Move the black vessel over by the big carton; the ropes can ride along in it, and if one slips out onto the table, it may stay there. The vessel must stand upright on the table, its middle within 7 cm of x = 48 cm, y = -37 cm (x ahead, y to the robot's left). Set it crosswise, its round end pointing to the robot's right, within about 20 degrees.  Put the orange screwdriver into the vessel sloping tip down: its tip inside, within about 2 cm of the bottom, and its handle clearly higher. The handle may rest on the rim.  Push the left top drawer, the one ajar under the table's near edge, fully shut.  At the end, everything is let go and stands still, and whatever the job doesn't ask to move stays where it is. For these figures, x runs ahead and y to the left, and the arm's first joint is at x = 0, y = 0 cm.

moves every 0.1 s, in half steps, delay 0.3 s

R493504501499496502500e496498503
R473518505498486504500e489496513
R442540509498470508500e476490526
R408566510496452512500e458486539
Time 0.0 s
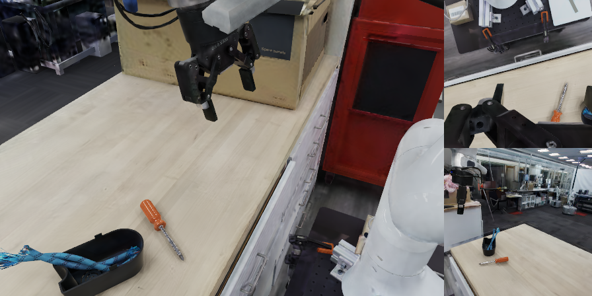C536 R506576378526597500434517427089e603518350

R379592509496436512500e440484553
R360614504498422513500e421484559
R346632490500410513500e406486558
R343644475502402514500e396492551
R347650457504396515500e391498539
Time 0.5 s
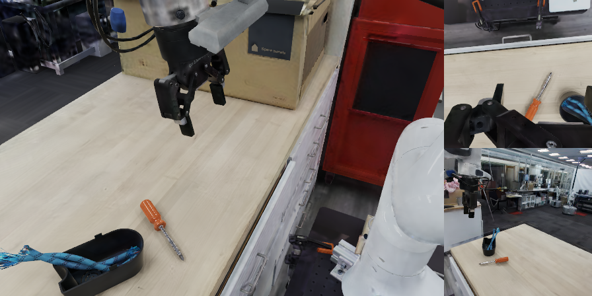C536 R493585378518598503451511413089e597517354

R359650443506396514500e390504528
R376642436507398513500e394508514
R395630432509406513500e404512504
R415612438508416511500e419514497
R436586448509432509500e436514495
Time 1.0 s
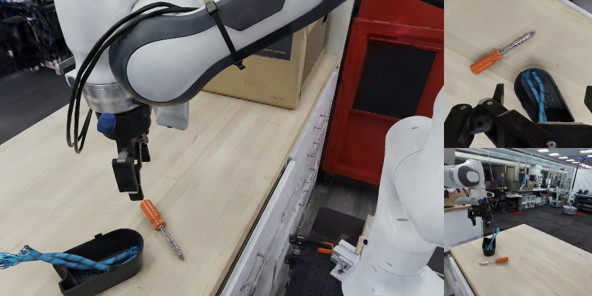C536 R465612370504599510509509401089e579516362

R458556468507452508500e458510495
R474526485504470504500e479506496
R486506497504484504500
R491494504503490504500
R492492507503494504500
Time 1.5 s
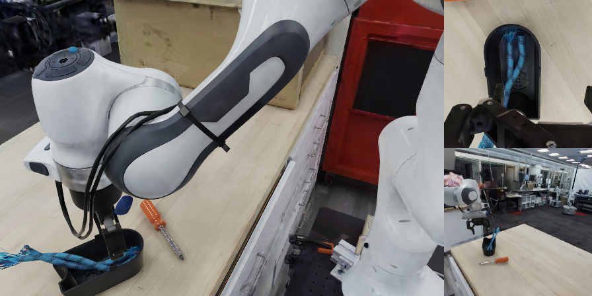C536 R451632358494599512550513414089e565518361

R495492506503494504500
R495492506503496504500
R495494506
R498494504
R501494503
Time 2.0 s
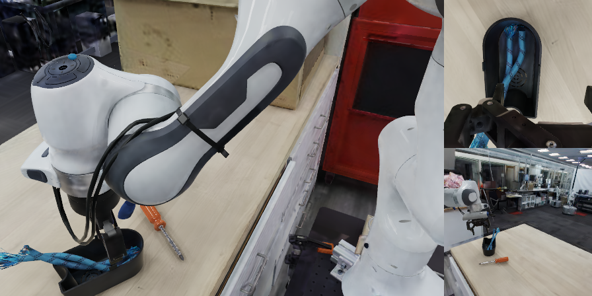C536 R450632358493599512553514417089e564518361

R502496501
hold
hold
hold
R504502500
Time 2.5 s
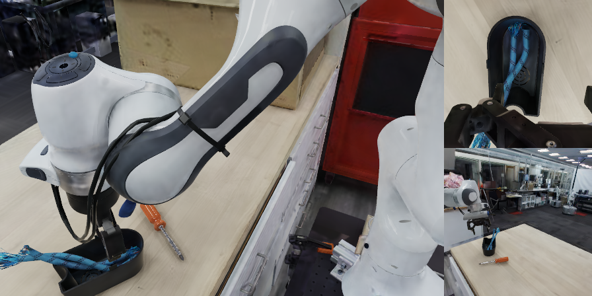C536 R450632358491599513554515417089e564518361

R504502500
R504502500
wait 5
R494520495500500500460
R487540491500500500460
R480562486500502500460
R473578482500502500460
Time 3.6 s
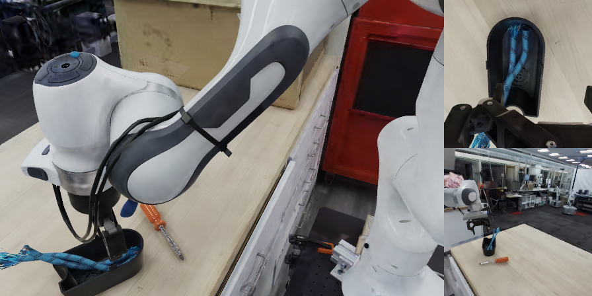C536 R450632358492599513554515417087e564518361

R468588484500504500468
R467592486500504500478
R470588492500506500488
R475578496
R476566499
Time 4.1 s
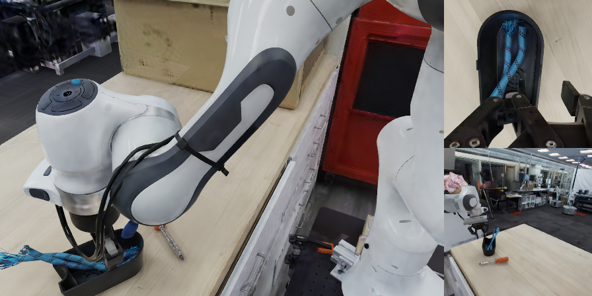C536 R449641357491599513555516418040e559520361

R478544500
R479536501
R479530501
R479530501
R481530502
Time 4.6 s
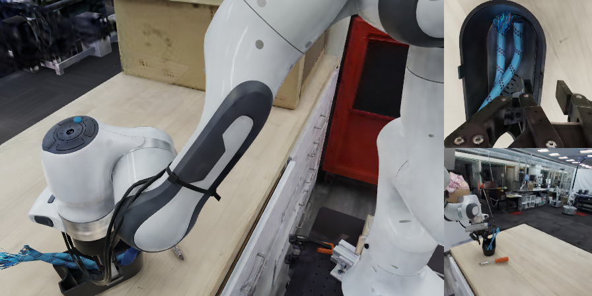C536 R447653356492599513555515418033e551523361

R481532502
R481532502
R481532502
R482526500
R482520500
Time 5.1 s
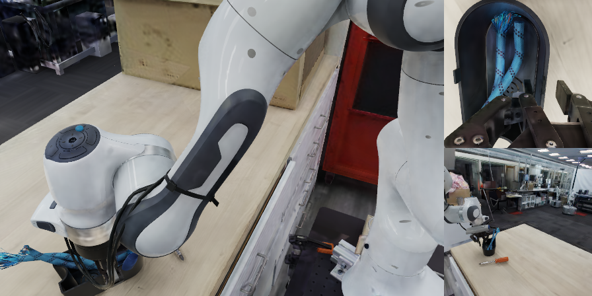C536 R447656357492599513555515418033e549524361

R483514498
R483512498
R483510498
R485508499
R489504499
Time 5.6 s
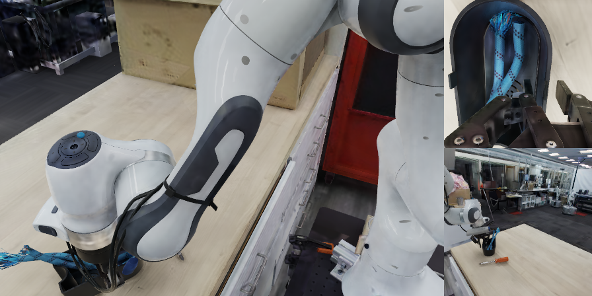C536 R447659357492599513554515417033e547525361

R496502500
hold
hold
R504496500
R504496500
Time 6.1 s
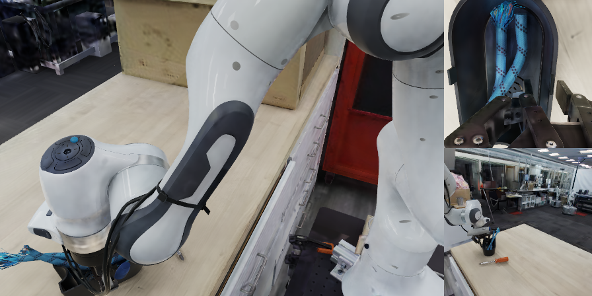C536 R444660357491599513553516417033e545527361

R504496500
R504496502
R504496502
R504496502
R504496500
R504496500500500500468
R504496500500500500468
R504498500500500500472
R504498500500500500482
R506500501500500500492
R506500501
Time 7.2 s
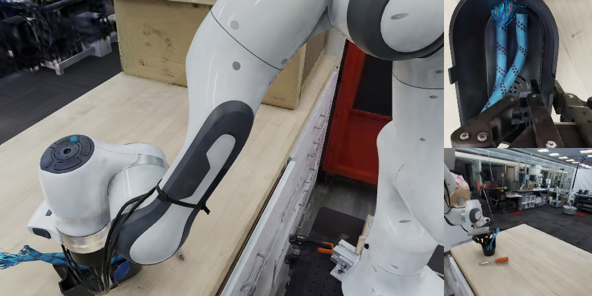C536 R444660357491599513553516417014e545527361

R504500500
R504500500
hold
hold
hold
hold
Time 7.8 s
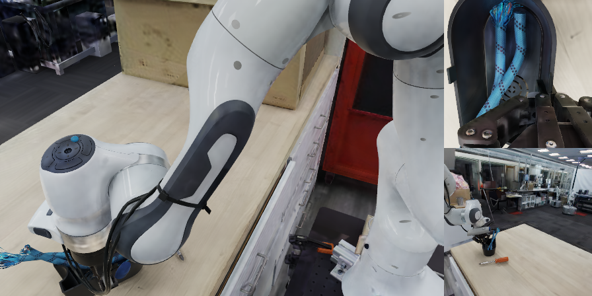C536 R444660357491599513553516417005e545526361

R498476499500498500496
R498450499
R502424505500494500496
R506404510501492498496
R522414529499490497496
R534432548497490496496
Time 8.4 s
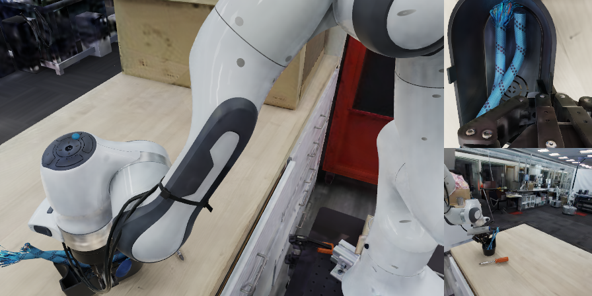C536 R445658357491599514553516417005e547525361

R546460565495488497496
R554480576495488497496
R556492580495488497496
R552494575494488499496
R547494572495488502496
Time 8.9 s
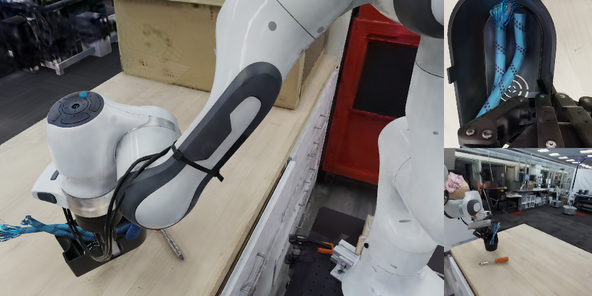C536 R448646365490598515556518419005e557521362

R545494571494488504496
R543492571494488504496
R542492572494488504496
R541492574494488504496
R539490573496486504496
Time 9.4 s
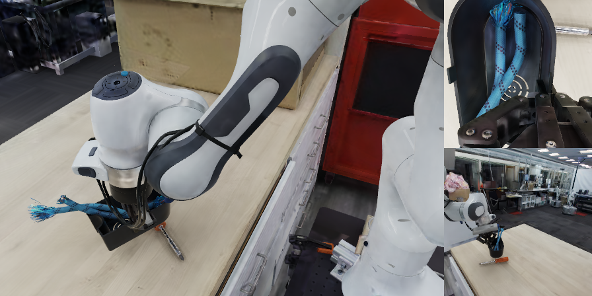C536 R459646381492599515561516422005e564518365

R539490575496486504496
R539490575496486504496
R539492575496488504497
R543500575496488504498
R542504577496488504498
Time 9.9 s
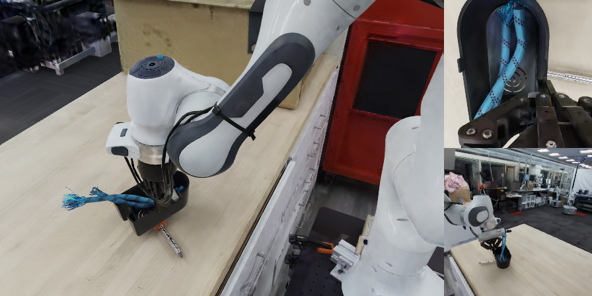C536 R469646396492599514565516426003e571517367

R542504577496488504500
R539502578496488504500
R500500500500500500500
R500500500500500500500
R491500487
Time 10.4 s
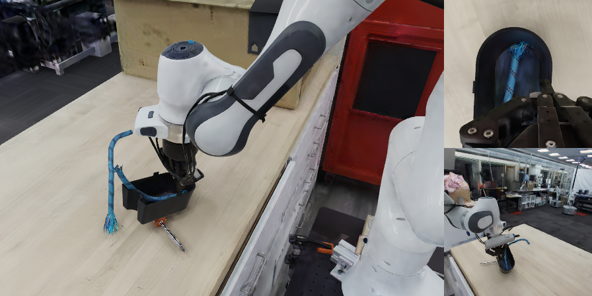C536 R478646410491599513569516429001e576516369

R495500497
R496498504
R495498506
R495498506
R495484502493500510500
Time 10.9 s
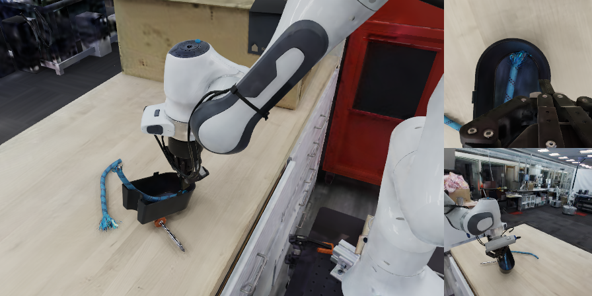C536 R480646411491599512570515430001e577516369

R495468497483498521500
R489466486478498527500
R488468479477496529500
R488476470478494527500
R489486472486494520500
R489492477487494516500
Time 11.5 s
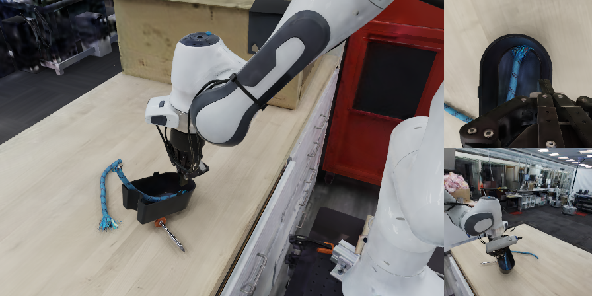C536 R479643411483598506568516428001e580516369

R487494480490496515500
R485494481489496517500
R485492481489496517500
R485490481489496517500
R487492485491496513500
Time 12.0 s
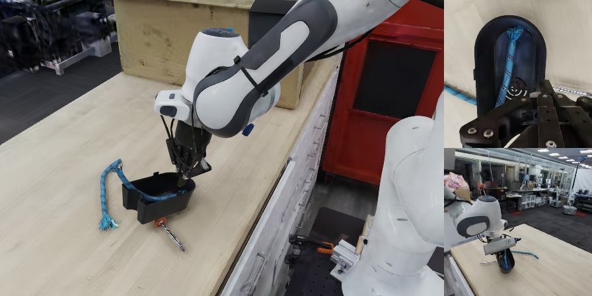C536 R478640407473596496567516427001e586516369

R490494493495496511500
R492496498498496508500
R491496500499498506500
R491498500499498506500
R491498500499498506500
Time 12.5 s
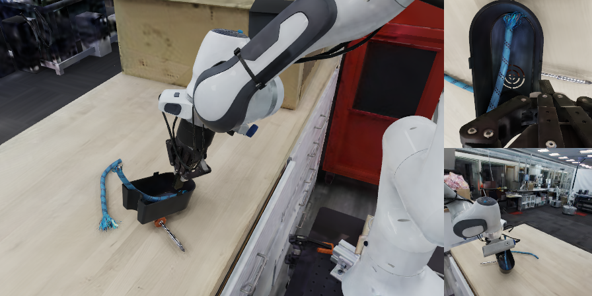C536 R477639404468594491566516427001e587516370

R493498501
R497500501
hold
hold
hold
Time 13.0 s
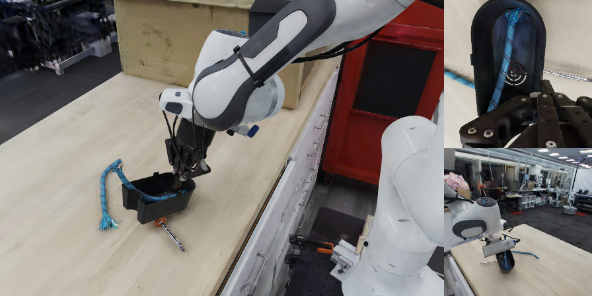C536 R476639404465593490566517427001e587516370

R500500500500500500532
R500500500500500500532
R500500500500500500528
R500500500500500500519
R500500500500500500509
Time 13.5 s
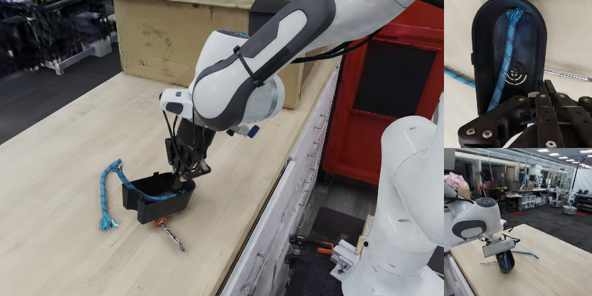C536 R476639404465593490567517427009e587516370

hold
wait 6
R494518499
R486534497
R481550497
R480558499
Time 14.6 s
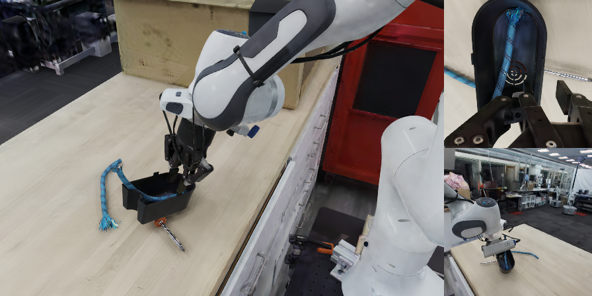C536 R476639404465593490567517427033e587516370

R480558504
R481542506
R480532508
R478524509
R476522508
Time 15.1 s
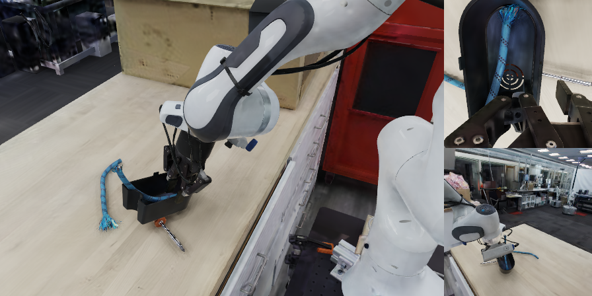C536 R474646402464593489566517427033e581516371

R476522508
R477524506
R477524506
R479522507
R480516508
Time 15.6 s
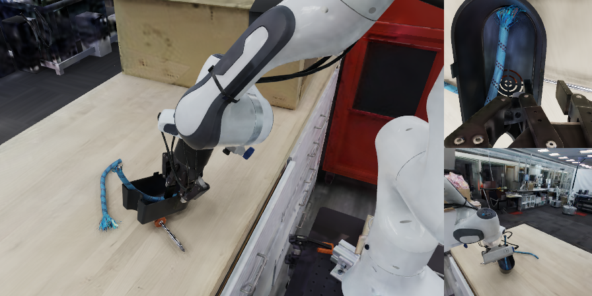C536 R473650401464593490566517427033e575516370

R482510509
R482506509
R485504508
R485504508
R488506505
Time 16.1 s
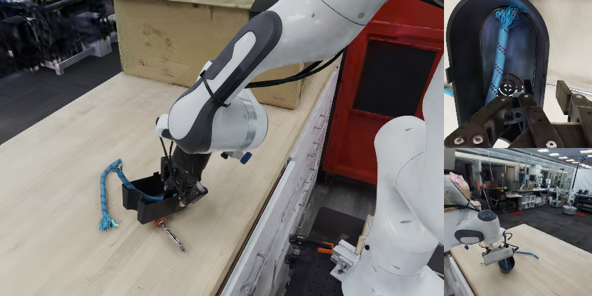C536 R472652401465593490566517427033e572517370

R491506504
R496504500
hold
hold
R502498496
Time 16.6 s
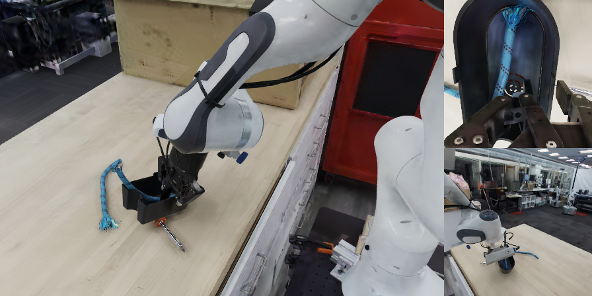C536 R470653403465593491566518427033e569517370

R502496496
R502496496
R502498496
R502496496
R502496496
R502498496
R502496496498500499468
R501496498498500499468
R501496498500500500472
R502496501500500500482
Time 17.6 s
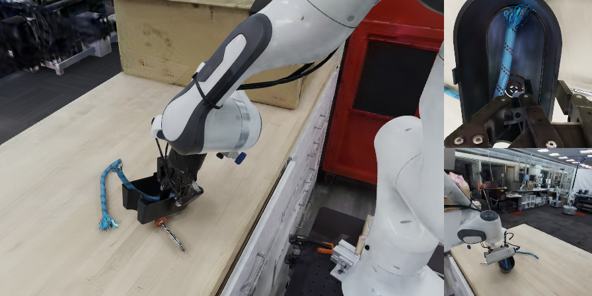C536 R470654402465593491567518428031e569518370

R502498501500500500492
hold
hold
hold
hold
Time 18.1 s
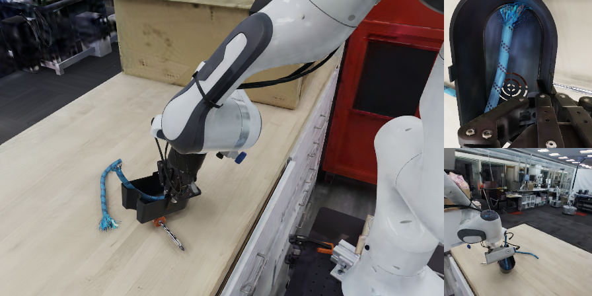C536 R470653402465593490567517428005e569517370

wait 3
R502474501501500498496
R502448501504500497496
R511434514505498494496
R522428529509496491496
R537448547510496489496
R545470563513496488496
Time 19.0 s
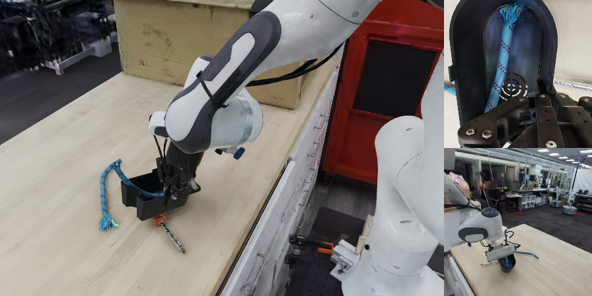C536 R470650403468594491568517429005e572517370

R546490570513494488496
R547502572513494487496
R545508571513494487496
R543506575513492487496
R540504576513492487496
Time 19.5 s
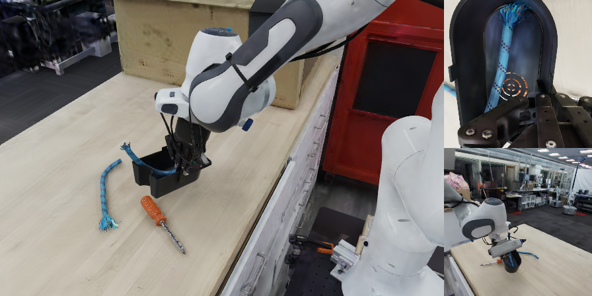C536 R478642414475597498571517432005e582516372

R539502580513492487496
R536502580513492487496
R535502582513490488496
R534504584509490491496
R535506587505488494496
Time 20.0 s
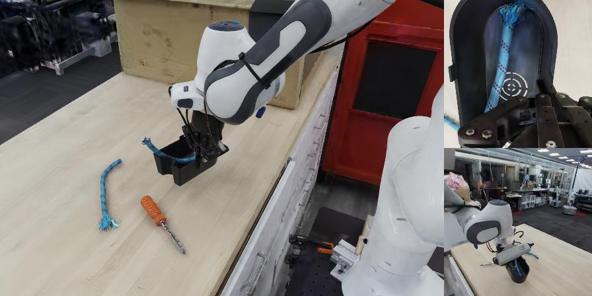C536 R489643428483598505575516436005e583516372

R534508589503488495496
R533510590502486496496
R531510589501486498496
R530510589501488498496
R528510588500488500496
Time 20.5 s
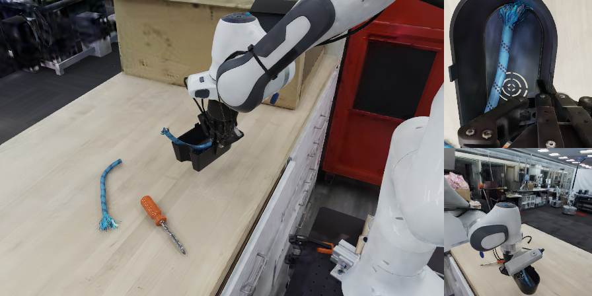C536 R499643443487599509578516439005e584516374

R528510588498488499496
R527510589498488499496
R526510591498488499496
R525510593501488498496
R525510593501488498496
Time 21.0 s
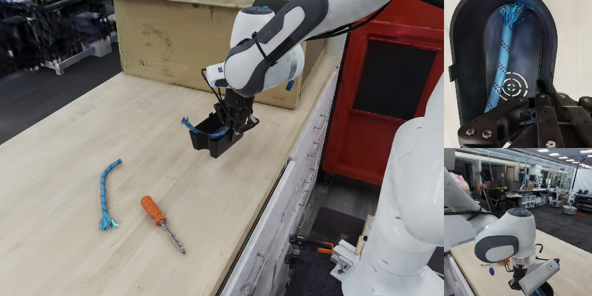C536 R509644458487599509581516443005e582517377

R527512594501488498496
R527512594500488500496
R527514594500488500496
R526518596501488498496
R511516572501490498496
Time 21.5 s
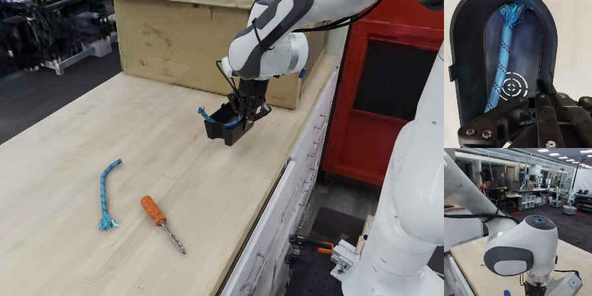C536 R518644473486599508583516447005e576518381

R507524566501490498496
R502528559500490500496
R501532556500490500496
R495528547500492500496
R488532537500492500496
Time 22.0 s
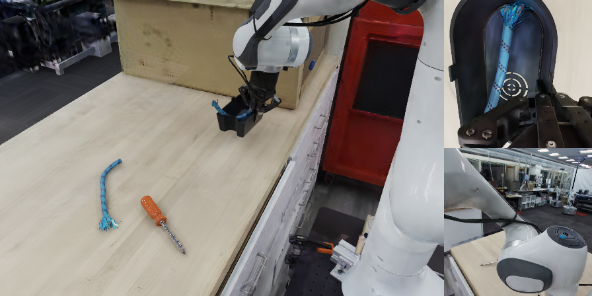C536 R526646486487599508585515450005e570520386

R481534529499492502496
R479534523501492503496
R479532523501492503496
R482530522501494503496
R481530524501494503496
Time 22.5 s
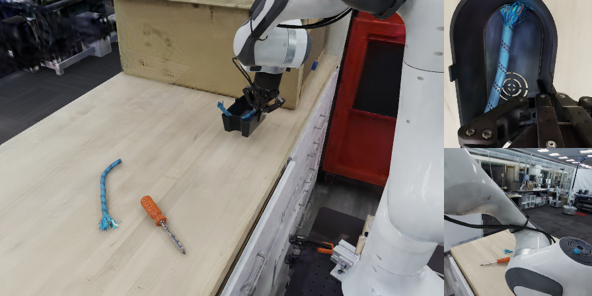C536 R529649491487599507587514452005e565523390

R481530524503494504496
R481528524503494504496e481518529
R480524521503496504496e483516525
R480518521504496502496
R481514520505496503496
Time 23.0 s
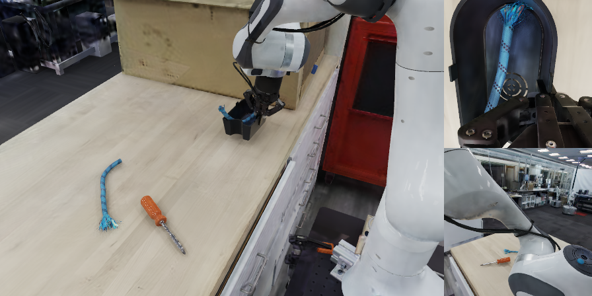C536 R530653492487599506587514453005e563524392

R479512519505496503496
R479512519505496503496
R480512517505496503496
R483512516
R487510512
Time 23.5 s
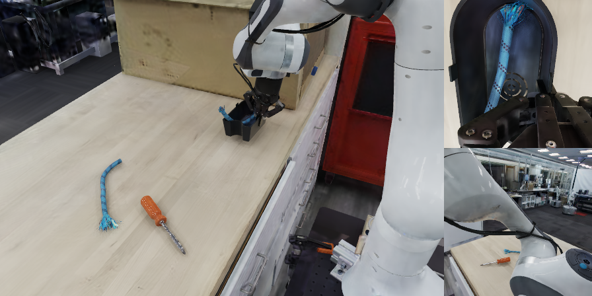C536 R530654492487599505587514453005e563525394

R494508508
R498502504
hold
R501496498
R501496498
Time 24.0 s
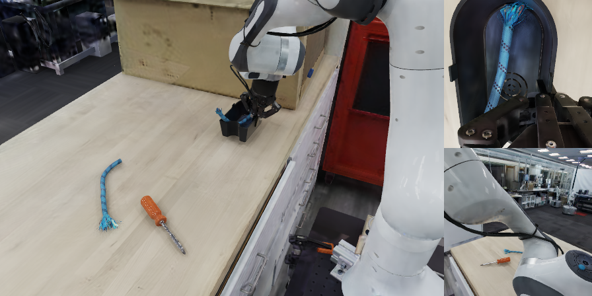C536 R527656495486599507588516455005e560526395

R500496496
R500496496
R500496496
R500496496
R500496496
R500496496
R500502496
R500510496
R500516496
R500522496
R503528495
R505528498
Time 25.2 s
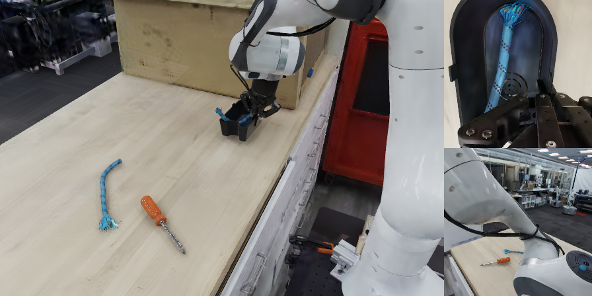C536 R527656495485599507588516455005e560526396

R506526501e501506516
R506520501e502506514
R506516501
R509514500
R509512500
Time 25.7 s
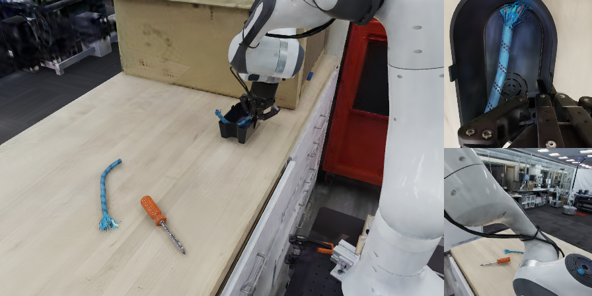C536 R526658494484599507588517455005e560527396

R507512499
R507510499
R504506500
hold
hold
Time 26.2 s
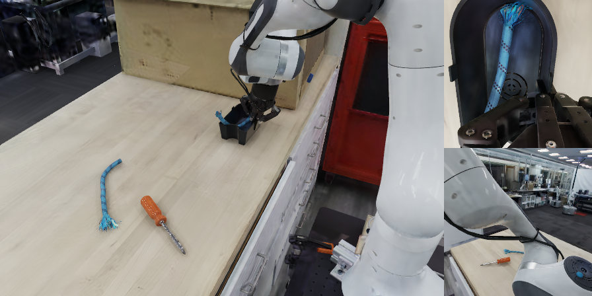C536 R527659494485599507588517455005e560527397

hold
hold
hold
hold
hold
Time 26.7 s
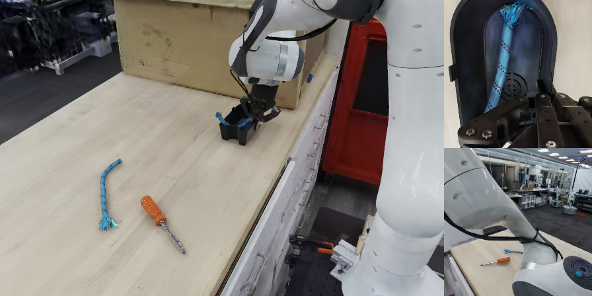C536 R527659495485599507588516456005e560527397

R502502501499500497540
R502502501499500497540
R500500500500500500540
R498498499500500500535
R501470498500500500526
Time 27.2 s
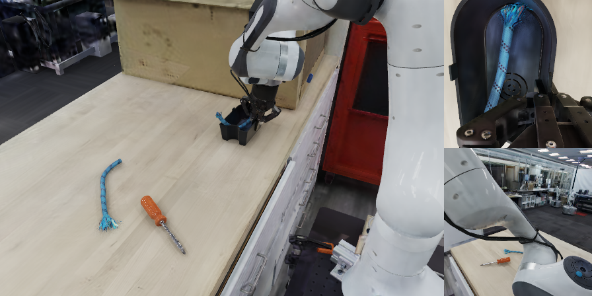C536 R527660495486599507588516455012e560527397

R504442496500500500516
R507414495500506500507e553466461
R506392487499514502500e566460448
R506382479496526503500
R509380473496534503500
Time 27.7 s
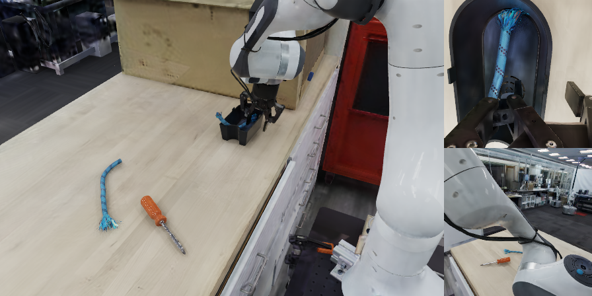C536 R529658496488599508588514455053e562526396

R503390459497540501500
R492400445496544498500
R471424423496546498500
R456442409496546498500
R447464400496546498500
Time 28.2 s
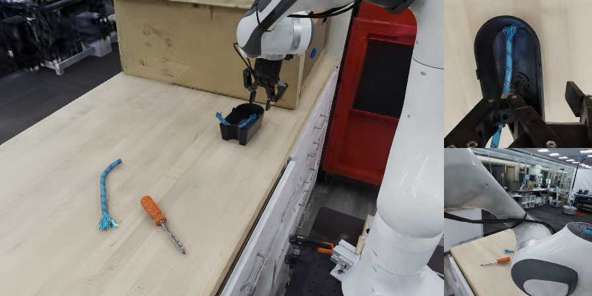C536 R530639496491599512578514440053e571521389

R444476398495544497500
R444486398495544497500
R445490403495546497500
R447492404496546496500
R448492407496546496500
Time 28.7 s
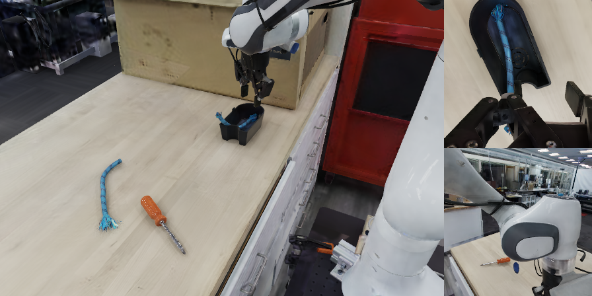C536 R521630484498599514558513420053e578518380

R448492407496546496500
R449492410494546495500
R449492410495546493500
R450492412495546493500
R448490416495546493500
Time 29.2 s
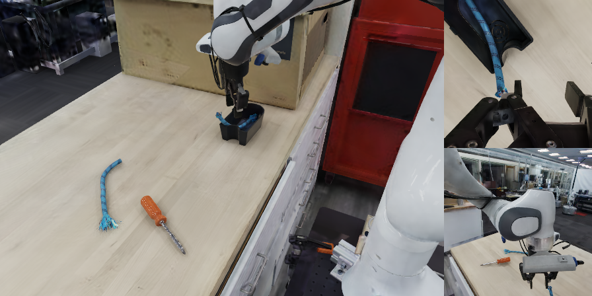C536 R509630469504599513532511406053e578517377

R446490420495546493500
R443492422495546493500
R440496423493546492500
R436502421492548494500
R433506420489548495500
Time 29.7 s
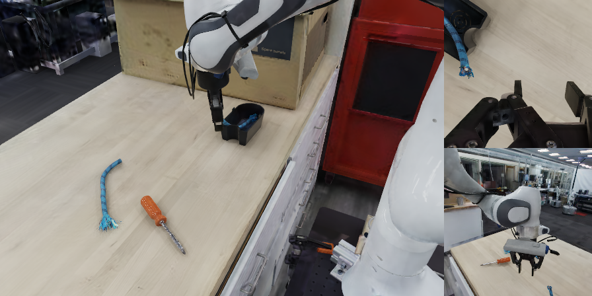C536 R498630453509599509504509400053e575517375

R431508419489548495500
R431510419487548494500
R432512417487548494500
R430512416487548494500
R430514416487548494500
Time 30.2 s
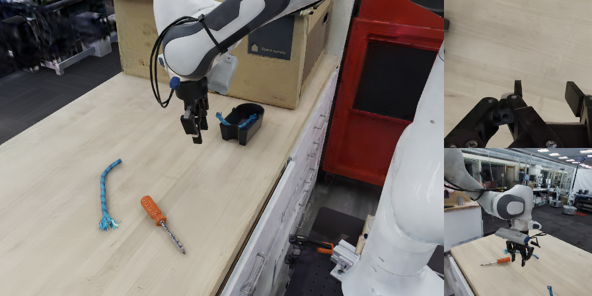C536 R487631440513599505475508404053e570518375

R430514416487548496500
R432516417487548496500
R432518417487546496500
R451512437489532495500
R455510442489530495500
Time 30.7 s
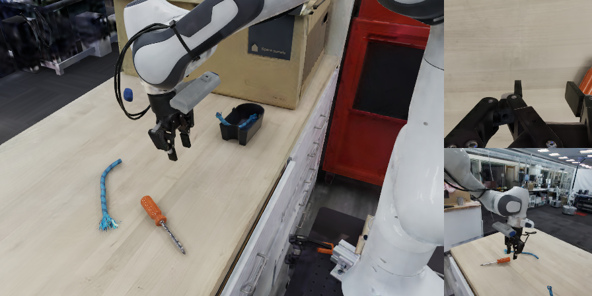C536 R476635426514599497447505415053e563520375

R459508444488530496500
R459508444488530496500
R469504455490522497500
R471504459490518497500
R473504460490516497500
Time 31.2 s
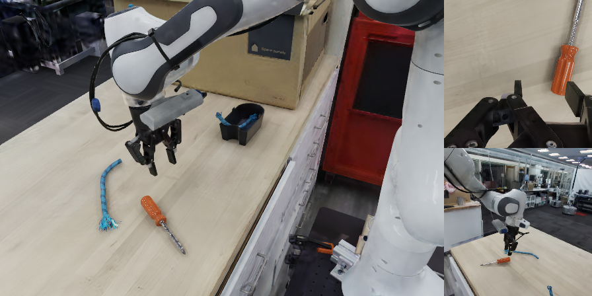C536 R467638416513599491430503428053e557522375

R474502462490514497500
R476502463492514498500
R477502466492512498500
R478502467491512500500
R478502467491510500500
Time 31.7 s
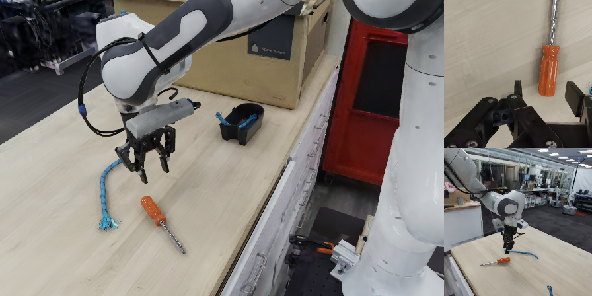C536 R463640412513598488423502437053e554523375

R476502468491510500500
R478500473493508501500
R482500478493506501500
R485498481493504501500
R487498482493502501500
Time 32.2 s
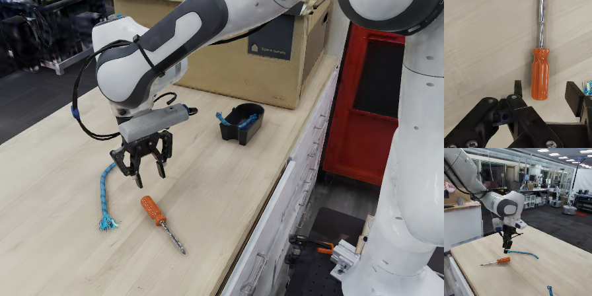C536 R461641409512598486419502441053e553523375

R486498484493502501500
R487496485494502499500
R489498486
R496498491
R501498494
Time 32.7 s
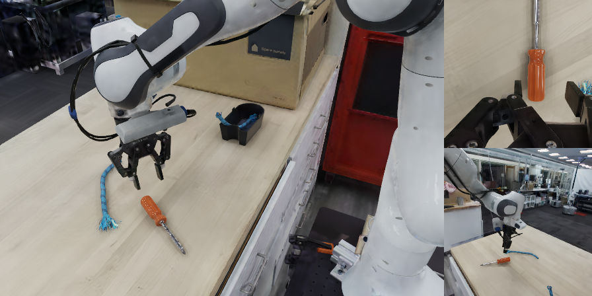C536 R460641408512598485418501443053e552524375

R504498497
R504496500
R504498502
R504498502
hold
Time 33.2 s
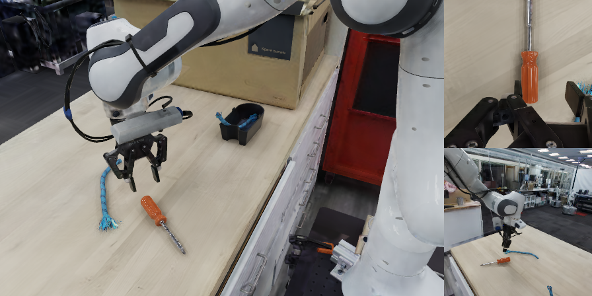C536 R459641406512598483418500443053e551524375

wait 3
R502522505501496503500
R501544512
R501566516501494503500
R500584518501492503500
R503588513501492503500
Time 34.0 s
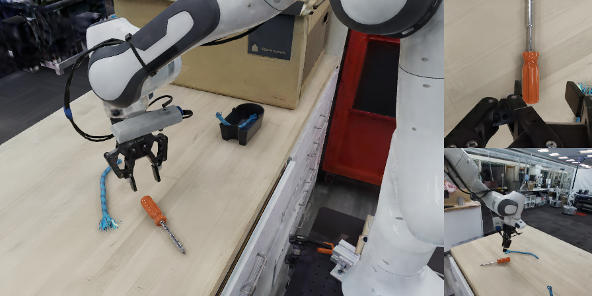C536 R459641406513598483418501443053e550525375

R503582508500494504500
R503568504500496504500
R501544503502498505500
R501534503501498507500
R500528500501498507500
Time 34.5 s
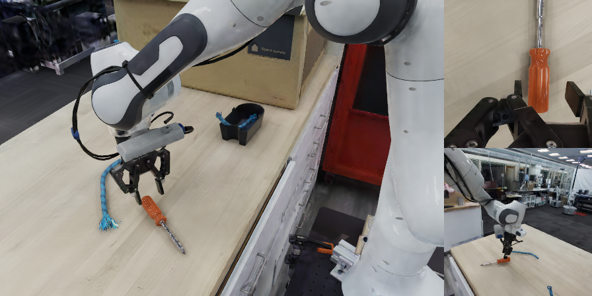C536 R460654408515597483419502441053e545528377

R502528496501498507500
R504528497502498505500
R504530497502496505500
R502528496502496505500
R503528495501496507500
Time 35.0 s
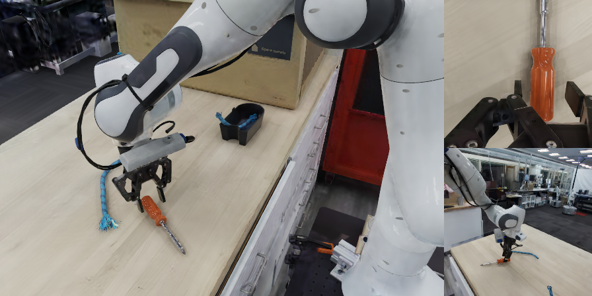C536 R460660408515597483419502441053e542530378

R500524496501498507500
R500518496501498507500
R499512497502498505500
R499508497502498505500
R499508497502498505500
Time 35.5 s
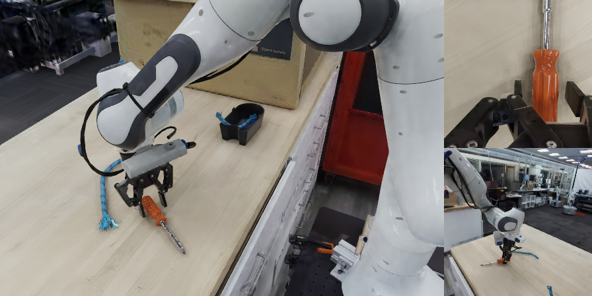C536 R461663408515597483419502441053e541530378

R499508497502498505500
R501506498
R504504497
hold
R503496499
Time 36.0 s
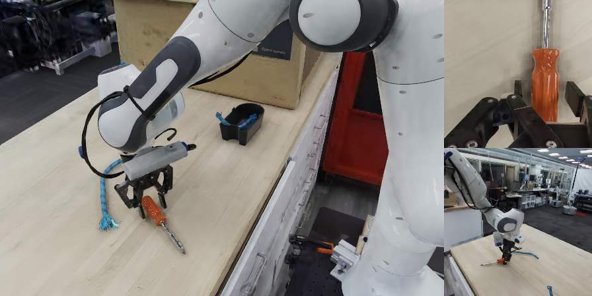C536 R460664408514598484419501441053e541531378

R500494500
R500494500
R502494501
R502494501
R503496499
hold
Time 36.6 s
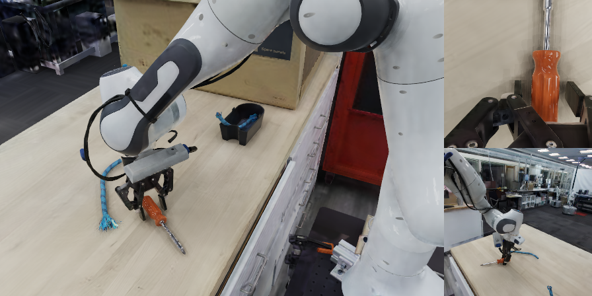C536 R460665407513598484420501440053e541530378

hold
hold
hold
R500500500498500499460
R500500500498500499460
R500500500498500499460
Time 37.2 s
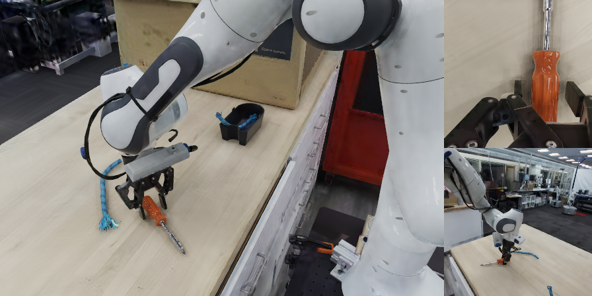C536 R460664407512598484420500441053e541530378

R500500500500500500462
R500500500500498500472
R500500500500498500472
R500500500500500500472
hold
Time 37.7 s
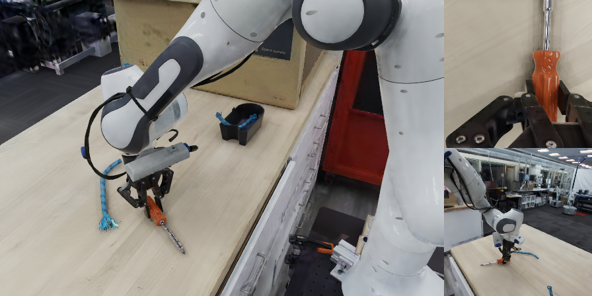C536 R461664407512598484420500441029e541530378

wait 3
R503476504
R504450506
R517430524502508501490
R526418542504514502490
R538418559508518502490
R547422563508522502490
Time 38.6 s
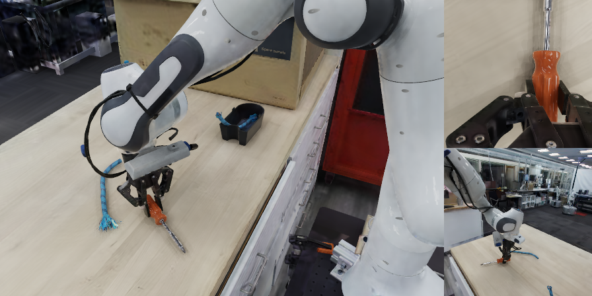C536 R461662407512598483420499440029e543529378

R549426563509522500490
R552428562512522499490
R552432562512522499490
R553434564512522499490
R554440567512522499490
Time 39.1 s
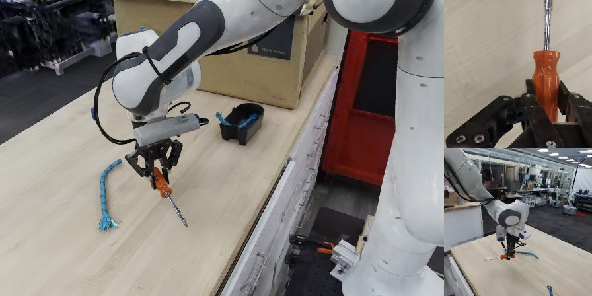C536 R465648418507598484414497449029e552524377

R556444571513522497490
R557452573513522497490
R558456576513522497490
R559462579513522497490
R559466579513522497490
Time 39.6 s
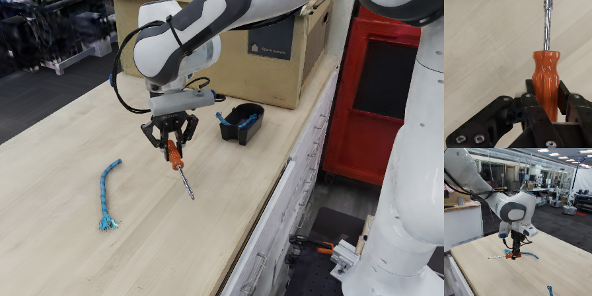C536 R473637430503599487408497460029e561520377

R560470581513522497490
R558474580511522496490
R557478582511522496490
R556482584513522497490
R556484586513522497490
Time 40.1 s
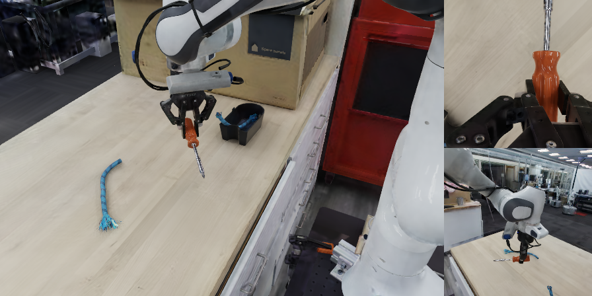C536 R483631444500600492404498472029e567519378

R554486589514522498490
R549488594515522496490
R548490597515522496490
R545490598515522496490
R543492602515522496490
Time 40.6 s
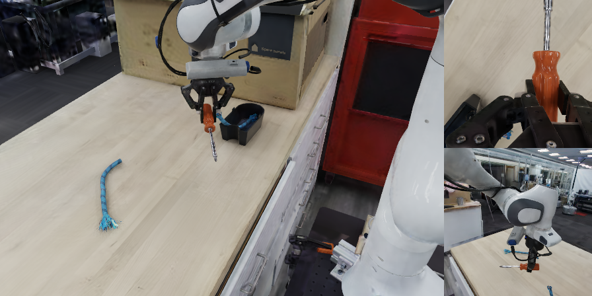C536 R494629458499600495401498484029e570518379

R543494606516522495490
R542498608516522495490
R541500610516522495490
R542502613517522493490
R542504613517522493490
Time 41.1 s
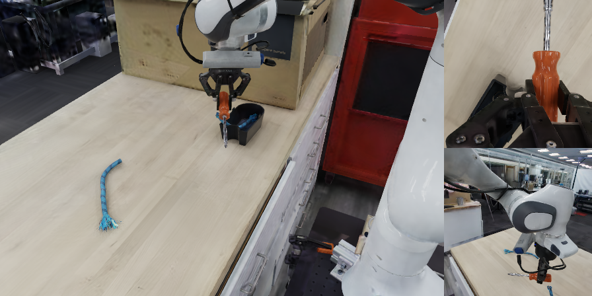C536 R504627472498600499400498496029e572519381

R542504613517522493490
R542506613515522492490
R542506613515522492490
R542508613515522492490
R540510612515522492490
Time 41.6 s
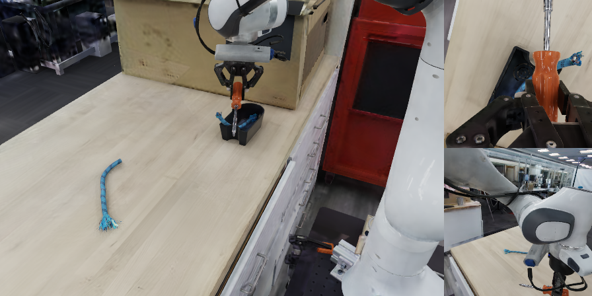C536 R514628487498600505400498509029e570520385

R536512607513522493490
R530512597512520495490
R521512589511518496490
R508508569511512496490
R504508560509510496490
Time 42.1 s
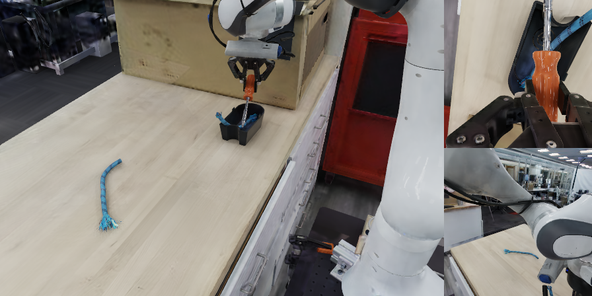C536 R524629502501600510402499520029e566523391

R502506555509510496490
R503504553508510497490
R504504551508510497490
R503504548508508497490
R502504546508508497490
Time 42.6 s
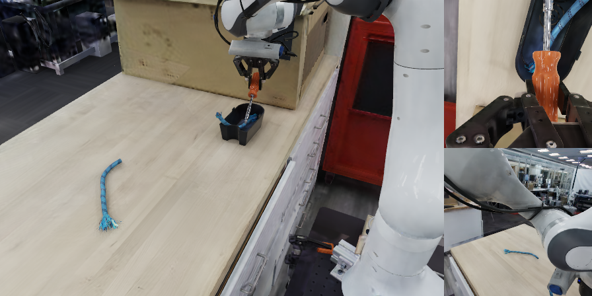C536 R528631509503599512403500526029e563525395

R500504545508508497490
R500504545508508497490
R497502541508506497490
R496500536508506497490
R493500532506504496490
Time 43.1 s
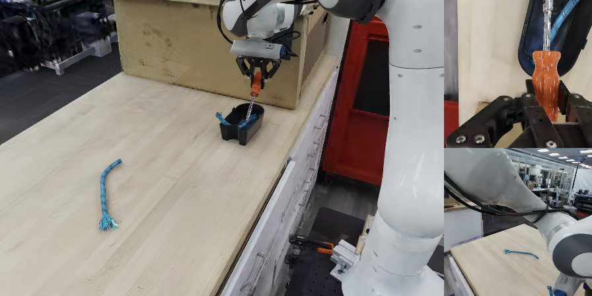C536 R530632513504599513404500529029e561526397

R492498530506504496490
R493498528505504498490
R494498526505504498490
R493500523505502498490
R494500517
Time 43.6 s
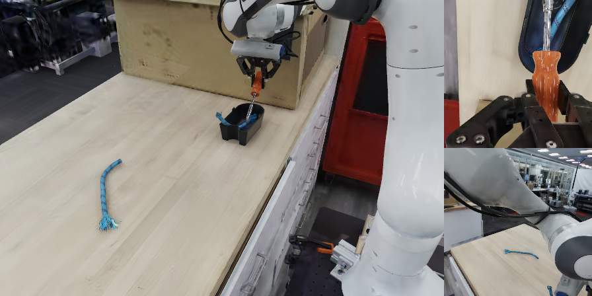C536 R530632514504599513405500530029e561527398

R496502509
hold
hold
R500498496
R500496496
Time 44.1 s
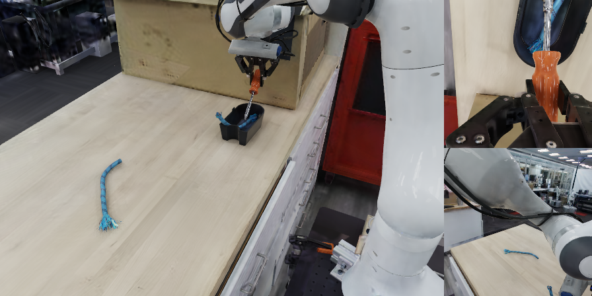C536 R529632518505599516405500531029e559529399

R500498496
R500498496
R500498496
R502498496
R502498496
R502498496
R500520496
R500544496
R502562496
R502572496
R501570498
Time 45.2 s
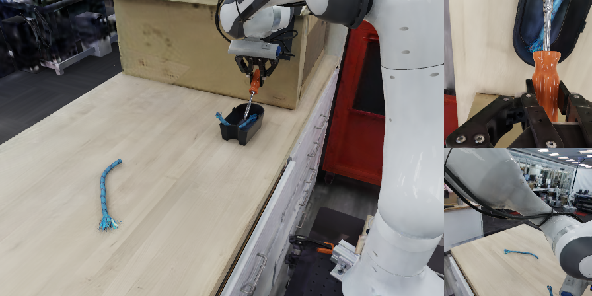C536 R529633518505599516405500532029e558529399

R500552500
R499542502
R499536502
R499534502
R500534500
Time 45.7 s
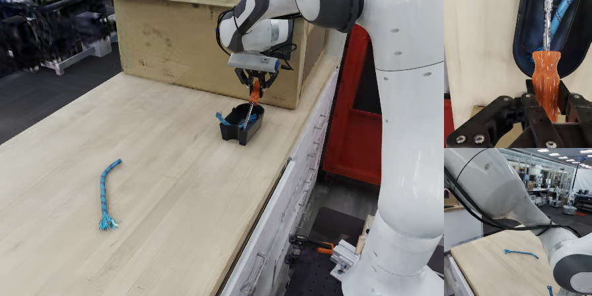C536 R530642517506599516406500533029e556531401

R502534501
R502534501
R502532501
R502528501
R502522501
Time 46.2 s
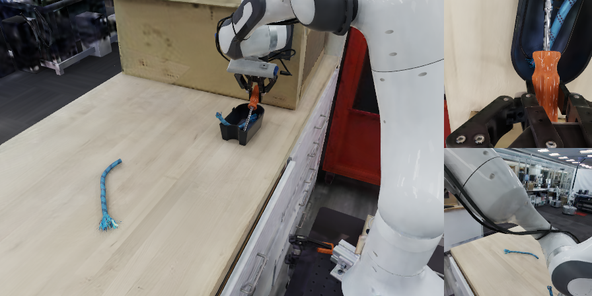C536 R529646517506599516406500533029e554532402

R502518501
R502514501
R502514501
R504512502
R504508502
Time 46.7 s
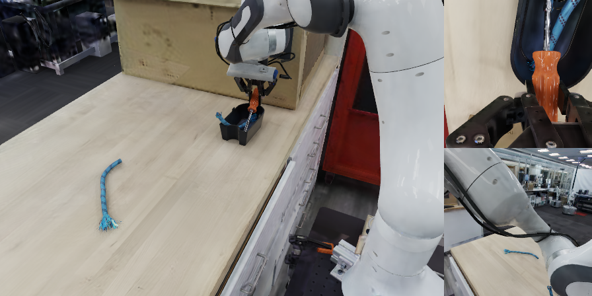C536 R529649517506599516406500533029e553533403

R502504501
hold
hold
hold
R498498499500500500524
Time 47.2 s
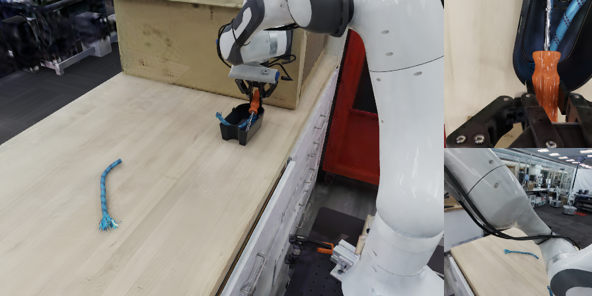C536 R530650518505599516405500531029e554534404

R500498500500500500524
R500498500500500500524
R500498500500500500515
R498498499500500500506
R498496499
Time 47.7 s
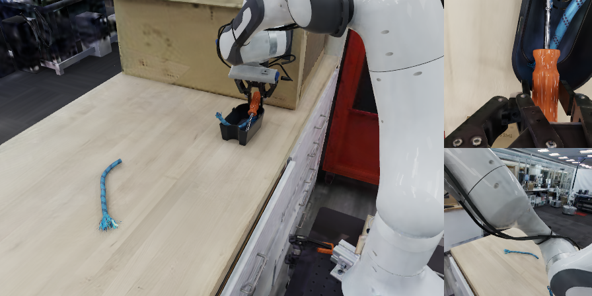C536 R530650518505599516405500531042e554534404

R498472495
R496446491
R497422483502486501500
R502408474502472501500
R520428447502460501500
R537456420501454503500
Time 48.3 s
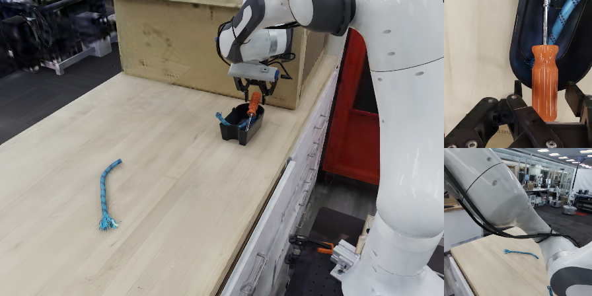C536 R529648518504598517405498530053e555532403

R550488400503450504500
R554506393504448504500
R553516390505448507500
R550518391505448507500
R546518394504448511500
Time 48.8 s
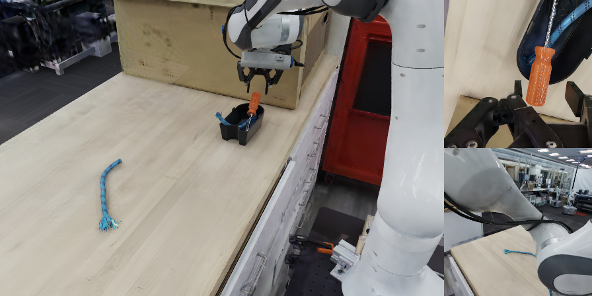C536 R530638512496598520400494506053e564525395

R541516395503448513500
R539518399503448513500
R537518402503448513500
R537522404503448513500
R537524407502448514500
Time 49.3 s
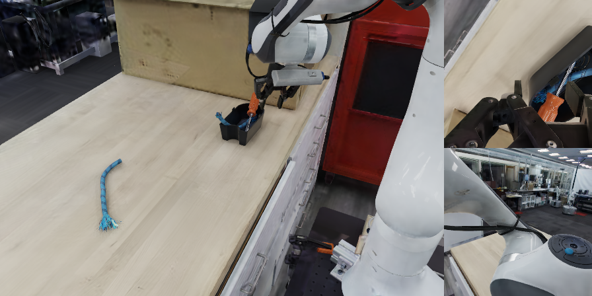C536 R539642495485597518404490474053e576519386

R538526410502448514500
R539528412502448514500
R538530414500448513500
R535532412498448513500
R529532419496452512500
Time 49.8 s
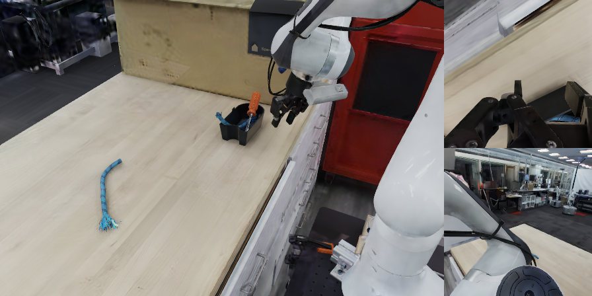C536 R546648480473596512419484444053e585517380

R523528427496456512500
R517524439495462511500
R508514457496474509500
R506510465496480507500
R504508470496482507500
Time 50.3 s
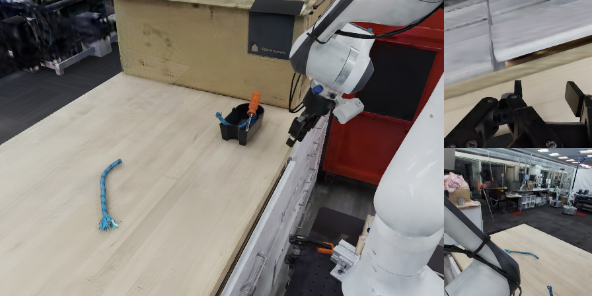C536 R554655466466594502440480423053e589517378

R504508470495484506500
R504508473496484504500
R504508475496486504500
R505510476496488504500
R505510476496488504500
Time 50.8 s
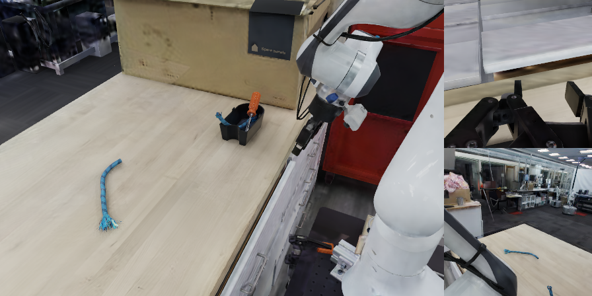C536 R556658461463593496451477416053e590517378

R506510479496488504500
R504508484496492503500
R501506489497496501500
R499504493
R499504493
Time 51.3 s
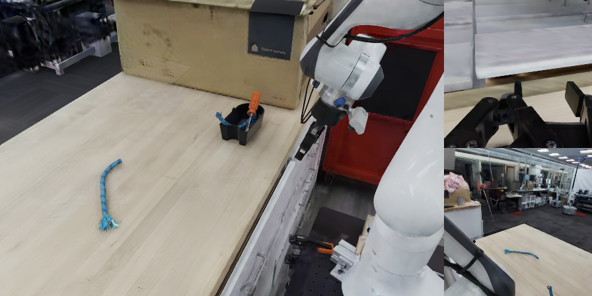C536 R557659458462592493458476413053e591517378

R498502495
R498502495
R500502496
R502502496
hold
hold
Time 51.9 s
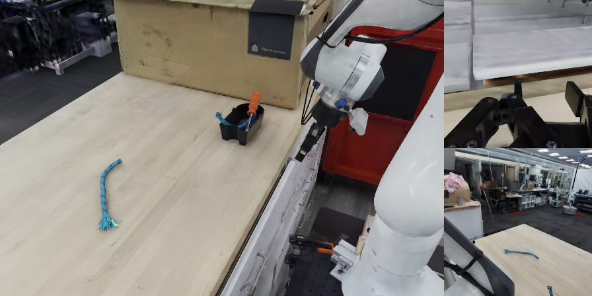C536 R557659457462592492459476412053e591517378

hold
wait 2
R501524503501500503500
R501546503503502508500
R504570502504502511500
R509586504504504509500
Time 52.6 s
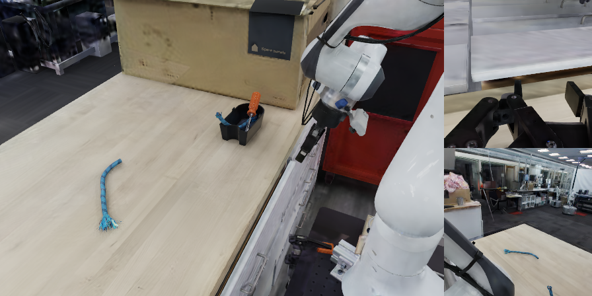C536 R557660456461592492459475412053e590517379

R513592506505504507500
R512594513505502507500
R508592515507502508500
R505594516507502508500
R499580520504502506500
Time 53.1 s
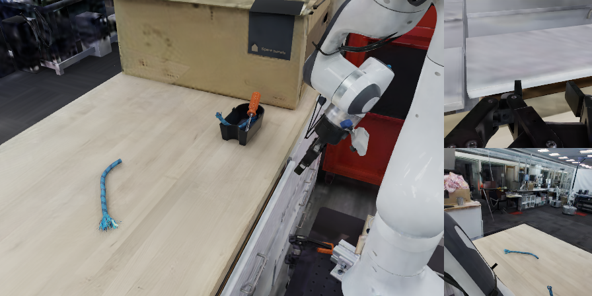C536 R557671455452588495459473413053e580520388

R489566521502502505500
R478542527
R468526529
R464514527
R466508523
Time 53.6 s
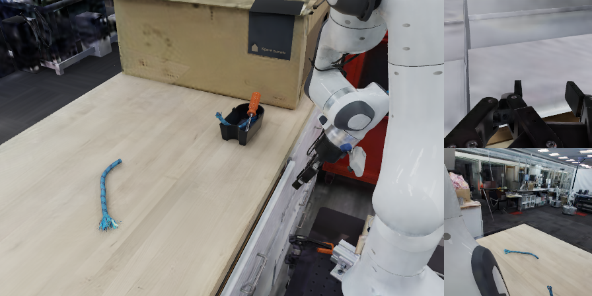C536 R556684456448586499459474412053e566527401

R471504519
R474504516
R471502517
R469500518
R469500518
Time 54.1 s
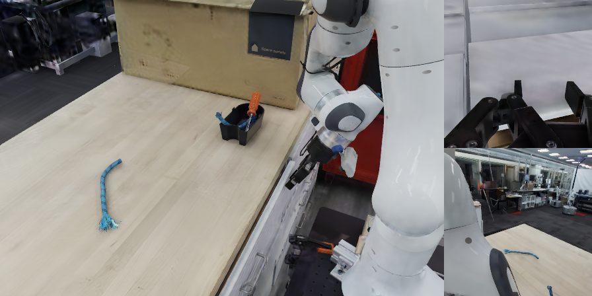C536 R552686459448586499461475412053e562530404

R469500518
R469500518
R469500518500506500500
R469500518498506499500
R472500515498506499500
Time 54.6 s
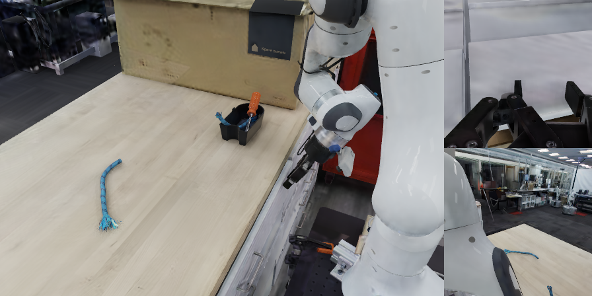C536 R550686460448585499461475411053e562530404

R475500514
R480500513
R483500512
R484500510500506500500
R484500510500506500500
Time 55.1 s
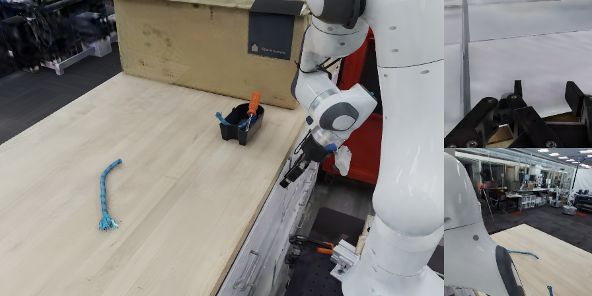C536 R548686461448585498461475411053e561531404

R484500510
R489500508
R495500506
R495500506
R495498506
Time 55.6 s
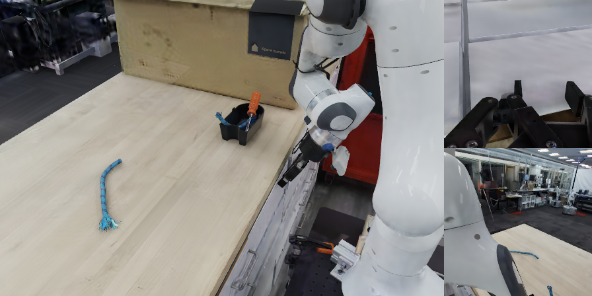C536 R547686461448585499459474412053e560531404

R495498506
R495498506
R495498506
R495498506
R495498506
R495498506
R495498506
R507496499499500502536
R521496493499500502536
R537488485499500502533
R551482474499500502523
R555460470496500498513
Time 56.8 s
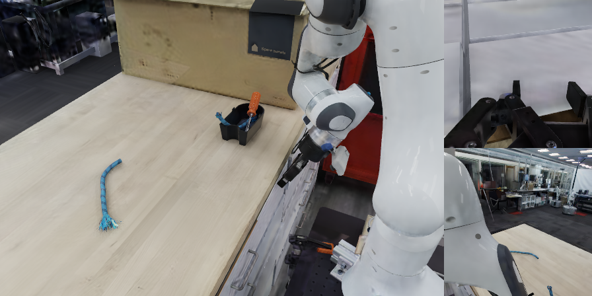C536 R547686461448586499459475412061e561531404

R555438465496496496500
R542414465495496493500
R529400465496496491500
R519396462496496491500
R512398459495496493500
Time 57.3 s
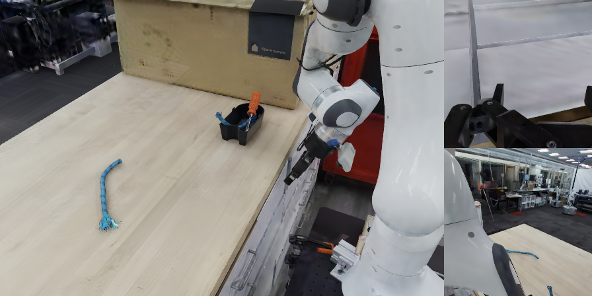C536 R552683462450587498459475413089e564528402

R512402457495496493500
R514408458495498493500
R515436461496498496500
R512462462
R517488462
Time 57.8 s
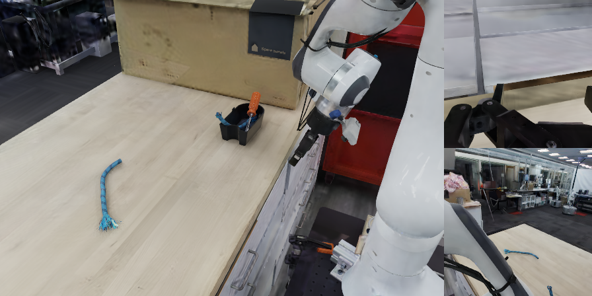C536 R554666462458590494459475412089e578520388

R521504463
R524512465
R522512469
R520508474
R511500483
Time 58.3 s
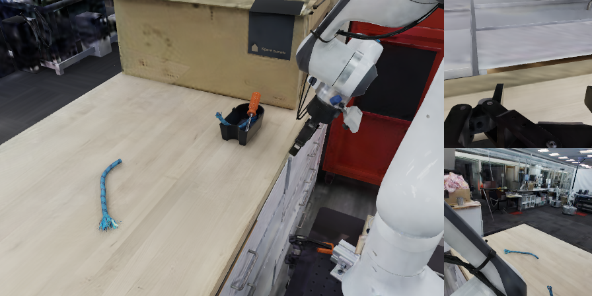C536 R553659461458591494458475413089e588517380

R504496493
R498496499
hold
hold
hold
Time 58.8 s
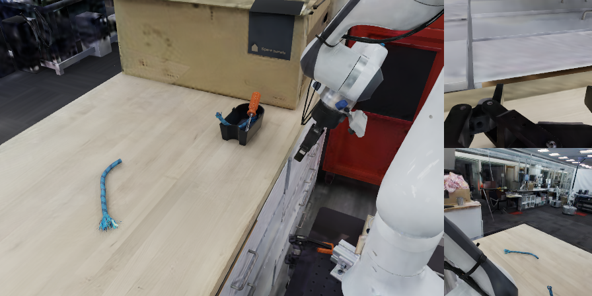C536 R556660457459591492459474413089e590517379

hold
hold
hold
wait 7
R498498504
R498498504
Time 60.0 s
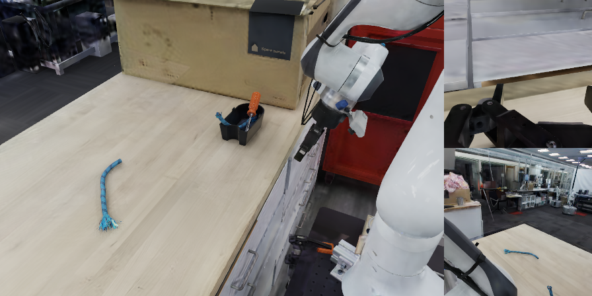C536 R556660457459591493459474413089e590517379

R498498504
hold
hold
hold
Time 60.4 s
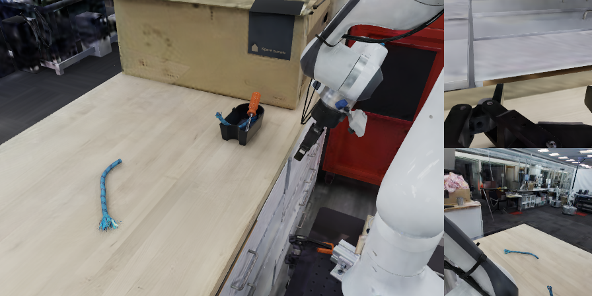C536 R556660458459591493459475412089e590517379

done
